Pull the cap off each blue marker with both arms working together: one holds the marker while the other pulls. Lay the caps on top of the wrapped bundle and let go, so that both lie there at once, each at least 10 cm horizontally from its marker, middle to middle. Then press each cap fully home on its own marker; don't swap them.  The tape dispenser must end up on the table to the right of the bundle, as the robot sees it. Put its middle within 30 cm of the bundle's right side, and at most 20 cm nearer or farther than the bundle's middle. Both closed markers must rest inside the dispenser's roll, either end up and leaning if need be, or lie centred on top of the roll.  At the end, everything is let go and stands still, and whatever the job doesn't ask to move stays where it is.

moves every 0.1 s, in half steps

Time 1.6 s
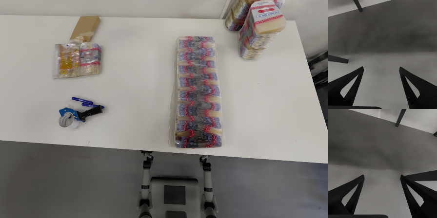C574 R590831259516566573598481497089e574778142 L447835261488569571598520498089e455778145

R497494472500500504500 L501492472500500496500 B500500501
R492490442498500508500 L498480446500500494500
R493498422496500508500 L496482428500500494500
R501506416494502506500 L489490424498498494500
R497502418494502508500 L494486426498500492500
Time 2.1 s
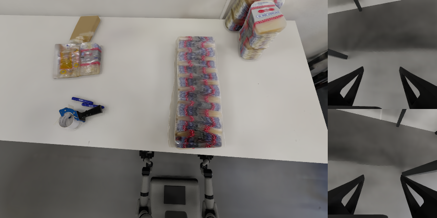C574 R587826247512566575599486497090e575781129 L449830248492569572599514498090e454781132

R495496422494502510500 L494482430500500492500
R497496422494500508500 L494482430500500494500e508510428
R495498422496500508500 L500486428498500492500e512506430
R493496422496500510500e484504429 L500484428498500492500
R493494422494500510500 L500478432500500492500
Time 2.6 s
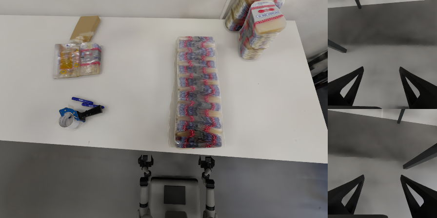C574 R586821229507567574600492497090e574782112 L449824231497569573600506498090e454782115

R494484426494500510500 L498470436500500492500
R492478430496500512500 L502466438498502490500
R494460436496500508500 L502446444498502492500
R492448436494500508500 L500432446
R495424458496496508500 L497414468502504496500
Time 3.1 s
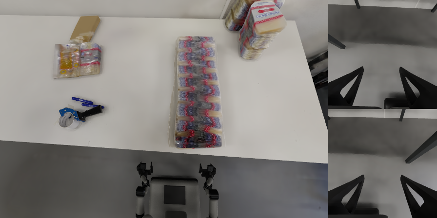C574 R583811215500568574600503497090e578777099 L451812218504568573600497497090e448777103

R507442470494500498500e636382487 L489438472496502504500e360380499
R511428478494494498500e600370499 L487424484496508502500e402374507
R501446484498498500500 L498444488498504500500
R508468490498504492500 L494462494498496510500
R498448496498500502500 L500442500498500498500
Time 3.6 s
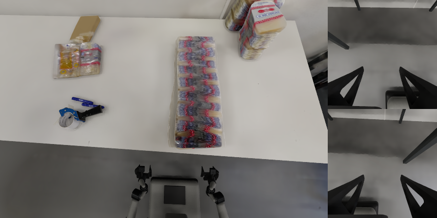C574 R583799211500569572600502499090e596756097 L450801214505570571600498496090e431757102

R504444496498502500500e492446498 L498436502500498500500
R514422504500498500500 L486412514504504502500
R500446496498502502500 L502438502500500500500
R504464496498504494500 L494456500502496508500
R500446498498500502500 L498440502500500498500
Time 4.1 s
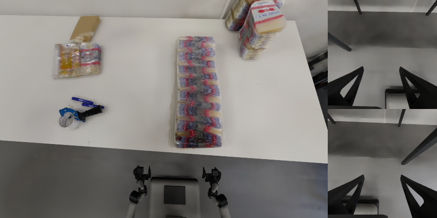C574 R583787211500569573600502498090e596745097 L450788214505570572600498496090e431745102

R504448494498502500500e494446498 L496440498498496502500
R512424504500498500500 L488420510502504500500
R498448494496500502500 L502438502500500500500
R504466496498504494500 L496456500500496508500
R502446498498500500500 L500440502500502498500
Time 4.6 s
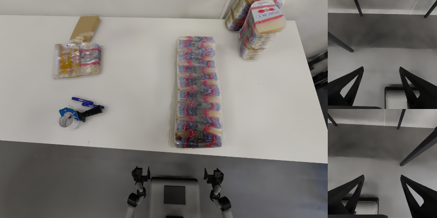C574 R583776211500569572600501498090e596733097 L450777214504570571600498496090e432733102

R504448494498502500500e494448496 L496438500500498502500
R514422504500498500500 L490420508500504500500
R498446496498500502500 L500438502500500500500
R502464496498504496500 L494454502502496508500
R502444500498500502500 L500440504500500498500
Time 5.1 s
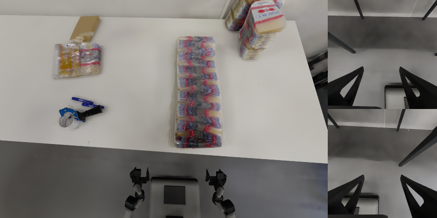C574 R584765211501569572600500499090e596722097 L450766214504570572600499496090e431722102

R502446496498502500500 L496440500500496500500
R512422504500498500500 L486418510502504500500
R496446496498500502500 L500438502500502500500
R506462498500504494500 L496456500500496508500
R502444500500500502500 L500442504500500500500
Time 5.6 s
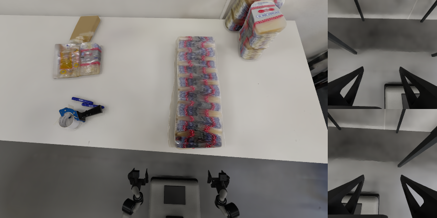C574 R583752211500570572600501499090e595709097 L450754214505570571600498496090e431710102

R504446496500504500500e494448496 L496438502500498502500
R512424504500498502500 L486416512502504500500
R496446496498500502500 L498436504500500500500
R504462498500504494500 L496456500502496508500
R498446498498500504500 L500440502500500498500
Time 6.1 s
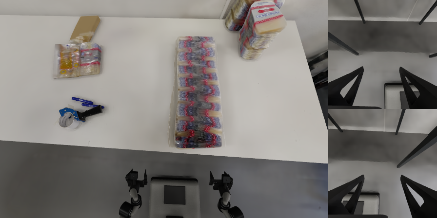C574 R583741211500570572600501498090e595698097 L450742214505570571600498496090e432698102

R504444496498502500500 L496440498500498500500
R514422506500498500500 L486418510502504502500
R496446494498500502500 L498438504500500500500
R504464496500504494500 L496456502500496508500
R500444500498500502500 L498440504500500500500
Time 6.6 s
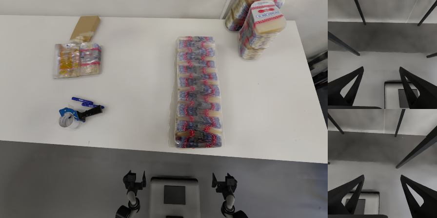C574 R583729211500570572600502498090e595686097 L450730214504571570600498496090e432686102

R502446496498502500500 L498438500500498500500
R514422506500498500500 L486416512504504500500
R498446494498500502500 L498438502500500500500
R504464494500504494500 L496456500500496508500
R502446498498500500500 L500440504500500500500
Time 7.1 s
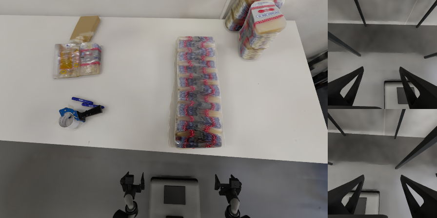C574 R583717211500570572600501499090e596674097 L450718214505571571600498496090e431674102

R502448496498504500500e492448498 L498438502500498502500
R514422506500498500500 L486416510502504500500
R498446494498500502500 L498436502500500500500
R504464494498504494500 L496456500502496508500
R500444498498500502500 L500440502500500498500
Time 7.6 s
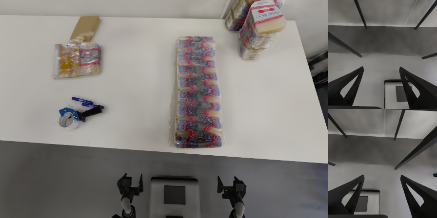C574 R583705211500570572600501498090e595662097 L450706214504570571600498496090e431663102

R504444496498502500500e494448498 L496440500500496500500
R514422506500498500500 L488418510502504500500
R496448494496500502500 L502438502500502500500
R502466494498504496500 L494456502500496508500
R500448496498500502500 L500440504500500498500
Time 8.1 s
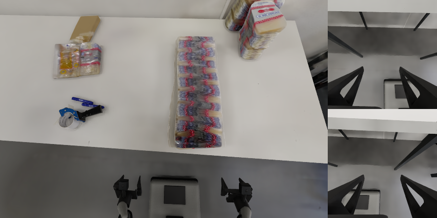C574 R583693211500570572600502498090e595651098 L450695214505571570600497496090e432651102

R502450494498502500500 L496438502500498502500
R514426502498498500500 L486416512502504502500
R500444496498502500500 L500438502500500500500
R506464496500504494500 L496458498500496508500
R496488492 L502480496500496504500
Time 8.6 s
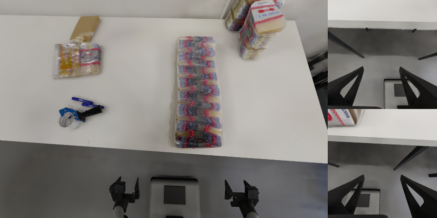C574 R583682211501570572600501498090e595640097 L450683214504571571600499496090e432640102

R502494494e484492497 L496486500
R506500498e488502498 L496492502
R502502496 L496496502
R502504496 L496496502
R504504496 L496496502
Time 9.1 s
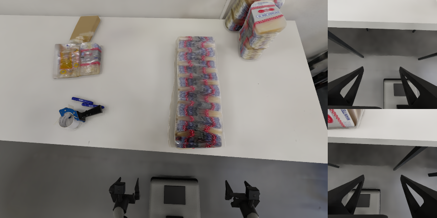C574 R584681211502569572600500497090e593639097 L450683214503571571600499496090e433639102

R502502496 L496496502
L496496502
L498498502
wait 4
R511476516496496498500 L497480522494506502500
R519454529492492498500 L495462542488514504500
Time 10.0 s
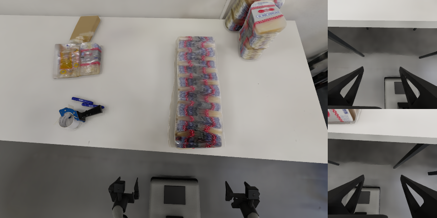C574 R585681211501573569600500499090e594640099 L449682215504574568600500494090e432639105

R524432547496490500500 L498444562488518504500e491508588
R521434545496488500500e502510558 L500444562488518504500e497506592
R521442541494488500500e500510558 L502446562488518500500
R523438545498492500500 L502446560486518502500
R525436545498490498500 L502446560486520504500e477466597
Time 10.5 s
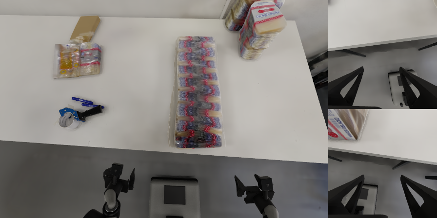C574 R591667221495576564600500508090e598639113 L448671230509582556598503479090e427636128

R525438543494488498500 L502444558486520502500e477454593
R529442543492488498500 L498446558488518502500
R533442545494490498500 L498444558486518504500
R533446545490490496500 L500446556486520504500
R531452543486488496500 L496440558488518506500
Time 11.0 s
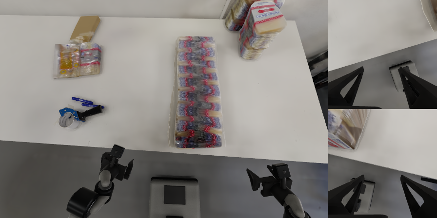C574 R599656231491582557599500517090e608627128 L448661243515590541593501463090e421619150

R533452545486488494500 L490440558488518506500
R541452545488488494500 L492438560488518506500e488360572
R543452543488488494500e548372548 L482432555486518506500e502352566
R550450546490490492500e536366549 L476422551486520508500
R548446548490490492500 L469432525482516515500
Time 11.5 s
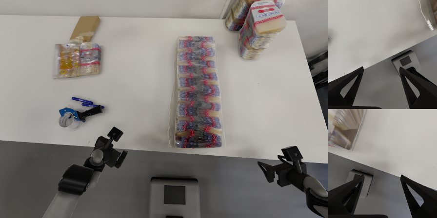C574 R609649240488590542596501527090e617602142 L443650253514596523586500448090e421589166

R550442552492492492500 L472448499477512519500
R546438553492490492500 L475466475473512521500
R544436555494490494500 L465472463473510523500
R534438557494488496500 L463472459473510523500
R534442555492488496500 L461468461473510521500e536430507
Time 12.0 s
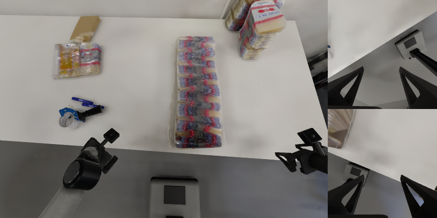C574 R622640250490595529594499534090e613583155 L433646244495600496580502440090e428571170

R532446555492488496500 L463472461473510521500
R530446557492488496500 L463470463473512523500
R511464538496490498500 L467474461473512521500
R487482518500494500500 L467482459471510521500
R488496506 L465486457477510519500
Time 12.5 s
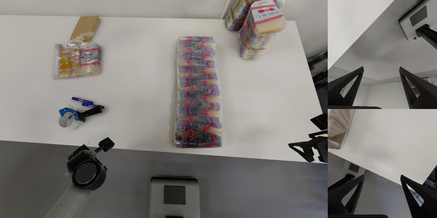C574 R628632258491597524592499538090e603575167 L421642232474592473574501433090e435561171

R494502500 L465490457480510515500
R494500502 L464494453490510504500
R494500502 L456498447498506498500e471470457
L450500444502504498500e464472449
L450502446502504498500
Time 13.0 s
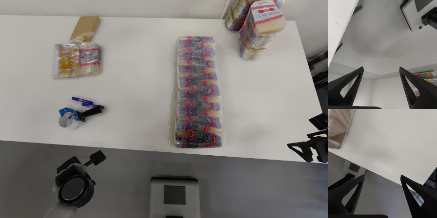C574 R628632258491597523592500539090e603575167 L410642221468590470570500428090e430556163

L456506447502508496500
L454508441500506496500
L454510439500504496500
L456510443502504496500
L456510443500504496500
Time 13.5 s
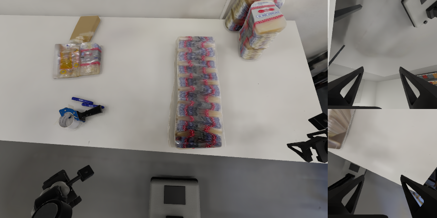C574 R627633258491597524592499539090e603575167 L398644208469591473565500424090e422553150

L456510441500504496500
L458508443502506498500
L458508443502506498500
L458510443502506496500
L456508443502506496500
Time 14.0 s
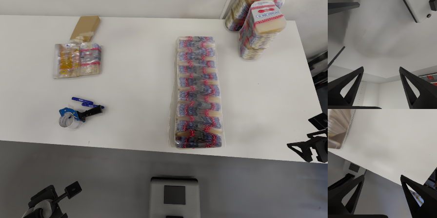C574 R627632258491597524592499539090e603575167 L387647195470592476561500421090e418552137

L456510443500506496500
L458510445500506498500
L458510445502504498500
L456510441502504496500
L475504463
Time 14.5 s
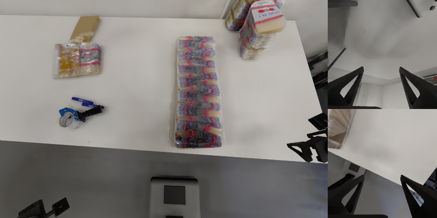C574 R627633258491597524592499539090e603575167 L377650182471593479557499418090e417551126

L475504465500502500500
L475506469
L473508461500502498500
L481504473
L485504478
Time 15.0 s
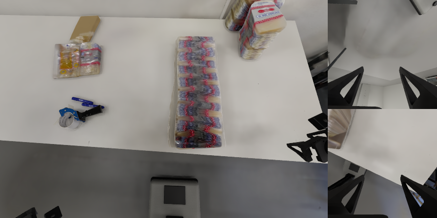C574 R627632258491597524592499539090e603575167 L371650177471594481555500417090e417550121

L487504478500502498500
L485506474
L487506474
L489504480498502500500
L491506480
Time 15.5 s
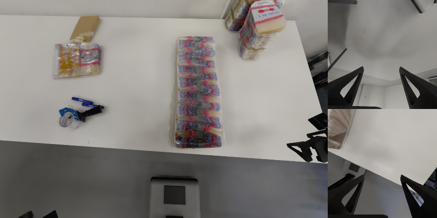C574 R627632258491597524592499539090e603575167 L368651174471594482554501416090e417550119

L489506480
L491504480
L495504484
L500504488
L500502494
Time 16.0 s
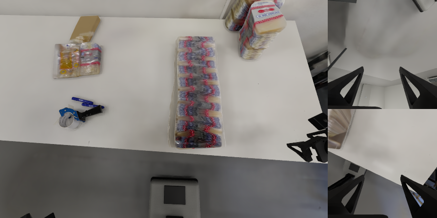C574 R627632258491597524592499539090e603575167 L367651172471594482554501416090e417550118

L502502494
L502502492
L502502494
L502502494
L502502496
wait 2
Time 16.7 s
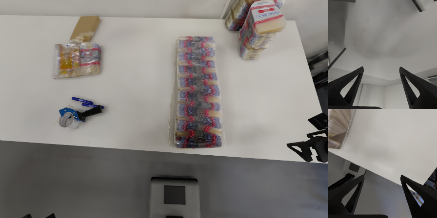C574 R627633258491597524592499539090e603575167 L367652171471594481554500416090e417550119

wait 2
B505501498
B510502496
B515503495
B518503495
B519504494
B519504493
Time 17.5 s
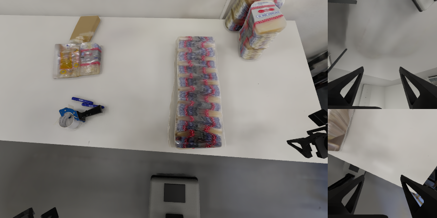C574 R628633261491597524592499538090e604575170 L367652177471594482553500415090e416550124

B518504493
B518504493
B518504493
B518504494
B519504494
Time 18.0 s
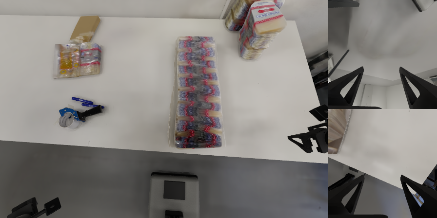C574 R630633265491597524593499537090e604575175 L367652186470594482551500414090e416550132

B519505494
B519505493
B519505493
B519504493
B518504494
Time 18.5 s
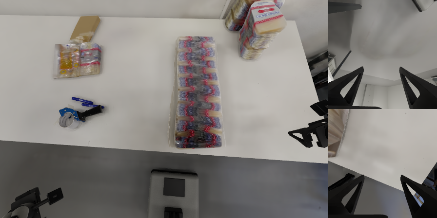C574 R632633269492597524594499535090e604575179 L368652194470594483550500413090e415550140

B518504494
B518504494
B519504494
B519504493
B519504493
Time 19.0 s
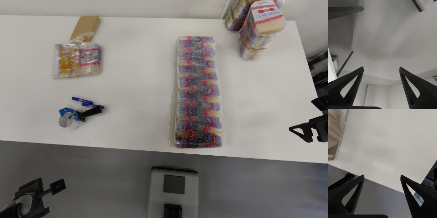C574 R634633273492597524594499533090e604575184 L368652203470594483548500413090e415550147

B519504493
B518504493
B518505494
B518505494
B518505494
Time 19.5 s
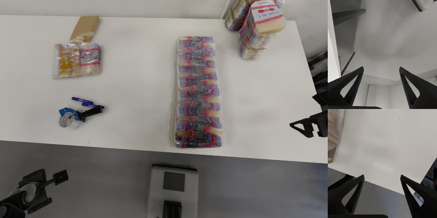C574 R636633277493597524595499532090e604575188 L369652211469594484547500412090e415550155

B519504493
B519504493
B519504493
B519504493
B518504494
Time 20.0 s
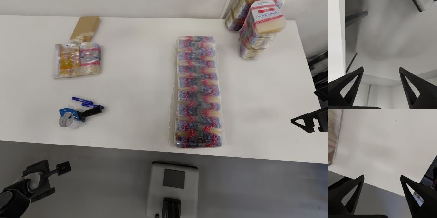C574 R638633281493597524595499530090e605575193 L370652220469594484545500411090e414550163

B518504494
B518504494
B519505494
B519505493
B519505493
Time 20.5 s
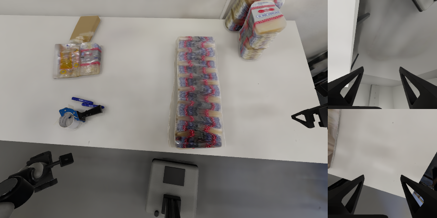C574 R640633285493597525596499528090e605575197 L371652229469594485544500410090e414550171

B519504493
B518504493
B518504494
B518504494
B518504494
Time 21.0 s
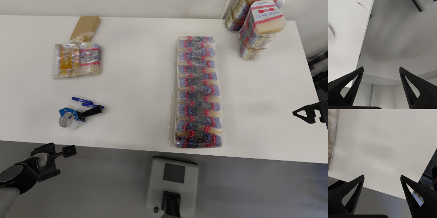C574 R642633289494597525596499527090e606575202 L372652237469594485542500409090e415550179

B519504493
B519505493
B519505493
B519505494
B518504494
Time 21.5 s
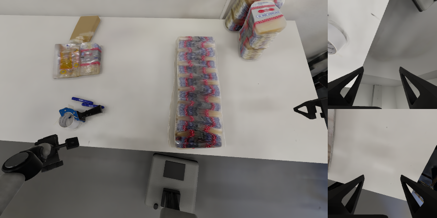C574 R644633292494597525597499525090e607575206 L373652246468594486540500409090e415550186

B518504494
B518504493
B518504493
B519504493
B519504494
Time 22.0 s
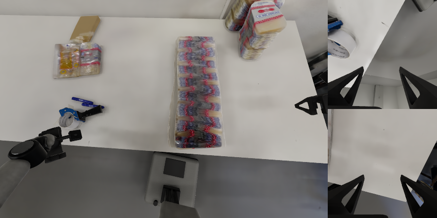C574 R646633296495597525597499523090e607575210 L375652254468594487539500408090e415550194

B519504494
B518505493
B518505493
B518504493
B518504494
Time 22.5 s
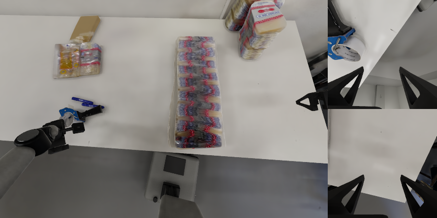C574 R649633300495597525598499521090e608575215 L377652263468594487537500407090e416550202

B519504494
B519504494
B519504493
B519504493
B518504494
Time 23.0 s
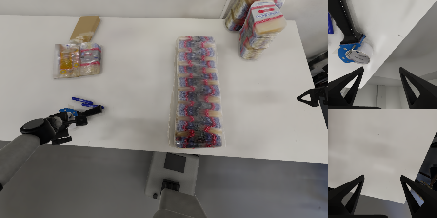C574 R651633304496597525598499520090e609575219 L378652271468594488536500407090e417550210

B518504494
B518504494
B519503493
B519503493
B519503493
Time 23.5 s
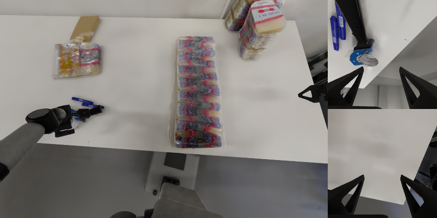C574 R653633307496597525598499518090e610575224 L380652280467594488534500406090e417550217

B519503493
B519503494
B519503494
B519503494
B514502495
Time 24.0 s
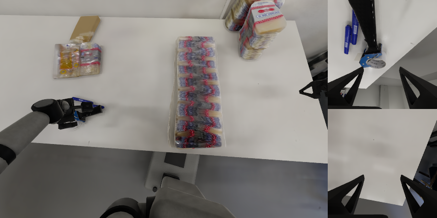C574 R655633311497597525599499516090e611575228 L382652288467594489532500405090e418550225

B509501497
hold
hold
hold
hold
L493516510499500498500
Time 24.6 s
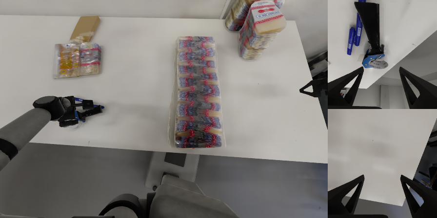C574 R656633312497597525599499516090e611575229 L382652290467594489532500405090e418551228

L485534521
L484546523
L490548524
L494548514
L498542507
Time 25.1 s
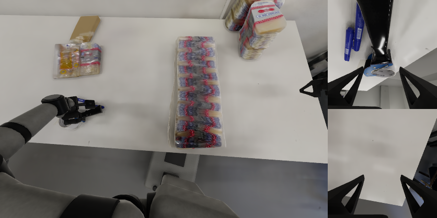C574 R656633312497597525599499516090e611575229 L378664294467594488532499405090e419555239

L503526503
L504520505
L502518508
L501518504
L501514504
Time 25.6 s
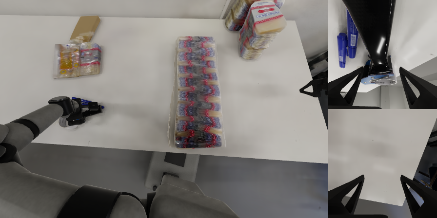C574 R656633312497597525599499516090e611575229 L378669293468594488532499405090e420558243

L502512506
L502510506
L504510505
L502508506
L502506506
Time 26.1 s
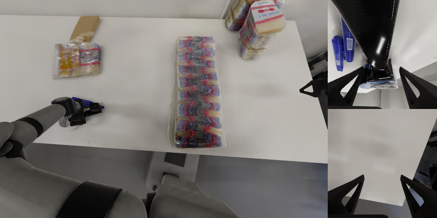C574 R656633312497597525599499516090e611575229 L378672294468594488532499405090e420560245

L502502506501500498460
L502500506501500498460
L499498504502500499460
L498498499500498500460
L498498499500500500460
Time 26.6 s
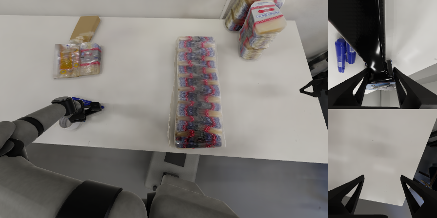C574 R656633312497597525599499516090e611575229 L379673294469594489531499405059e420560244

L498498499500500500460
L498498499501500502460
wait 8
L509454502500502500490
L519412503500506500490
L540388509502514501490
L551390519507518502490
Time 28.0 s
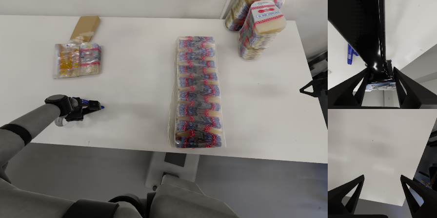C574 R656633312497597525599499516090e611575229 L385659294468594490525498403059e419553235

L566400513506520498490
L565404509504520499490
L563402511504520501490
L568408512504522501490
L570426513504522501490
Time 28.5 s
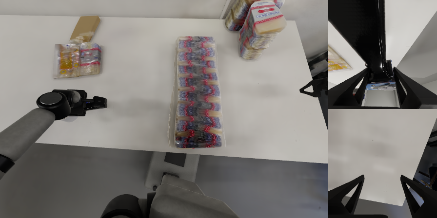C574 R656633312497597525599499516090e611575229 L402638296467594496506498400059e418548218

L566444513504522501490
L562456512502520501490
L566468514502522501490
L571476515502524501490
L573480517502526499490
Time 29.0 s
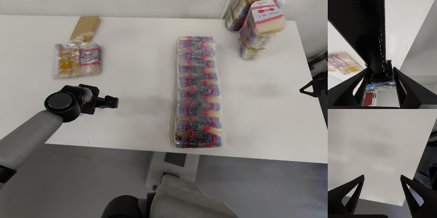C574 R656633312497597525599499516090e611575229 L418632298467594503488499401059e418548215

L576484518502528499490
L574488519502526501490
L576488520502526501490
L577488522502526501490
L577486524504526501490
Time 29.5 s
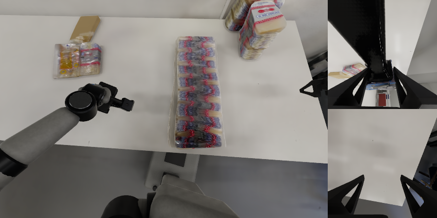C574 R656633312497597525599499516090e611575229 L435632300469595508468498405059e419547220

L579486523504526501490
L579484523504528501490
L579486523504528501490e502498537
L578488519504526501490e502500537
L575496508500524500490
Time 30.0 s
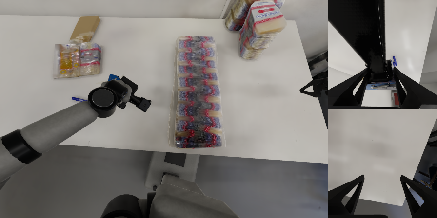C574 R656633312497597525599499516090e611575229 L454631306473595517448500415059e421546229

L572500505499522502490
L578492511502526501490
L583486514504528501490
L579486513504526501490
L582488510502526499490
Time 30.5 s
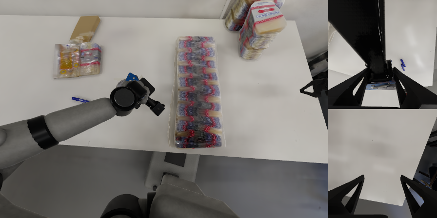C574 R656633312497597525599499516090e611575229 L471632307475595520433498426059e425546239

L583488508504528499490
L583488506504528499490
L582488504504528501490
L585488505504526501490
L586488503502528499490
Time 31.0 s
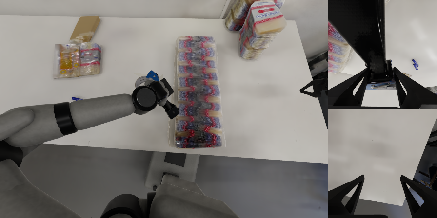C574 R656633312497597525599499516090e611575229 L490632307481595525419499442059e430546249

L582488502502526499490
L577490501504526499490
L576490503504524501490
L578488503504524501490
L580488502504526501490
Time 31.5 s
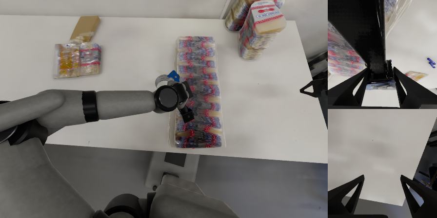C574 R656633312497597525599499516090e611575229 L509632306487595529408500460059e438547259

L579488500502526499490
L575490500502524499490
L577488499504524501490
L579490498504526501490
L579488498504526499490
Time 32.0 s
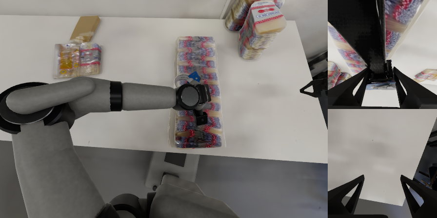C574 R656633312497597525599499516090e611575229 L527632305494595531402500480059e448550268

L577488501504524499490
L579490500502524499490
L580488498504526499490
L578488497504526501490
L578488497504524501490
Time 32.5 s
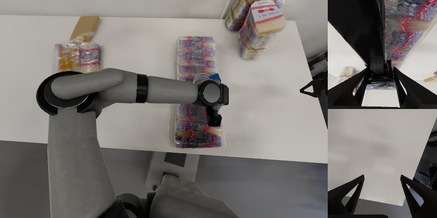C574 R656633312497597525599499516090e611575229 L545632304501595532400501501059e459554275

L579488498504524499490
L580488496502524499490
L580490496502524499490
L580488496504524499490
L579488494504526499490
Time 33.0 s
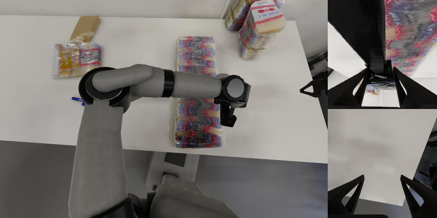C574 R656633312497597525599499516090e611575229 L563632304507595531402500521059e473558279

L581488494504526499490
L581488494503524497490e557524511
L583488491501524498490e558524506
L579500492502528499490
L575512493502530499490
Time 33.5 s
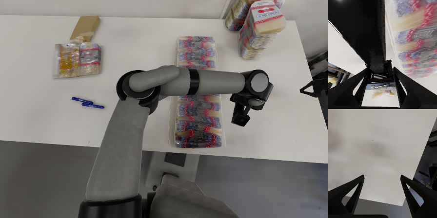C574 R656633312497597525599499516090e611575229 L581634303513595530409500542059e487565281

L562528491501520498490
L549542490501508498490
L529558492
L513566496
L506564498
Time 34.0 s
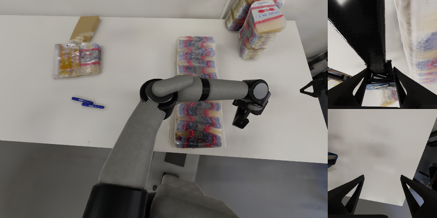C574 R656633312497597525599499516090e611575229 L588648302516595528412500548059e495574280

L506562498
L508558498
L510552497
L508534498
L508524498
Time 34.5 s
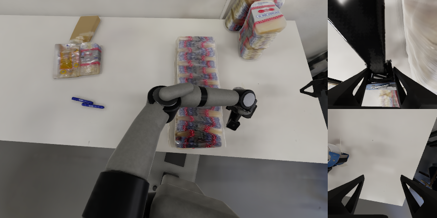C574 R656633312497597525599499516090e611575229 L588663302515595528412500547059e498582280

L510520499
L508520500
L506516498
L506510498
L508506500
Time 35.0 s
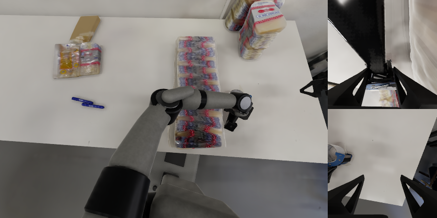C574 R656633312497597525599499516090e611575229 L588669302516595528412500547059e499585280

L509500502
L508500500
L506502500
L506502500
L506502500
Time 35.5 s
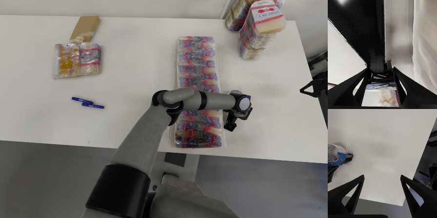C574 R656633312497597525599499516090e611575229 L588671302516595528412501547059e500586279

L506496500
L506492500
L507490502
L507490502
L506490500
L506492500
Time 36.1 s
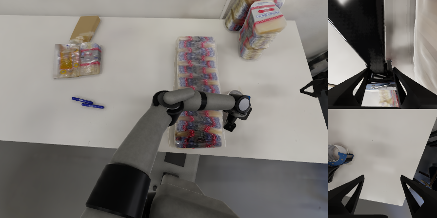C574 R656633312497597525599499516090e611575229 L589672302516595528412501547059e500587279

L504492501
L504494501
L502496501
hold
hold
hold
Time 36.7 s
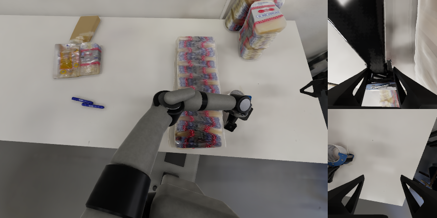C574 R656633312497597525599499516090e611575229 L589671302516594529412501548059e500586279

L498498501500500500524
L500496500500500500524
L499498502500500500522
hold
hold
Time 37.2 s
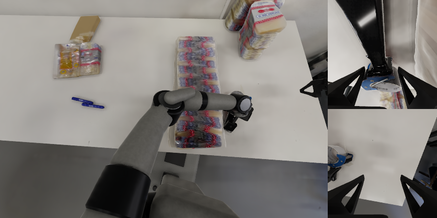C574 R656633312497597525599499516090e611575229 L590671302517594529412501548082e500585279

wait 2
L498470501
L496438501500496500500
L497418503500494500500
L496446507
L488450508501492502500
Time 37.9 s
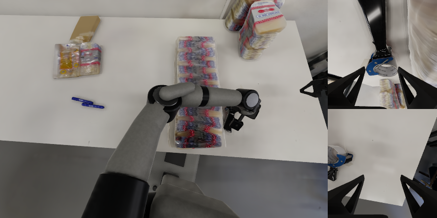C574 R656633312497597525599499516089e611575229 L590659301516594529411501546082e497579280

L482440503497486503500
L485420504498486501500
L490446507500490500500
L473456508501488502500
L460448505497484503500
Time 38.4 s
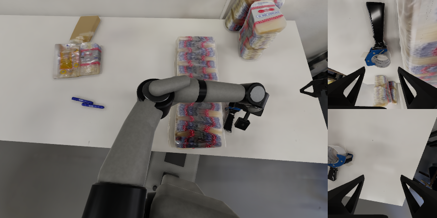C574 R656633312497597525599499516089e611575229 L585645301513595528407502536082e492573281

L463448508499486502500
L450466514500484500500
L431484507496484501500
L422488512497482503500
L419496515499482504495
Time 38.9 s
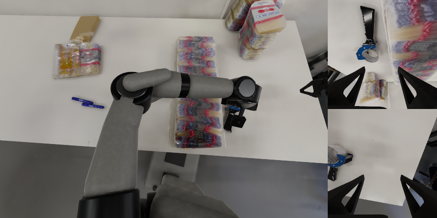C574 R656633312497597525599499516089e611575229 L573638303510596528403503524081e480567282

L417502509497484503495
L421502508497484503500
L420502512497482503500
L421500508496484501500
L423502507496484501500
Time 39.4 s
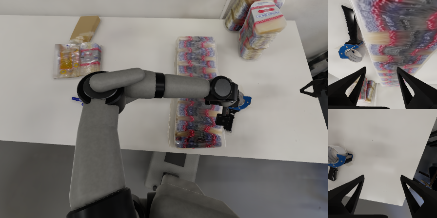C574 R656633312497597525599499516089e611575229 L554639305505596526401502510077e465563280

L421502508496484501495e437490485
L421502506496484501495e436492481
L423502507496484501500
L421504508496482501500
L420506502496482501500
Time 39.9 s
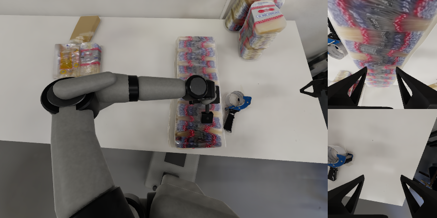C574 R656633312497597525599499516089e611575229 L536639307501597524400502497072e451560275

L424504503496484501500
L425500507496484501495
L423500505496484499495
L423502501496484499500
L423500501496484501500
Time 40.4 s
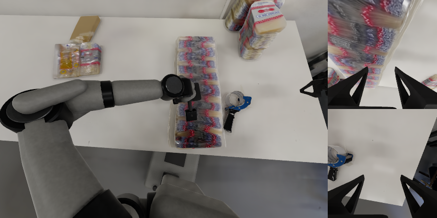C574 R656633312497597525599499516089e611575229 L518640309498598522401502483066e440557267

L423500501494484502500
L426500502494486502500
L426502502496484501495
L425502500496484499495
L427502498496484499500
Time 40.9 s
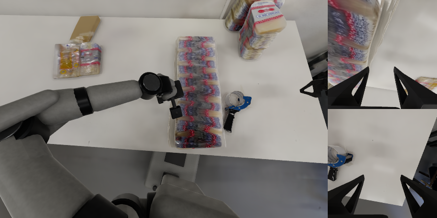C574 R656633312497597525599499516089e611575229 L500640311495598519405501470061e431554258

L425502500496484499500
L427504500496486499500
L426506502496484499500
L423508505496482499500
L422510503496482499500
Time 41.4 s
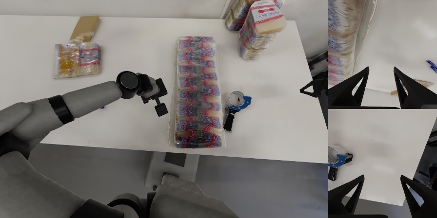C574 R656633312497597525599499516089e611575229 L483641312494599516409501459061e425552249

L421514502496482499500
L423514501495482497500
L423516499495482497500
L423518499495482497500
L425518499495482497500
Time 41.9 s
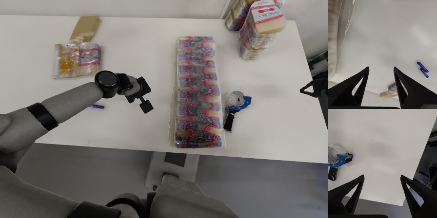C574 R656633312497597525599499516089e611575229 L465643314494599514416503447061e422551242

L423518499495482497500
L424518497495484497500
L424518497496482499500
L425516499495482497500
R474498497504484505500 L427516498495484497500
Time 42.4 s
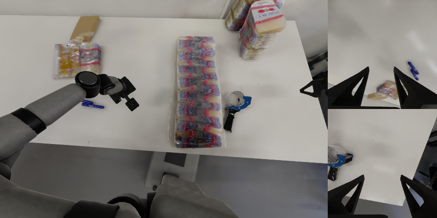C574 R655632312495597526598500518089e612575228 L447647315494599510424502436061e420552239

R448500494509470508500 L425516499495482497500
R440504486509464510492 L428512502497482497500
R448510477507468509492 L426510504497482497500
R445508480505466511491 L426512502497484497500
R440506486507464510495 L428512502497484497500
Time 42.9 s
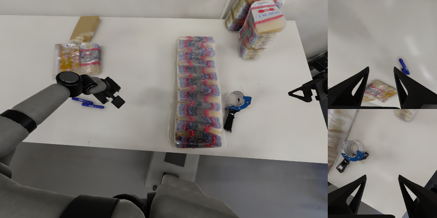C574 R639633311478593530588505548078e616575217 L429651316495600507433502426061e419553239

R439506484508466512493 L428512502498482499500
R439508482508466512500 L428512504498482499500
R439508482507464510493 L430512501497484497500
R435506485507464510495 L430514501497484497500
R434506486506464513493 L434516502497484497500
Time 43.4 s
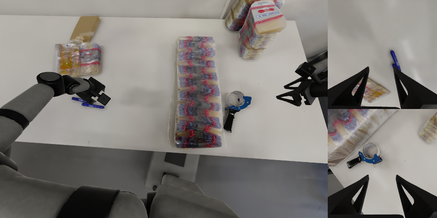C574 R623633309460588527568508573066e618575210 L410653317496600505445502416061e419555242

R435508483506464513495 L437516503495484495500
R435506485508466512493 L437516503495484495500
R435504485508466512495 L435516504497484497500e492526523
R434502486508464512493 L436518502497486497500e492530523
R434504486508464512500 L430524489493486498500
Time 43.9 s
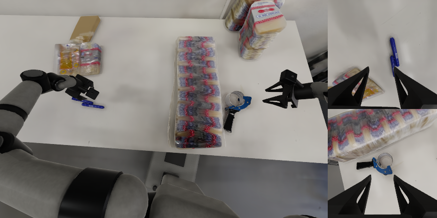C574 R606635306444581518541508591054e619577208 L395655321499600505456504410061e419562248

R434502488508464512493 L420526483492482500500
R435500490510464512495 L435518500495484497500
R458496498506478507500 L470512502497492497500
R463496496504480507500 L469518494495492497500
R463496494506478507500 L466514499495492497500
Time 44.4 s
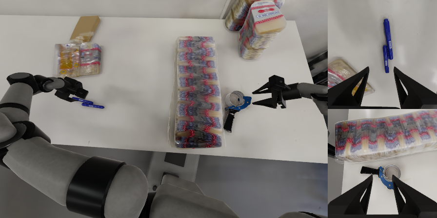C574 R594636304435575508518505598047e619581209 L381658321500600503466502406061e420570255

R461500494506478507500 L458514497496490499500
R476502496503486503500 L479514493496494499500
R479498500505488503491 L488516493495496497500
R481494499505488503491 L484510496495496497500
R480496497503488503495 L479512491496494499500
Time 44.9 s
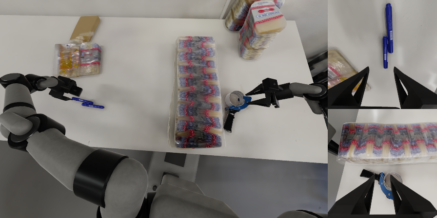C574 R588636303431573503506502600038e619584211 L374659322500600502472502404061e421578261

R482498497502488501500e496494509 L484516488496496499500
R485498498502490501500e496490507 L487514491
R487496499502492501500 L485510490496498499500
R489496499503492503500 L486514487494498500500
R486500496503492503500 L491514492494498500500
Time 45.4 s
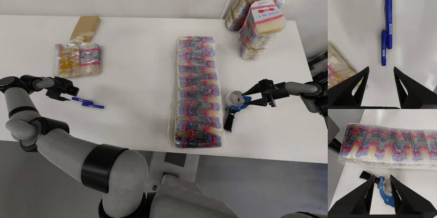C574 R584636303430571499498499600038e618584212 L369659322501600502475502403061e420584261

R493500498 L498514492
L502512491
L505506495
L503504497
hold
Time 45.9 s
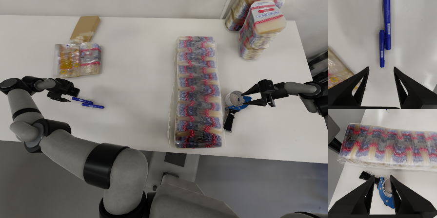C574 R583636302430571499497499600038e618584213 L369661321501600500476501403061e419586260

hold
L500502494
hold
hold
hold
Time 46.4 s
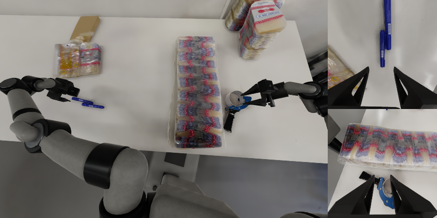C574 R583636302430571499497499600038e618584213 L369661321501600500475500403061e419586260

hold
hold
L507514504502500506477
L502522499503498512477
L498520513511496518489
L493500521513496515500
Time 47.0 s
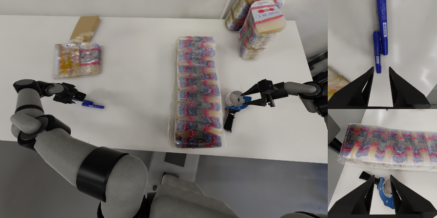C574 R583636302430571499497499600038e618584213 L369669318492600498476496403038e422582261

L499514519511498518500
L505534517512498521500
L503538512508498514500
L502532508505500505500
L496518507
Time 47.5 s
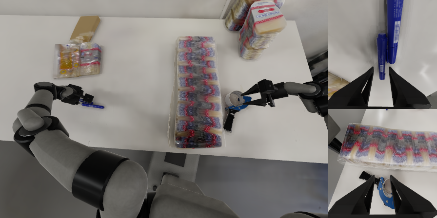C574 R583636302430571498497499600038e618584213 L370677320481598504476499403038e422580260

L496518499
L499510502
L497506505
L499506502502498499462
L501506502500498500462
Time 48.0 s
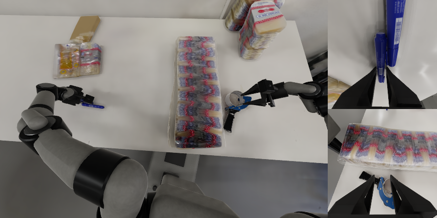C574 R583636302430571498497499600038e618584213 L370678321481598504477500403019e423582261

L501504502500500500477
L502504501500500500486
L502506499500500500486
L502504499500500500486
L502494501
L503484503
L502458506
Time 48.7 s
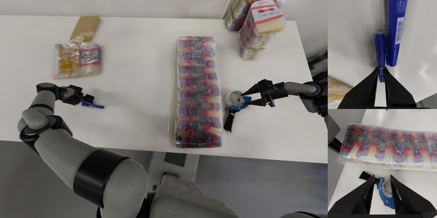C574 R583636302430571498497499600038e618584213 L371678321481598503477499403015e423580260

L502436506
L523410506504496501490
L545400498505494503490
L565398496504494501490
L562396499506494500490
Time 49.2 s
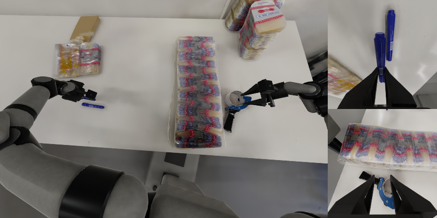C574 R583636302430571498497499600038e618584213 L383661320481598502478498402015e420563250

L562400493504494501490
L563406488502494501490
L564424492504494501490
L558442492504494501490
L552454487
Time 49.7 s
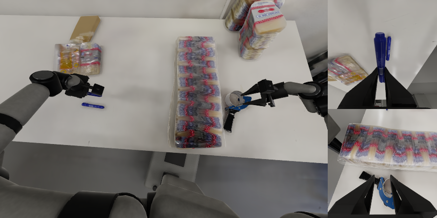C574 R583636302430571498497499600038e618584213 L400645317480598503482499402015e419552237

L557464488502496499490
L564470490502494499490
L565478488
L568482489
L568486489502496499490
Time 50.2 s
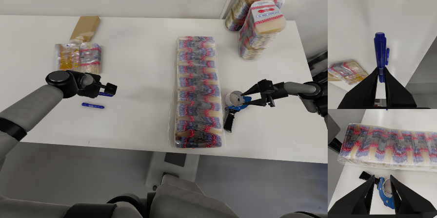C574 R583636302430571498497499600038e618584213 L417641315480598503485499401015e419550233

L568490489
L568492491502496499490
L574492489
L576492489500498500490
L574492491
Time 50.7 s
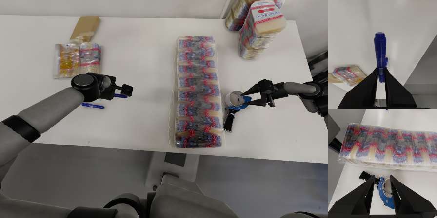C574 R583636302430571498497499600038e618584213 L434640312479598503488500401015e419550235

L574494491500496500490
L574494489e498508523
L574494489e499512525
L569500487499498498490
L562504482498494501490
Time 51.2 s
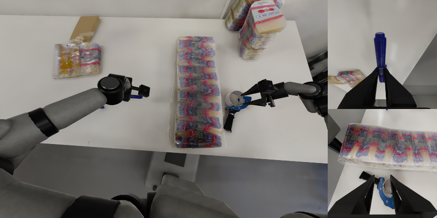C574 R583636302430571499497499600038e618584213 L452640310479598502492501400015e421552242

L573496487
L580494488499500498490
L574494489
L574492491500498500490
L577490493
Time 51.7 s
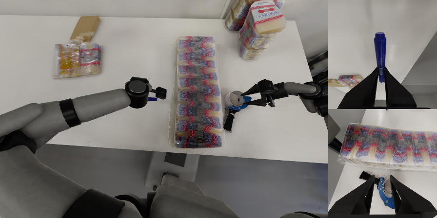C574 R583636302430571499497499600038e618584213 L470641307479598500495499400015e426556253

L579490492501500498490
L577490493501498498490
L575490493
L576494491
L576494491500498500490
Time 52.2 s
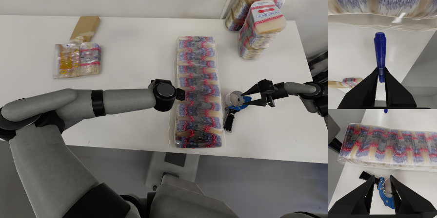C574 R583636302430571499497499600038e618584213 L489640305480598501496500400015e436560265

L573494494
L575494493500496500490
L573494492
L574494491e564502534
L573494492499498498490e570486528
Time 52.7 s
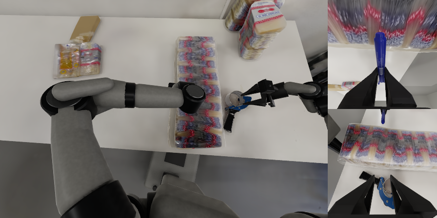C574 R583636302430571498497499600038e618584213 L506641301479598497499497400015e451564276

L572488498504496499490
L576482503506496500490
L577486499
L574488498504498499490
L544490500
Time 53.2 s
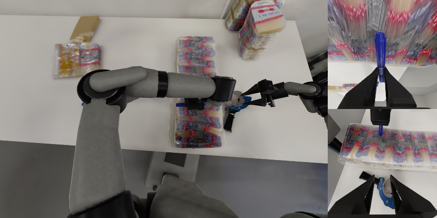C574 R583636302430571499497499600038e618584213 L524641299480598498501498400015e469561280

L535500505
L532510503e537504504
L532510501
L516516499
L501524504
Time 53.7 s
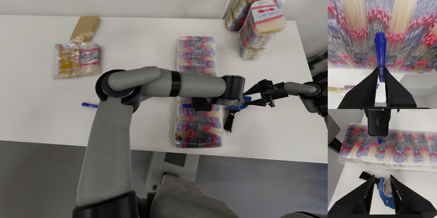C574 R583636302430571499497499600038e618584213 L530644299480598499501499400015e475563281

L495522505e511490495
L497516505e516476491
L498504509
L501500510
L500504506e512478490
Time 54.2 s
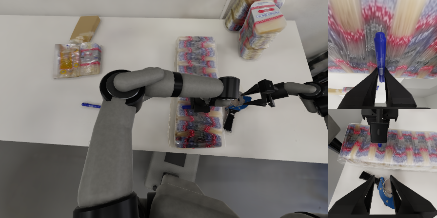C574 R583636302430571499497499600038e618584213 L530649298480598498502498400015e477563281

L498508507e518472489
L496500509
L499498511
L496500507
L496498507e508482491
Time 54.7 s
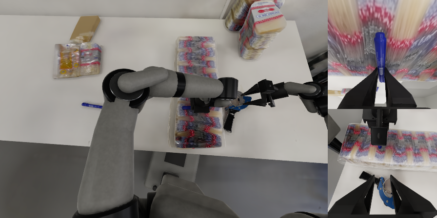C574 R583636302430571499497499600038e618584213 L530651298480598498502499400015e479561280

L496496507e508480491
L495496505
L495496505
L495496505
L495496505
L495498505
L497496503
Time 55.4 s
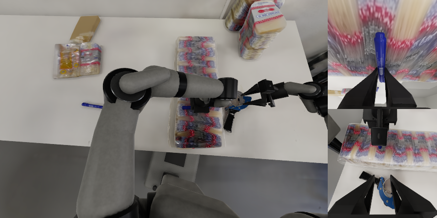C574 R583636302430571499497499600038e618584212 L530651299480598499502499400015e480559279

L497496503
hold
L499500502501498502514
L499502504501498502514
L495500505502500485512
L494500500501502466500e431478491
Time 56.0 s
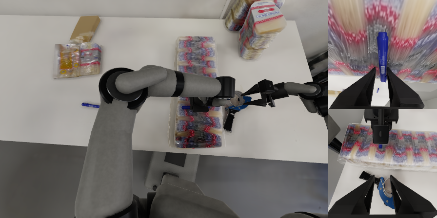C574 R583636302430571499497499600038e618584212 L530651300487599500502500400027e477558278

L489498499501498458500e409478487
L485498498499498461500
Re497484505 L485496498500500463500
Re497482505 L484498496500500463500
R499492504 L486498496499500461500
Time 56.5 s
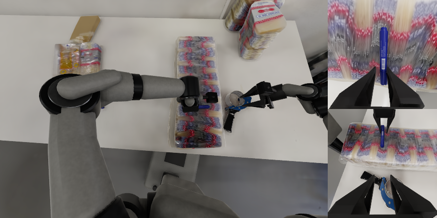C574 R583637301430571497496501600038e618583213 L528650300523597501502501400027e455555273

R500488506 L486498496499498461500
R499494502 L484498494499498461500
L487498491499500461500
L487498491497500461500
L487498491497500461500
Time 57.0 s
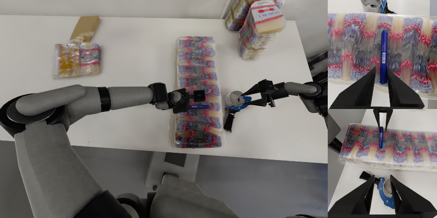C574 R583636302430571498497499600038e618582213 L526650301555583503503501400027e438558265

L488498493499502461500
L487500491498502463500
Re497486505 L491508490498500480500
Re497484505 L494516493e487520498
R501494502 L501508498499500498473e492514502
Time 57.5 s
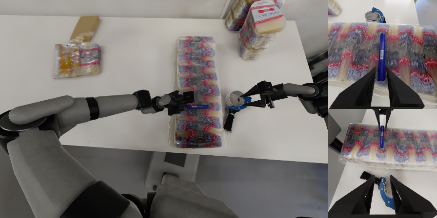C574 R583637301430571497497500600038e617581213 L525650300571570502503500400022e431562261

R499492504 L499506496498500501473
R499496502 L498504494498500501485
L499504496498500501485
L499504496498500501485
R479500500 L508474498
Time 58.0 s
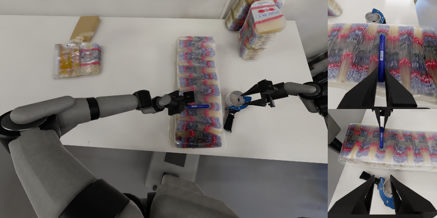C574 R583636302430571499497499600038e617581213 L525650300572570502503500400016e431563261

R458502498 L516446499
R460504493 L515450502
R467502495 L525444507
R470502498 L525448501
R465504495 L532444501
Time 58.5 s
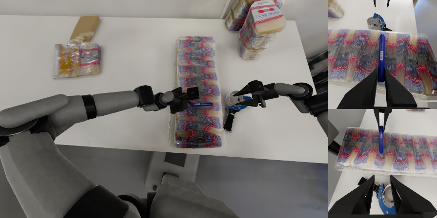C574 R574636302429571499497498600038e617580214 L527642300570571502504499400016e431559260

R474504497 L528452502
R476504496 L518472499
R478502496 L513482496
R478502496 L511484495
R482504495 L512484497
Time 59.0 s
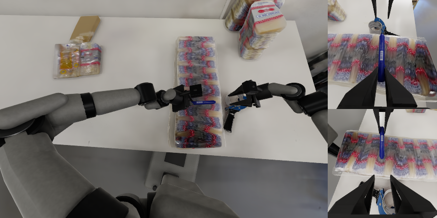C574 R569636302429570499497498600038e617580214 L529639300570571502504499400016e431558260

R482504495 L512484497
R482504495 L510486497
R482504497 L508488498
R489504497 L506492498
R497504497 L504494499
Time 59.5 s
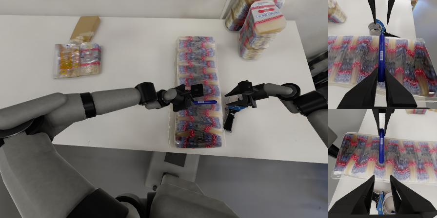C574 R566636302429570499497498600038e617580214 L530637300571570502504500400016e431557260

R499504496 L504496499
R499504496
R499504496
R499504496
hold
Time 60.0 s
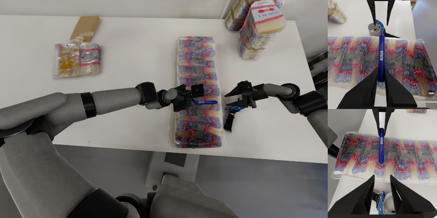C574 R566637302429570498497499600038e617580215 L530637300571570502503500400016e431557260

hold
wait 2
R480504497
R461508495498500499500
R448508492
R449506496
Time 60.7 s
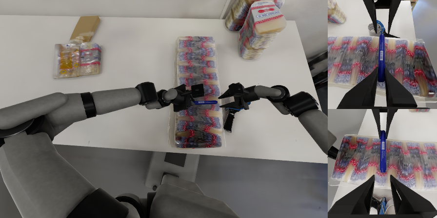C574 R558639300430571497497501600038e616581216 L530637300571570502503500400016e431557260

R452502499
R450500500
R465496500
R482494501
R496498501
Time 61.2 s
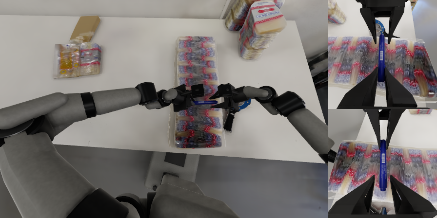C574 R550639300430571497497500600038e615582218 L530637300571570502503500400016e431557260

R496500501
R498500501500502500463
R498498501500500500463
R500498500500500500477
R502498499500500500485
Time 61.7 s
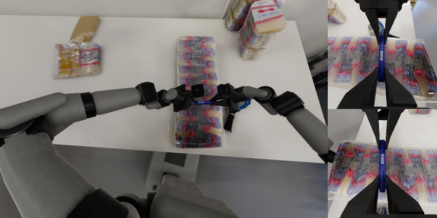C574 R549639300430571498497500600016e615582218 L530637300571570502503499400016e431557259

R502498499500500500485
R499498498500500500485
L487498499
L477498500
L468500499
L465500502
R506502500 L448502500
R513504501 L435504500
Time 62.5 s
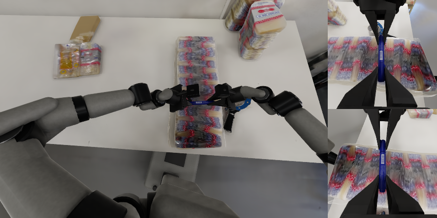C574 R546638300429570497496499600016e615583219 L525636299573569501502499400016e428556256

R520514526 L446516478500498506490
R513516546 L479522454
R493512554 L508520433
R484508554 L510520439
R489504534 L500514465
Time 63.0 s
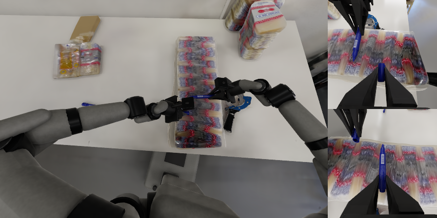C574 R549644310430572498498501600016e612588226 L522640288571570501502499400016e426555251

R489508528 L499514469
R490512530 L499520469
R490514532 L503522460
R488510518 L502524477
R491508513 L501524487
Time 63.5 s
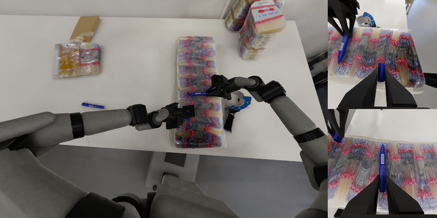C574 R548648315431572498498501600016e609592230 L523644283571570502503500400016e425557251

R494508508 L500524492
R496506507 L495524495
R496502507 L493522498
R496502507 L495520495
R495506505 L495518497
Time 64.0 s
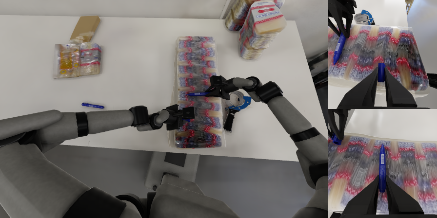C574 R548651315430572498497500600016e608594231 L523647282571570502502500400016e426559253

R497508503 L495518495
R497510503 L493518498
R499506502 L493514498
R499504502 L495508497
R499504502 L495506497
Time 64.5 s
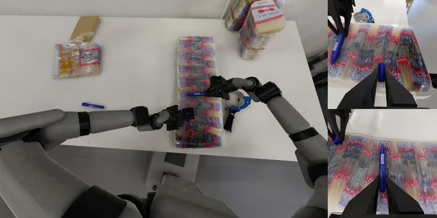C574 R548651316430571498497500600016e608594231 L523649282571570502502500400016e426560254

R499504502 L495506497
R499504502 L495504497
R499504502
R499504502
R499504502
R499504502
R499504502501500502519 L500498500500500500519
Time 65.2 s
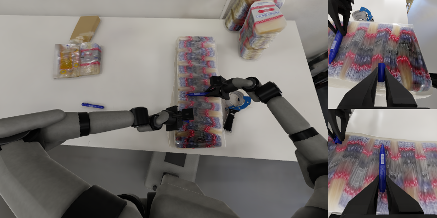C574 R548651316430571498497500600016e608594231 L522650282571570501503499400017e426560254

R499504502501500502519 L500498500500500500519
R499504502500502500517 L500498500500500500516
R502508499
R501508498
R499506498
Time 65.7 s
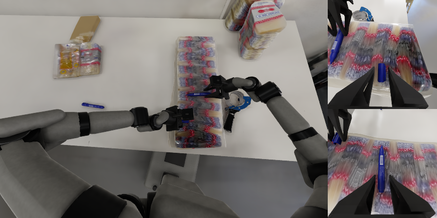C574 R547651316430571498497499600033e608594231 L522650282571570501503499400033e426559253

R499504498
R499476498 L492458502
R501446498 L485416504
R515432494501498502505 L460426512501502504508
R527428492502498501505 L441462521502504508508
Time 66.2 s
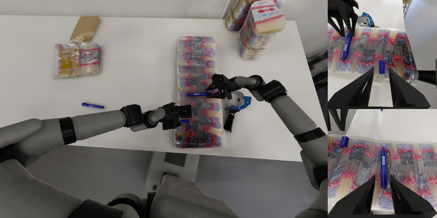C574 R550646314430572497498502600036e609591230 L517640282570571499501498400038e423553245

R540448488 L427490523501502510511
R546460487 L426496523503502510507
R549468484505498503500 L426498519503502510510
R547470482505496503500 L428498517501502510507
R547472482505496503500 L428498518500502508510
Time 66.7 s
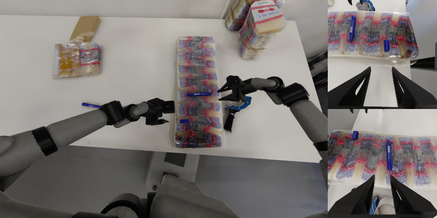C574 R562643310431572497498502600038e613586223 L499641287564577498498499400054e420551234

R546470485505498503500 L426500519500502508507
R548470484 L426504519500502508505
R548472484 L428504517502502508500
R549472484 L430504516500502508500
R549472484 L429506514500502508500
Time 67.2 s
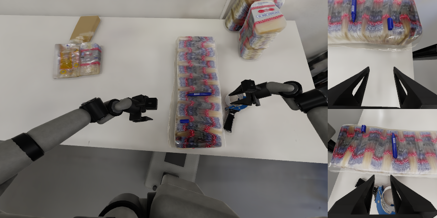C574 R574641304431572497497502600038e616583217 L481643291558582497496500400060e419550228

R551474483 L430506518502502508500
R551474483 L430508518502502508500
R531476493 L430510516500502506500
R511476503 L429510514500502506500
R494476508505496503500 L428508518500502508500
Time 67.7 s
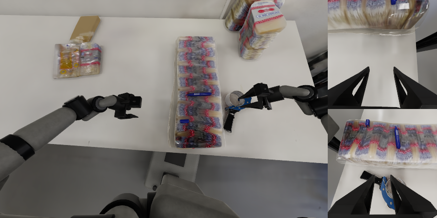C574 R583641300431572497499503600038e617581213 L464647295553585497494500400060e418550227

R492476509505496505500 L430508518500504508500
R494476508505496505500 L432508517500504508500
R497482505 L432510517500504508500
R499490502 L435508519502504506500
R499492502 L437508518502504506500
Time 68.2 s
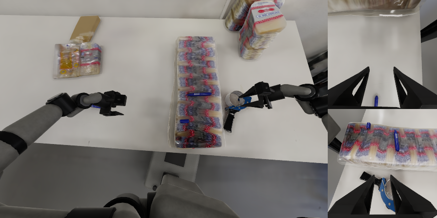C574 R582639301430571497497501600038e617581213 L445650299547588497491501400060e418551230

R499494502 L436510516500504508500
R501496502 L436510516500504508500
L437510518500504506500
R500496500e498486501 L435510519500504506500
Re499484502 L437512518500504508500
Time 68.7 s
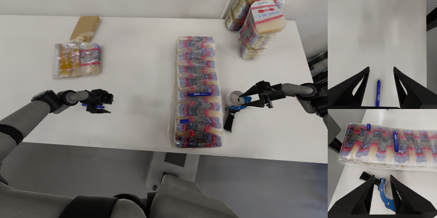C574 R582637302430571497496500600038e617581214 L428654302541591496489501401060e419554236

L438512518500504508500
L438512516500504506500
L436510516500504506500
L436512516498504507500
L437514518498504507500
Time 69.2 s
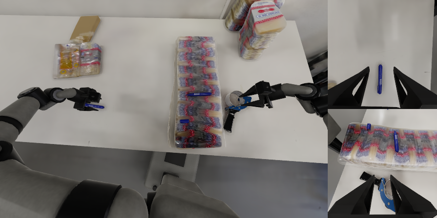C574 R582638301430571497496501600038e617580214 L410657307535594496486501401060e419559244

L438514518500504506500e497534532
L440516515500504506500e496536530
L441520504498502507500
L439520497494500508500
L462508511499502504500
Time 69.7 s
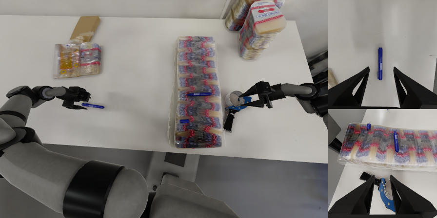C574 R582638301430571497496501600038e617580214 L394660310529596496484500401060e419568252

L489504512
L489506505
L484502509
Re497486503 L481502507501502502500
Re497486503 L488506503
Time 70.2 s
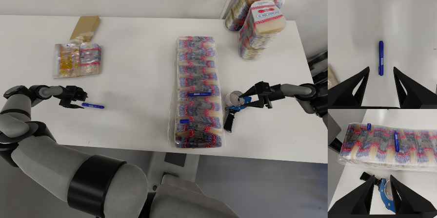C574 R582639301429571497496501600038e617579214 L389661311527596496483500401060e420573256

R501494502 L491502507
R501494502 L490502507498500501500
L488502503
L491502505501502502500
L497502503
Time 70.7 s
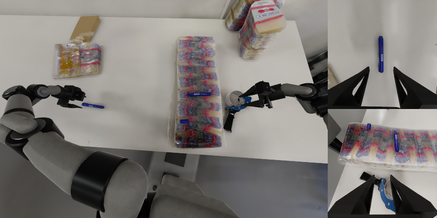C574 R582638301430571497496501600038e617579215 L386662311525597495482499402060e421577258

L501500504
L504496507
L504496507
L504496505
L504496507
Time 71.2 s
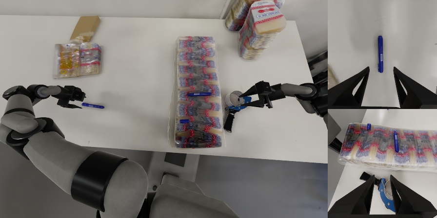C574 R582638301430571497496500600038e617578215 L386662311525597495482499402060e421577259

L504496505
L504496505
L501498504
hold
hold
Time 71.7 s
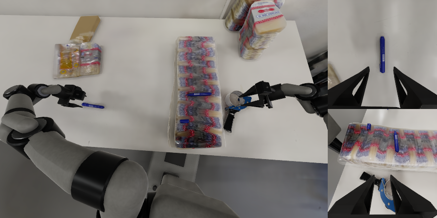C574 R582638301430571497496501600038e617578215 L387662312526596496482500402060e421578259

L499500496
L497498497
L501520498498498501478
L503544495498496501478
L510560497499496498489
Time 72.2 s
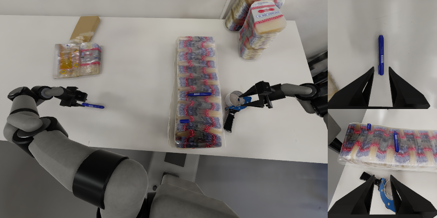C574 R582638301430571497496501600038e617578215 L387667312526597495483500401036e422580260

L510560497
L505550496
L503544497
L504530499
L503520495
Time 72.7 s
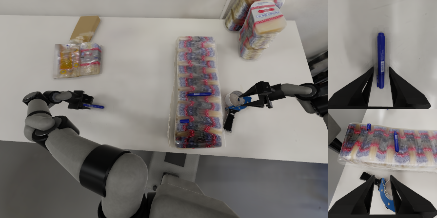C574 R582638301430571497496501600038e617578215 L387678311526596495484500401037e423589262

L501510498
L503506503
L503504503500498500463
L504504501500498500463
L504504501500500500478
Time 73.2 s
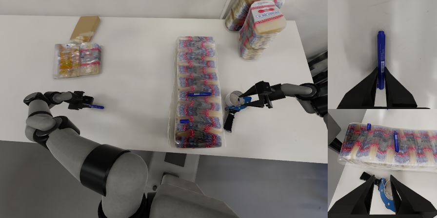C574 R582638301430571497496501600038e617578215 L387678311525597496485500401016e423589262

L504504501499500498485
L504504501499500498485
L505504496498500501485
L503468497
L504430501
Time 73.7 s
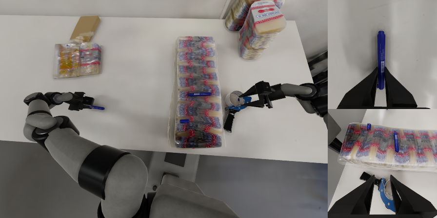C574 R582638301430571497496501600038e617578215 L388678310526596494485498401016e424588262

L524410512
L521424521508498500490
L543424519510496497490e478408446
L559422504504496499490e477398427
L572404504506498498490
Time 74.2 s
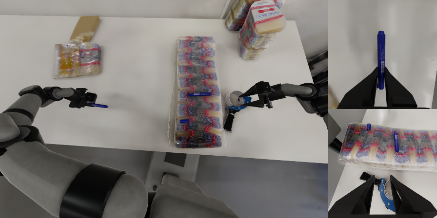C574 R582638301430571497496501600038e617578215 L401662309526596492485496401016e420566251

L562398512509494502490
L568404504504494501490
L580418502
L586424503506496498490
L579444498
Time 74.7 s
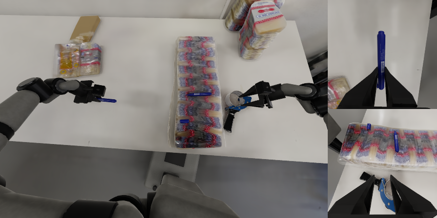C574 R582638301430571497496501600038e617578215 L420645308526597496489498401016e419551235

L568460499
L564474498502496499490
L570482497
L572484498
L571486501504498499490
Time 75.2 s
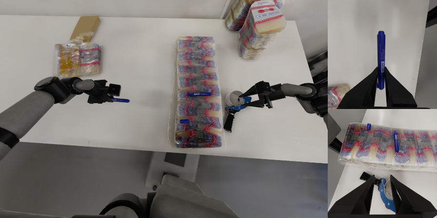C574 R582638301430571497496501600038e617578215 L437642306525597496492498400016e419549230

L573488500
L573488502502498499490
L575486501
L577488501504500499490
L577488499503498497490
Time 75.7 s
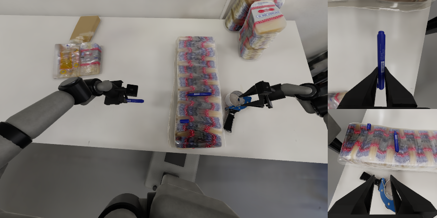C574 R582638301430571497496501600038e617578215 L454641305525597497494498400016e420548231

L577490499
L577488501
L577490499502500499490
L579488498
L579486500504500499490
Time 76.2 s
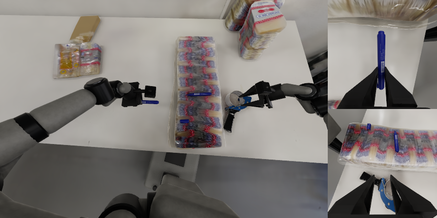C574 R582638301430571497496501600038e617578215 L471642303525597497497498400016e422548237

L579486500e506508536
L580484504503500497490e507510540
L576496497
L572502490498498499490
L580490496501500498490
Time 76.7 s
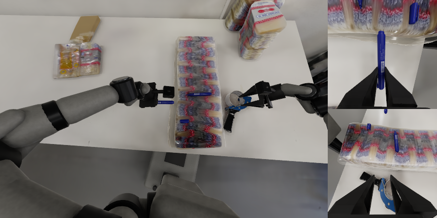C574 R582638301430571497496501600038e617578215 L489641303525597498499499400016e425551247

L583486499
L580490496502500499490
L580492496502500499490
L582492495501500498490
L580492496
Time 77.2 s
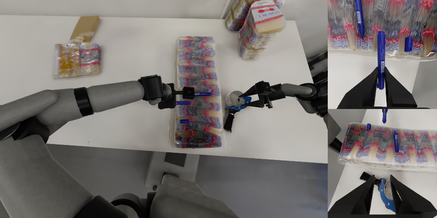C574 R582638301430571497496501600038e617578215 L506641301525597500500499400016e432553259

L578492496499498498490
L577490501
L579490500e541534551
L577492499501498498490e541536549
L547498497
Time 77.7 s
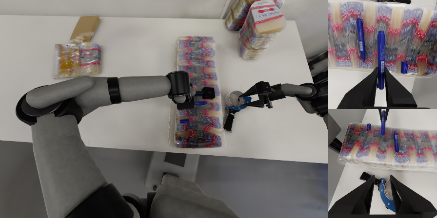C574 R582638301430571497496501600038e617578215 L525641299525597500501499400016e443560271

L537508498
L537512506
L536510502
L523512500
L509512508
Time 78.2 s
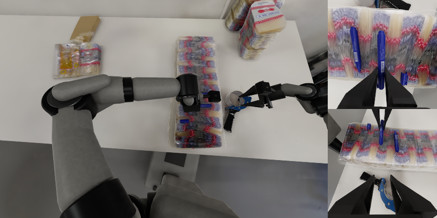C574 R582638301430571497496501600038e617578214 L530646299525597499502499400016e448565276

L504516507
L504512507
L504512505
L504506507
L504504507
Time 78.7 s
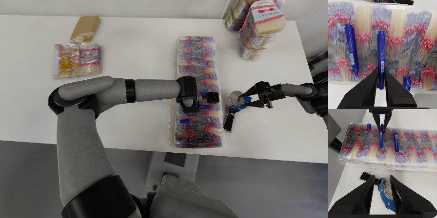C574 R582638301430571497496501600038e617578214 L531650299525597499502499400016e449568277

L504504507
L504506505
L504506505
L504500505
L504498505
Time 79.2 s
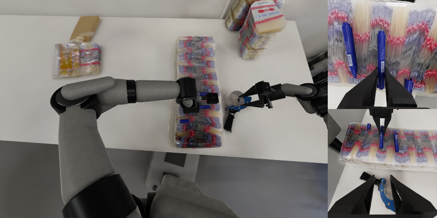C574 R582638301430571497496501600038e617578214 L531651299525597500502499400016e449569277

L504498505
L504498505
L504498505
L502496506
L502496506
L502496506
L501496504
L501498502
L499498502
L499498502500498500514
L501498502500498500513
L499498502500498500512
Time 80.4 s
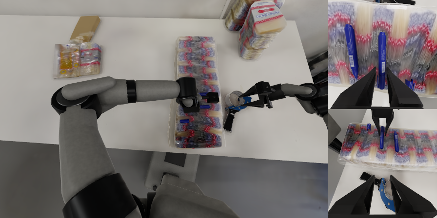C574 R582638301430571497496501600038e617578214 L531651299526597500503500400026e448569277

hold
hold
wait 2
L494496500500500485500
L485494500501500468500
L474496497500500465500
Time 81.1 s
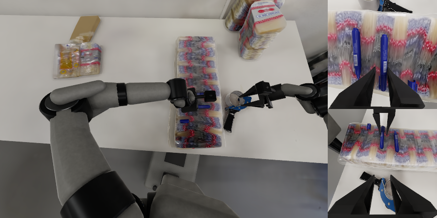C574 R582638301430571497496501600038e617578214 L531650301540592502503501400028e442569273

L469500492499500467500
L475498493498500465500
L475498493498500465500
L475496493499500467500
L476496490499500467500
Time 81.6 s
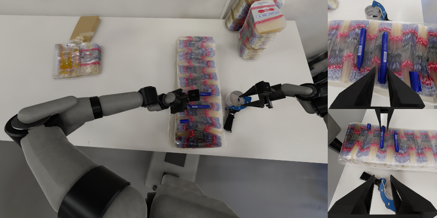C574 R582638301430571497496501600038e617578214 L526650301567574503504500400028e428569263

L485504490498502480500
L493512490498502494500
L502506491500502500472
L502504491498502501472
L500506492497502503485
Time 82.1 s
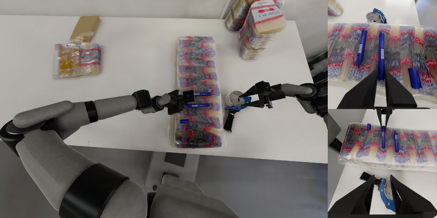C574 R582638301430571497496501600038e617578214 L524650300572570503503501400016e426570260

L498504492498502501485
L498504494498500501485
R477498500 L509474495
R456498500 L520446496
R460498499 L518448499
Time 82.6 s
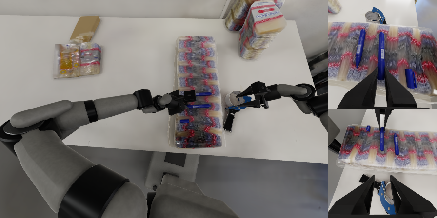C574 R577638301429571497496500600038e616578214 L525648299570571501504498400016e426569260

R468498499 L524442505
R469498501 L524446505
R464498498 L528442504
R473498499 L528452502
R475498499 L518468499
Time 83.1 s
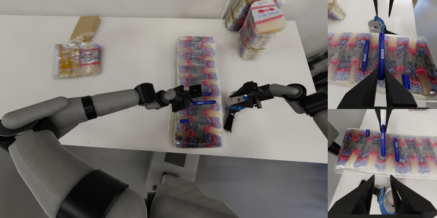C574 R571638301429571498497500600038e616577215 L529640300570571502504498400016e427566260

R477500498 L512478499
R479500498 L508482500
R481500499 L508482500
R481498499 L508482500
R479498500 L508484500
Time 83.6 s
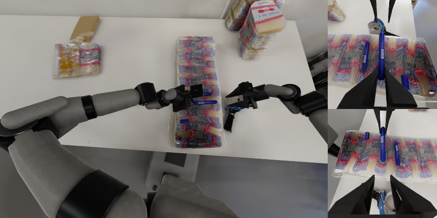C574 R567638301429571498497500600038e616577215 L529638300571571502504499400016e427565260

R479498500 L506486500
R487500499 L504492499
R493500498 L502494499
hold
hold
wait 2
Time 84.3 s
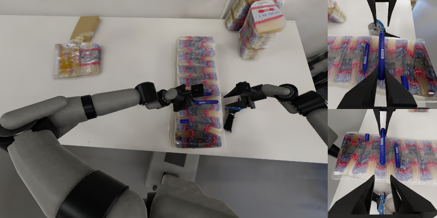C574 R565638301429571497496500600038e616577216 L530638300571571502503499400016e427565260

hold
hold
hold
R482500501
R465502500
R452502499
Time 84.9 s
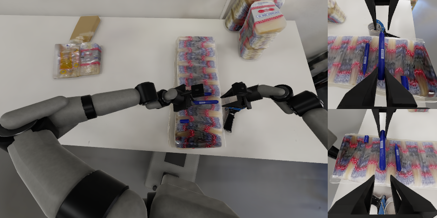C574 R560638301429570497497501600038e615577216 L530638300571570502503499400016e427565260

R454502501502500499500
R457500502
R456498498
R469496501
R484498501
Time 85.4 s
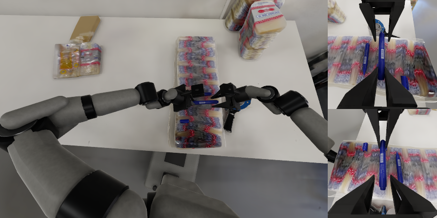C574 R551639301429570498497500600038e615578218 L530638300571570502503499400016e427565260

R494498502
R494500500
R496498501499500498462
R498498501499500498462
R500498500502498499477
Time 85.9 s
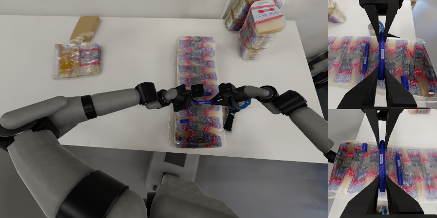C574 R550639301430571498498501600016e614578219 L530637300571570502503499400016e427565260

R500498500502498499485
R500498500500498500485
R500498500500498500485
L490498501
L479498500
L470498498
R504498501 L466498499
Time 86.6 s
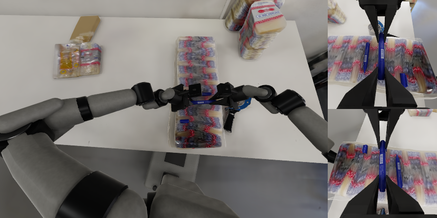C574 R548638301429570497495499600016e614578219 L528636300572569501503499400016e425564258

R508502500 L452506501
R515504500 L438514501
R540506503499506496490 L465540500500498506490
R555504503 L506558498
R548496501 L525562493
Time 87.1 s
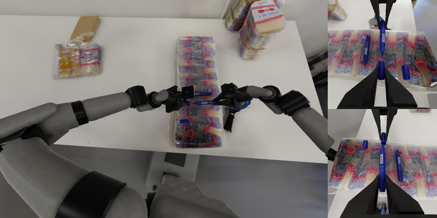C574 R554639301430571498497500600016e615578218 L523642300571570502502501400016e424564256

R547492503 L516562491
R547494503 L500546500
R547496503 L498528499
R526496503 L498516499
R507494502 L496518501
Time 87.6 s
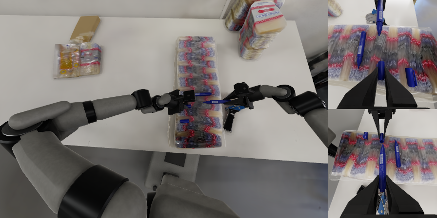C574 R564639301430572498498500600016e616577216 L524649300571570502502500400016e425569259

R494492502 L496516499
R494492502 L496512499
R494492502 L496508499498498501519
R496494501 L496508499498498501519
R496496501 L496508499498498501517
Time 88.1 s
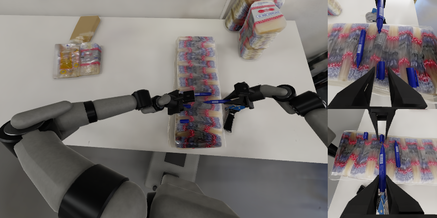C574 R565639301430572498498500600016e616577216 L524650300571570502503500400033e425570260

R498496501 L498506499
R498496501
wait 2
L498484501
L500472500
L500464500
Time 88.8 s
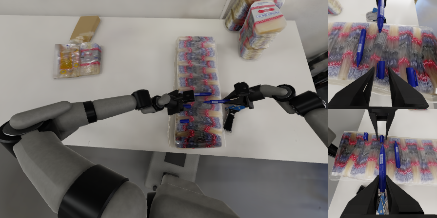C574 R564639301430571498497500600016e616577216 L524649300571571502504499400034e425569259

L502470499
L500476500
L500476500
L502470499
L502470501
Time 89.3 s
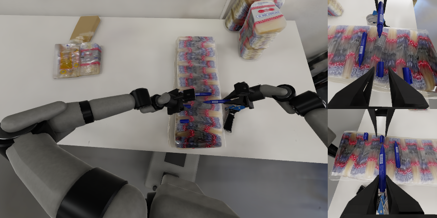C574 R564639301430571498497500600016e616577216 L524645299571571502504498400034e425567258

L502470501
L501472502
L502476501
L501482502
L502486499
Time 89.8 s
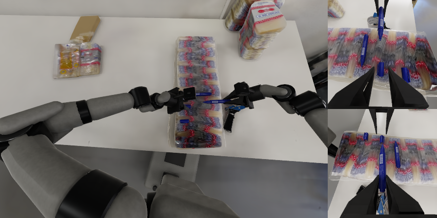C574 R564639301430571498497500600016e616577216 L524643299571571502504499400034e425565257

L502486499
L502486501
L502486501
L502490501
L502494499
L500496500
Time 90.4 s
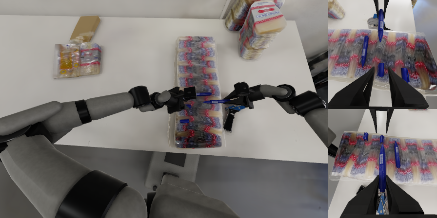C574 R564639301430571498497500600016e616577216 L524641299571571502503499400034e425565257

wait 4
L503518503
L504540505
L501550504
L500550500
L499536498
L499526496
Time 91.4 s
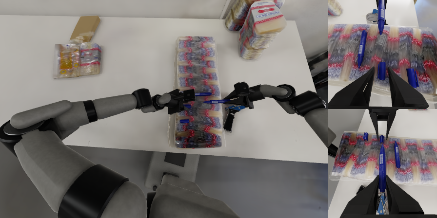C574 R564639301430571498497500600016e616577216 L525649300571570502503499400034e426569260

L498518501
L498518501
L498516499500500500466
L499510498500500500466
L497510497499500502481
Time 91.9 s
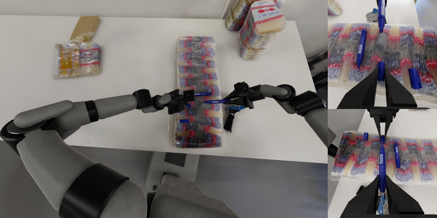C574 R564639301430571498497500600016e616577216 L525650301572570502503500400016e426570260

L497510497499500502485
L497510497498500501485
L497508497500500500485
R481498499 L493486498
R464496498 L491464496
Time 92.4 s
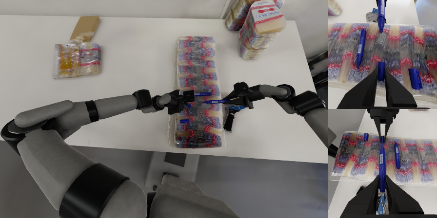C574 R563638301430571498497500600016e616577216 L524650300571570502503500400016e426570260

R455496496 L481452497
R462500496 L480448502
R472502497 L480456504
R485502498 L490470503
R487502497 L494472500
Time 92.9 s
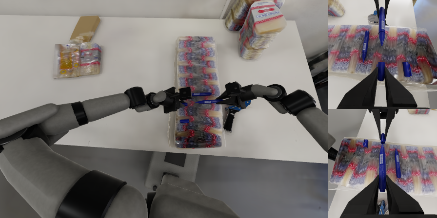C574 R556638301430571498497499600016e615577217 L520643300570571502503499400016e423564255

R487502497 L494472500
R482502497 L494468502
R484502496 L496472499
R487502497 L498472499
R487504497 L496472501
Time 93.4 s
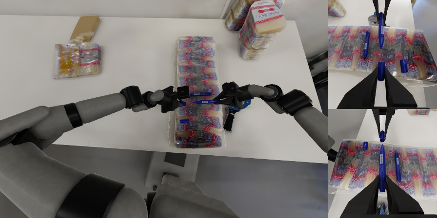C574 R553637301430571498497499600016e615577218 L517640300570571501503499400016e422561252

R487504497 L496472501
R491504496 L499476502
R497502497 L502480501
R499502498 L506484500
R499504496 L506484500
R499504496 L506484500
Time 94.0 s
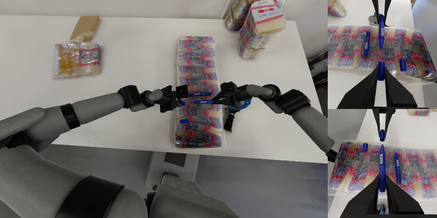C574 R551637301430571498497499600016e615578218 L516639300570571501503499400016e422560251

R499504496 L507484502
L505486503
L502492501
L500496500
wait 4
L516498499499500498490
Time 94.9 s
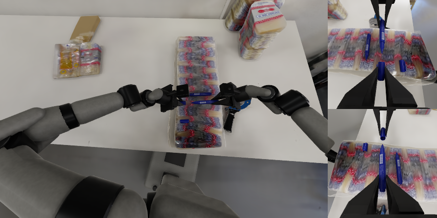C574 R551638301430571498497500600016e615577218 L517637300571570502503499400016e422560251

L531496500500500494490
L537498498500500494490
L533502499
L531504500
L534500501
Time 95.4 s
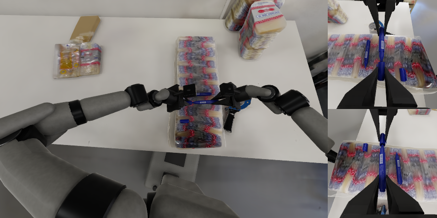C574 R550637301430571498497500600016e615577218 L525636300573568502503500400016e424563255

L535500500
L535500500
R496500501 L534500501
R490500501 L534498501
R479498500 L534496501
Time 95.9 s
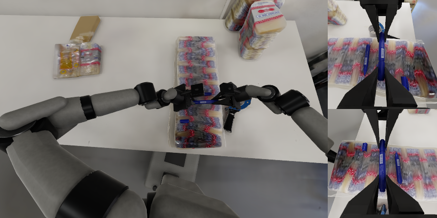C574 R551638301430572499498500600016e615577218 L531637300572569502503500400016e427565260

R470498498 L533496499
R460496497 L537492498
R449492496502494506490 L540490495500504494490
R452488493502492508490 L537488492500504494490
R449486489502490508490 L535484490500504492490
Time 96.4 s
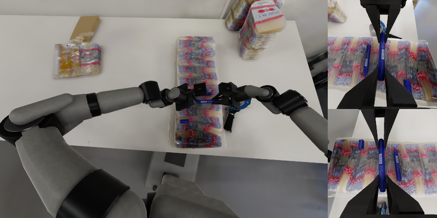C574 R552640302433574501502501600016e614577219 L532639302570571503505499400016e429567263

R459482489501488510490 L522482490500504492490
R468482490501488510490 L513482488500504492490
R474482491503490510490 L507482488502504491490
R479484491500492508490 L507486490502504493490
R485488492500494508490 L504490491501504496490
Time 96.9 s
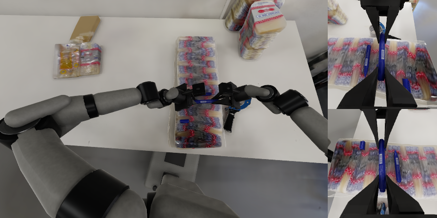C574 R551639302432573500500499600016e614577219 L532637301572569503504499400016e428566261

R494490493500494506490 L500492492
R499490496499494504490 L496494493
R505494496 L495496495
R506494498 L493498496
R506498498 L495498497
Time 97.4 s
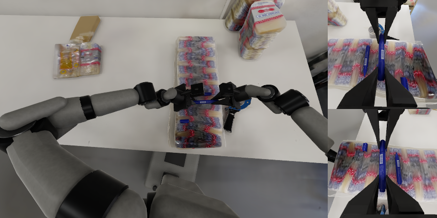C574 R550638301430571498497499600016e614577219 L531636300574568501503499400016e427565260

R506500498
R506498498
R506498498
R506498498
R504500499
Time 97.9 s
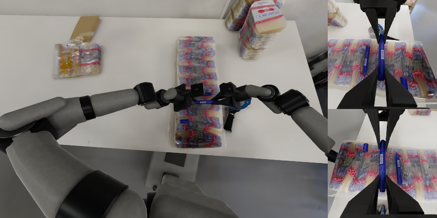C574 R550638301430571497496500600016e615577219 L531636300574568501503499400016e426565260

R504498501
R504498501
R504498501
hold
L496502501500500500519
L496502501500500500519
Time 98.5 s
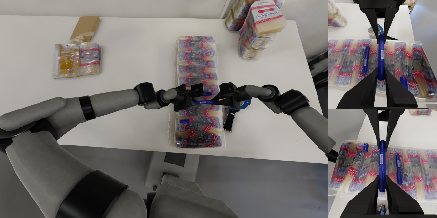C574 R551638300430571497496501600016e615578219 L531636300574567501502500400024e426565260

L497502503500498500516
R497496503
R495494504
R494494502
R496496501
R526496503 L489494497
R551494504 L476490496
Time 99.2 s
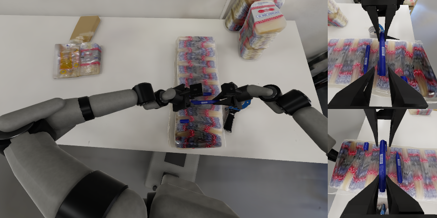C574 R553637301430571497495500600016e615577218 L529636300574567502503500400033e426564258

R572492505 L472496483499500502505
R571496503 L478500467501500504505
R564492507498508492490 L487504456
R563488511498512486490 L488506458501500502500
R566482514499512482490 L489504460
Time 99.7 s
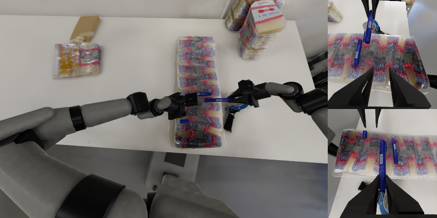C574 R570636303434575500501500600016e616575215 L525638290572569500502498400038e423562253

R569480518499512482490 L488504458501500504500
R568482518499514482490 L489506460
R567484516497514482490 L487506460
R566484514497514482490 L490502478e504478484
R567484516499514482490 L496496495e509478493
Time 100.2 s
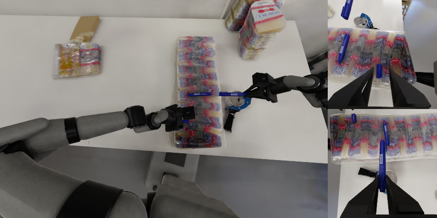C574 R586633307447585506512500599016e615570215 L521641280571570499502497400038e421559248

R567486516496512478490 L502488514507498502500
R569488516493514475490 L505490509
R562488520495512474490 L502496501
R557490519495510476490 L502496501
R556494515494512479490
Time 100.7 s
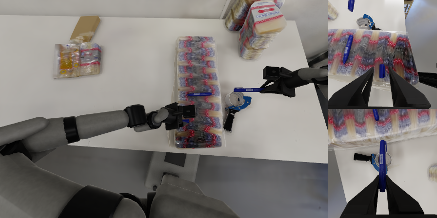C574 R604631311468595507522500597016e614568217 L522640282571571502503499400038e422558248

R547494512495512483490 Le511486501
R534494511496508487490 Le511484501
R518496505496504493490 L500496506
R516498504496504493490 L501496504
R518498503496504493490
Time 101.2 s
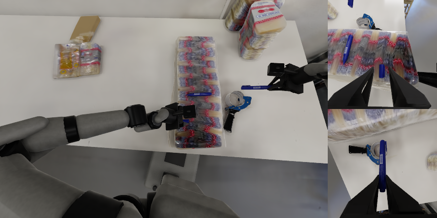C574 R611630314478597506527500596016e613567220 L522640282570571502503500400038e423556248

R519498503496504493490
R517500501496504495490
R515498502498504494490
R513498503498504494490 Le511484501
R514498504498504494490 Le511484501
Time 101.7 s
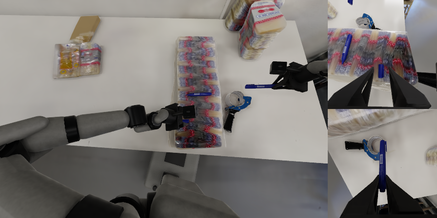C574 R616630315484599506530499596016e612567221 L522640281571571501503499400038e424555248

R511498503496504495490 L501494504
R506500498 L501496504
hold
hold
hold
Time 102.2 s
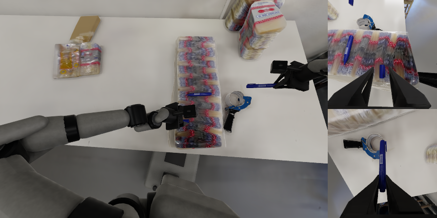C574 R617630315486599506531499595016e612567222 L522639282571571502503500400038e424554248

hold
hold
hold
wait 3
R494506493496500485490
R492514488489500470490
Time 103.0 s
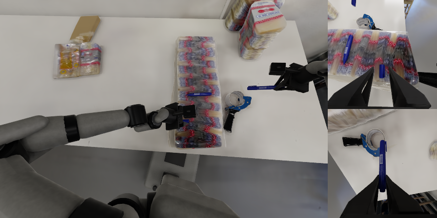C574 R618632313493600502533501594016e611566223 L522640282571571502503500400038e424554248

R480514489490496465490
R477508494490496465490
R483508492490498463490
R482510495490498465490
R471522502495496481490
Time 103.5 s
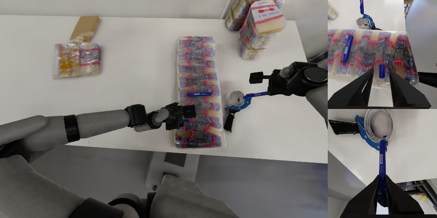C574 R615637310524597491533500595016e607565227 L522640282571571502503500400038e425554248

R467532509e484498523
R470540511e486504523
R474542510
R473538514
R476538511
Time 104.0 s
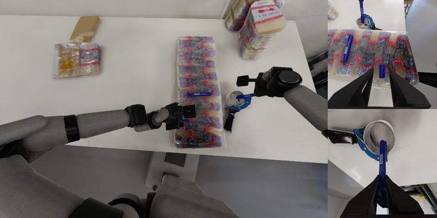C574 R608646312525596491531500595016e604567233 L522640282571571502503500400038e425554248

R481536505
R487528506
R490520507
R491518505
R491516505
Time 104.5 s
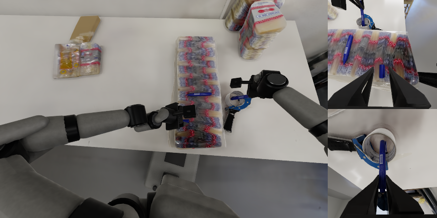C574 R605652313525597491531501595016e603571235 L522640282571571502503500400038e425554248

R493516504
R493514504
R495512504
R495512504
R499508502
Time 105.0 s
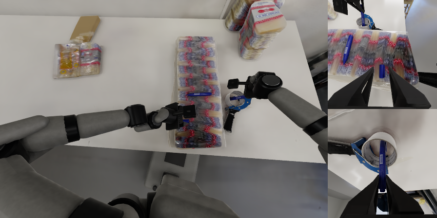C574 R603655313525597491531501595016e603573237 L522640282571571502503500400038e425554248

R499504502
hold
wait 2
R501500502502500499517
R502500501502500499517
R500498500500500500515
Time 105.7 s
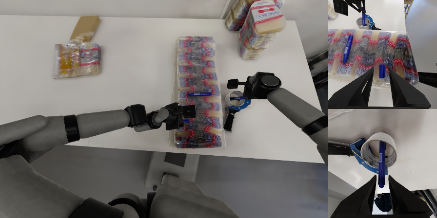C574 R603655313525597492531500595030e603573237 L522640282571571502503500400038e425554248

hold
hold
hold
hold
R498460501507500517500
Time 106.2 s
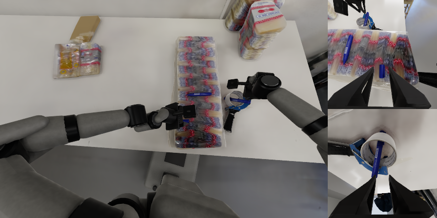C574 R602655313523597492531501595031e603572236 L522640282571571502503500400038e424554248

R496420501511500532500
R493406506515500537507
R483416507515500537507
R450456500510492537500
R434480500508488535500
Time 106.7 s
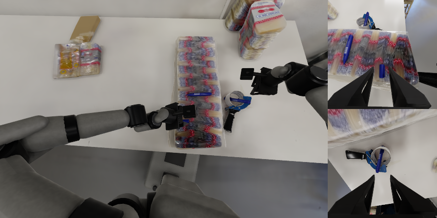C574 R596638314492600502529500596038e609567226 L522640282571571502503500400038e424554248

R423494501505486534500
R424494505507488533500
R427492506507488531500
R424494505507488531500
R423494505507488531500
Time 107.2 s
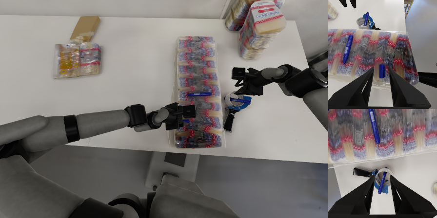C574 R578638315465594504518502598038e611572226 L522640282571571502503500400038e424554248

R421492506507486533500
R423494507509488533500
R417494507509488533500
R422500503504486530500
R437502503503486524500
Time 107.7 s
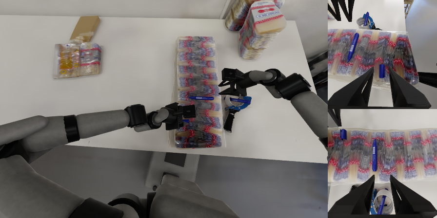C574 R559639316443582504507500600038e611580227 L522640282571571502503500400038e424554248

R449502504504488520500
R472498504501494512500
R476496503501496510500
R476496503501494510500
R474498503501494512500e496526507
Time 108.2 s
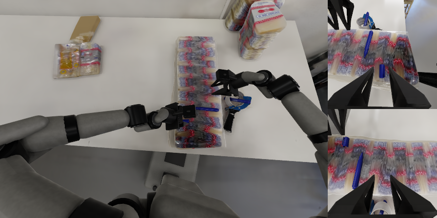C574 R552640316435576501502500600038e610584229 L522640282571571502503500400038e424554248

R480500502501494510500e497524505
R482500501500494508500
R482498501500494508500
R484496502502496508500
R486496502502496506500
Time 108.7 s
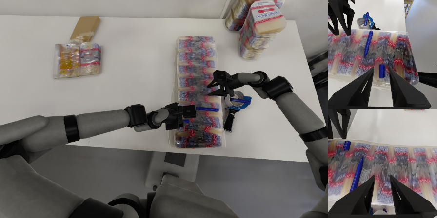C574 R548642316431572498498500600038e609589231 L522640282571571502503500400038e424554248

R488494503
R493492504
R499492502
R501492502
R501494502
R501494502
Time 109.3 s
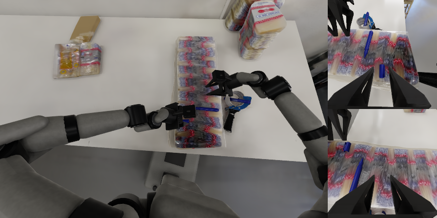C574 R547642316430571498497500600038e609589230 L522640282571571502503500400038e424554248

R501496502
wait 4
R509498473501504502500
R518498445500510500500
R526500437499512498500
R525508443498512499500
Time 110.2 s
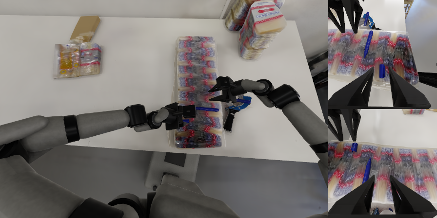C574 R550640308429571502501498600038e613585223 L522640282571571502503500400038e424554248

R520508455496510499500
R510508470496506499500
R506504477498506499500
R506502476498506501500
R507504473498506501500
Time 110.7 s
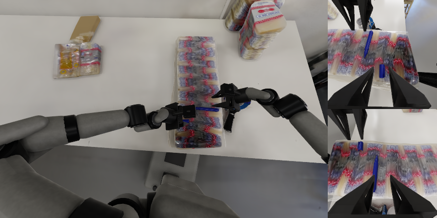C574 R552640302429571505506498600038e616581216 L522640282571571502503500400038e424554248

R508506477
R504504478
R503502481498504501500
R501502481
R501502481
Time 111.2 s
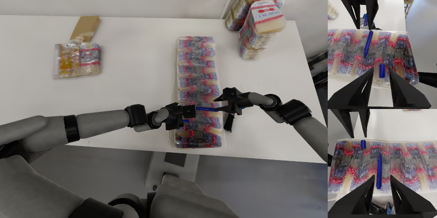C574 R554641298430571507508499600038e617579212 L522640282571571502503500400038e424554248

R501502487
R500502492
R496502493
R496502493
R496502495
R496502495
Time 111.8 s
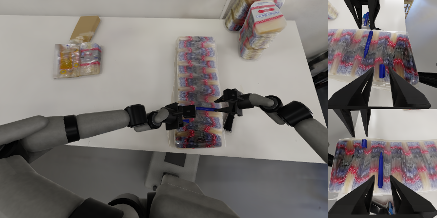C574 R554641297430571507509499600038e617578211 L522640282571571502503500400038e424554248

R497500497
hold
hold
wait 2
R501522496500502500500 L498522499
R502548493 L495546497
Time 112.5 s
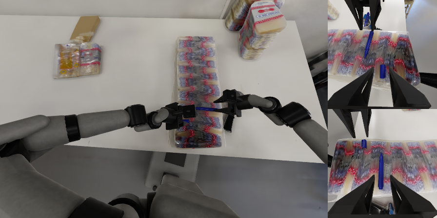C574 R554643296429570507509499600038e617579211 L522642282571571503503501400038e425555249

R502558491 L494558493
R506552498 L498550492
R501530504 L501530496
R503518503 L499520496
R505516503 L501512498
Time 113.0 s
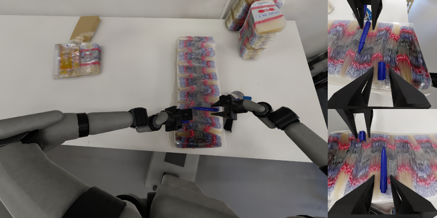C574 R554651295429570507509499600038e617583211 L521650282571571502503500400038e426559254

R505518503 L499510498
R505516503499504496462 L499510498498500501463
R505514503499504496462 L497508497498500501463
R508518500497504497476 L495508497498500501477
R510518499497502497485 L492508500499500502485
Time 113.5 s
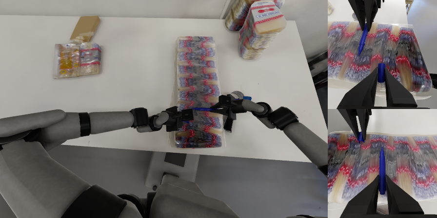C574 R553651295428569508509498600016e617584211 L522650281572570502502500400016e426560254

R510518499497502497485 L494508500499500502485
R510516499497502497485 L494506502499498502485
R510504497 L490484501
R510490497 L487460499
R504470499 L481434505
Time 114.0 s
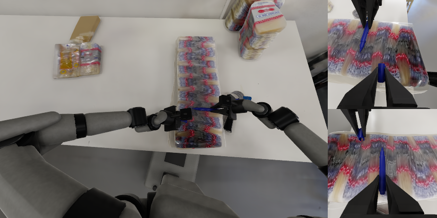C574 R553650295429570508511499599016e617583211 L520648282570571501503498400016e425558252

R500456500 L484416509
R492444500 L489434528
R492442500 L497454549
R496458509499496498490 L500476552
R501474516499492498490 L504486543
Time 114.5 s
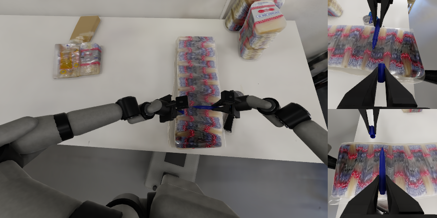C574 R551639295429570506508500600016e617578211 L516638291570571502504499400016e424553246

R502484520499492498490 L509490533
R502490514499494498490 L511490516
R504492515501494498490 L510492512
R507496517501494498490 L510490514
R505496517501492498490 L509490518
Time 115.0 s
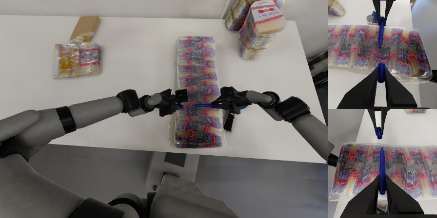C574 R551638297429570501503501600016e616579214 L515638296569572502504499400016e425554248

R502494516501492498490 L510488514
R502494516504494499490 L512488513
R504494515504494499490 L512488513
R506494515501494498490 L512490513
R506496513 L512488507
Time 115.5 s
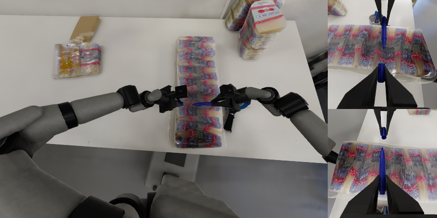C574 R550638299429570498498501600016e616581217 L515638300569572502504499400016e426554250

R503494510 L511488501
R504494507 L510488499
R506494507 L510488499
R506494507 L510488499
R506494507 L510488499
R504496505 L508492498
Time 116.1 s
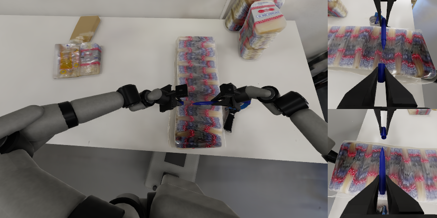C574 R551638300429571498497500600016e616581217 L516638300570571502504499400016e426554251

R503498503 L506494498
L506494498
L504496499
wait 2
L516500498501502498490
L530502496
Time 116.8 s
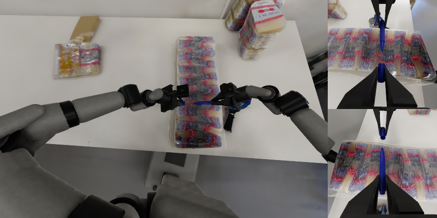C574 R551638300429571498497500600016e616581217 L518637300571570501502499400016e426555252

L537506498
L537506498499500498490
L532506497
L527504501
L528500502
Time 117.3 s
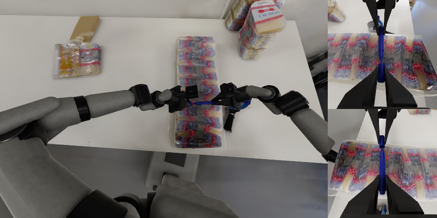C574 R551638300430571498497500600016e616581217 L526638299572570501502499400016e430557257

L531498499
L529500498
L529500500
R493498498 L529500500
R487498498 L531500499
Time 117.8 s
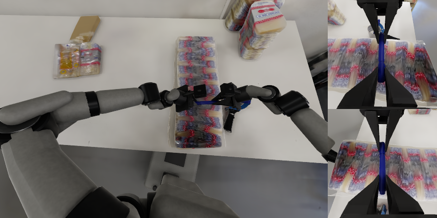C574 R551638301430571498497500600016e616581217 L533638300572570502503500400016e433559262

R479498498 L529500498
R466496499 L530498496
R458494498 L531496493
R446490494502494506490 L537494491
R450488491502494508490 L534490488500504494490
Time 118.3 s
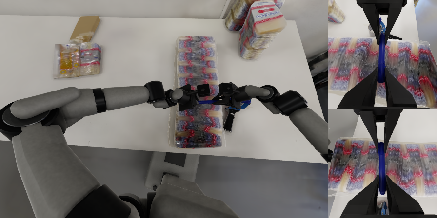C574 R553640302433574500502501600016e615581218 L535640302570572503504500400016e435560265

R447484490503492510490 L532486487500504492490e503512510
R457482487503490510490 L518484484500504492490
R465480487501488510490 L510484483500506492490
R471482487501490510490 L504484484500506494490
R478484488501492510490 L504488486500504494490
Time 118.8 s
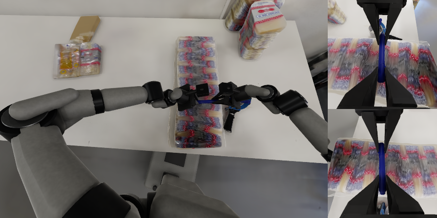C574 R552639302432574501500499600016e615581218 L535639302571570503504500400016e434561264

R485488490500494508490 L502490485
R491492490498494507490 L496494487
R496492495499496504490 L493494490
R503496495 L492496494
R505498496 L491498492
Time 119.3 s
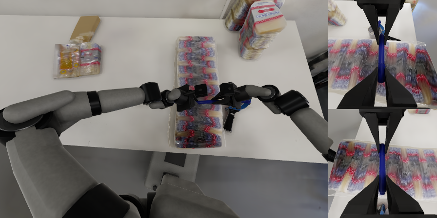C574 R551638301430572499497499600016e615581218 L534638300573569502503500400016e433560262

R503498497 L493500491
R505500496 L496500493
R506500498 L496502495
R506500498 L496502495
R506500498 L496502495
R506500498 L496502495
R504500499 L496500495
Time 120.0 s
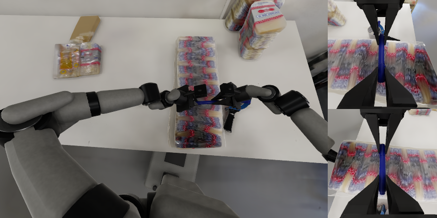C574 R551637301430571498496499600016e616581217 L534638300573568502503500400016e432560262

R504500501 L497500497
R504500501
R504500501
R504500501
R504500501 L498502499499500502519
L498502499499500502519
R502500501 L498500501500500500516
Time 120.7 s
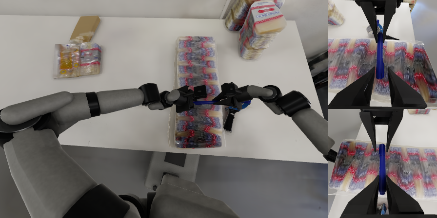C574 R552638301430571498498500600016e616581217 L533638299573569501502499400032e432559262

R494496500 L501496504
R492496500 L501498504
R496498499 L501498502
R496498499
R525496501 L488480501
R554494501 L473464501
R578492503499502498490 L466452504
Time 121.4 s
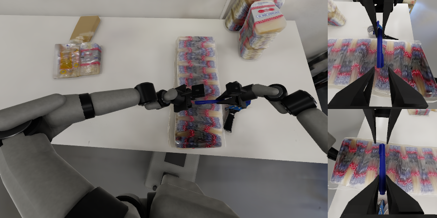C574 R558637301430571498496499600016e616580216 L530635299573569501502500400033e430557258

R581494500496506495490 L466454504
R573488500497510488490 L467454501500498500505
R573484500499514482490 L465454502500498500505
R577478501500516477490 L478470502
R579478500499518475490 L490488503
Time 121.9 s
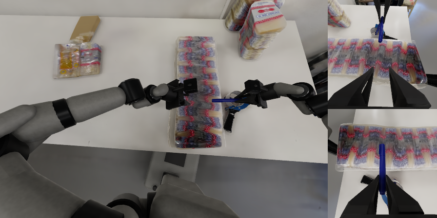C574 R577634302440580504507500600016e617574211 L523626300573569502503500400038e426552249

R575480501497516476490
R573482500497516476490
R575488499494516473490 L501498498
R579490498493518469490
R570492499492516471490
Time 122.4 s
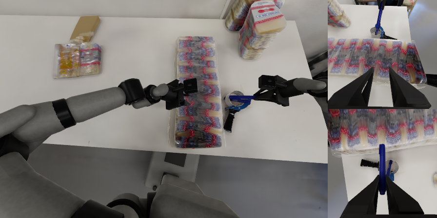C574 R595630303462592509520499598016e617567208 L523626299573569502503500400038e426552249

R559498496491514476490
R548502495493512481490
R524504495495506491490
R520504496495504491490
R524504495495506489490
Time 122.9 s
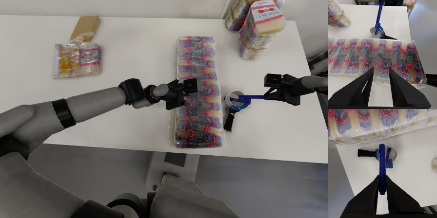C574 R605630303476597508527499596016e616565209 L523626299573569502503500400038e426552249

R524502495495506491490
R520502496496504493490
R517504495494504493490
R515504496494504493490
R515504496496504495490
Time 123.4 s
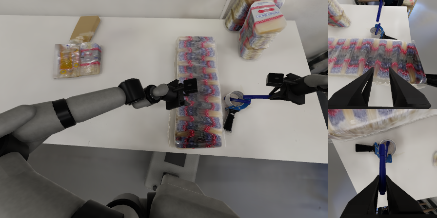C574 R609629303483598506530499596016e616565209 L523626299573569502503500400038e426552249

R517504495496506495490
R513504494497504497490
R505504495
R501504496
R501504496
R501504496
R501504496
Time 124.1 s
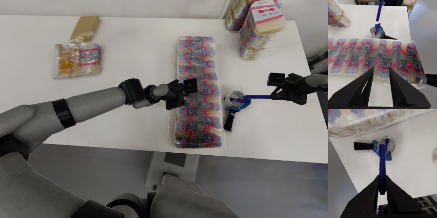C574 R611630303485599506531499595016e615565210 L523626299573569502503500400038e426552249

R501502496
hold
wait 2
R496504501494500485490
R491508505489500470490
R480506510488498464490
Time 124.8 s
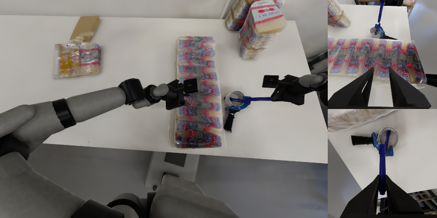C574 R612632302500600499533501594016e614565213 L523626299573569502503500400038e426552249

R472502512490496465490
R479500512490498465490
R480502512490498465490
R479504514491498467490e462476555
R483506513491500467490e455470554
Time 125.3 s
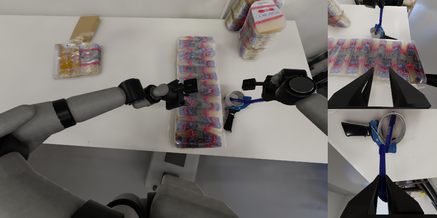C574 R609636302530594488533502595016e608563224 L523626299573569502503500400038e426552249

R480512516496498480490
R471524523503496495490
R477540513
R483550507e485512527
R479548508e481508528
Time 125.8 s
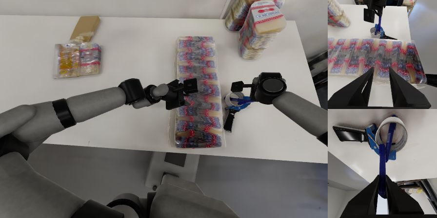C574 R604644305536592487531501595016e603565232 L523626299573569502503500400038e426552249

R478538510
R482528509
R487528504
R490524503
R491520505
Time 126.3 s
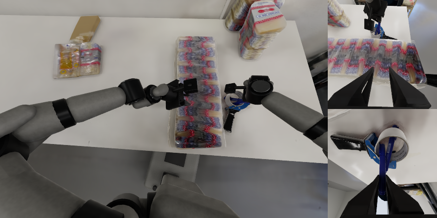C574 R600650306535593487531501595016e601568236 L523626299573569502503500400038e426552249

R493518504
R493516504e491500511
R495514504e489498512
R492510502
R491506507
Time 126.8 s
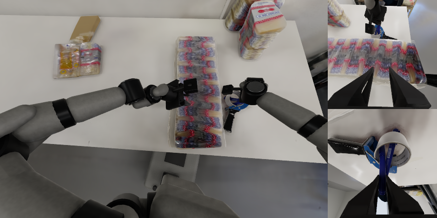C574 R599654307536593488531501595016e600569238 L523626299573569502503500400038e426552249

R495506504
hold
hold
hold
hold
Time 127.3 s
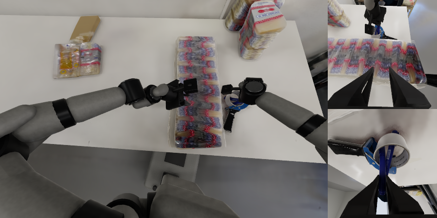C574 R599655307536593488531500595016e600569238 L523626299573569502503500400038e426552249

hold
R500498500500502500517
R500498500500500500517
R500498500500500500515
hold
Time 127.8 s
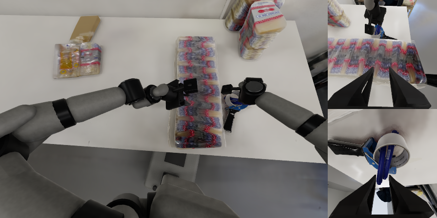C574 R599655307536593488532500595031e600569238 L523626299573569502503500400038e426552249

hold
hold
hold
R498454501501500502507
R498412501501500504507
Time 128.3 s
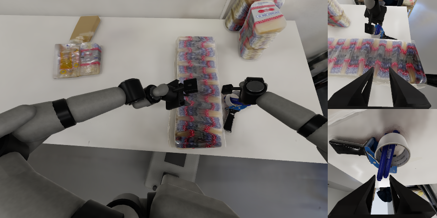C574 R599651306535593487532501595036e600567237 L523626299573569502503500400038e426552249

R501398504509500516500
R500410506515500529500
R506424498512500536500
R507432496510500537500
R506458498508502521500
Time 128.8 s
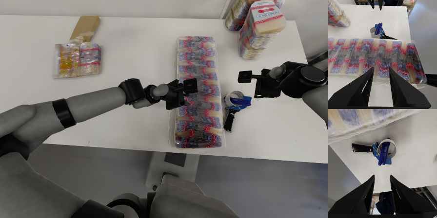C574 R598630308510599497532499595038e606559225 L523626299573569502503500400038e426552249

R503488497
R495506495
R493504498
R495502497
R498502499
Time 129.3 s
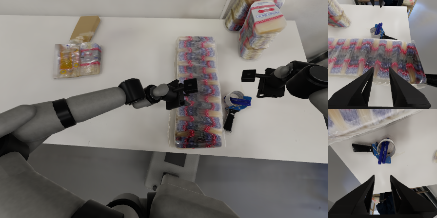C574 R599630307509600498533499594038e607558223 L523626299573569502503500400038e426552249

hold
hold
hold
hold
hold
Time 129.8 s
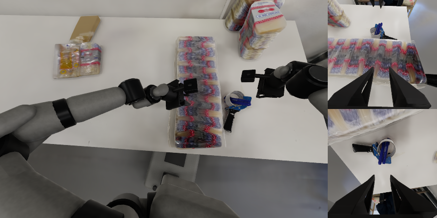C574 R599630307509600497533499594038e607558223 L523626299573569502503500400038e426552249

hold
hold
hold
hold
hold
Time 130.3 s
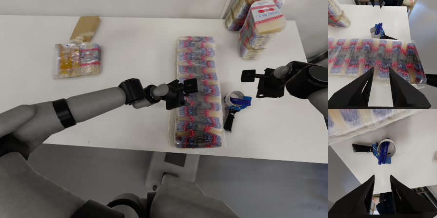C574 R599630307509600497533499594038e607558223 L523626299573569502503500400038e426552249

hold
hold
hold
hold
hold
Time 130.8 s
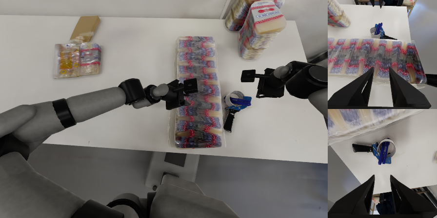C574 R598630307509600497533500595038e607558223 L523626299573569502503500400038e426552249

done
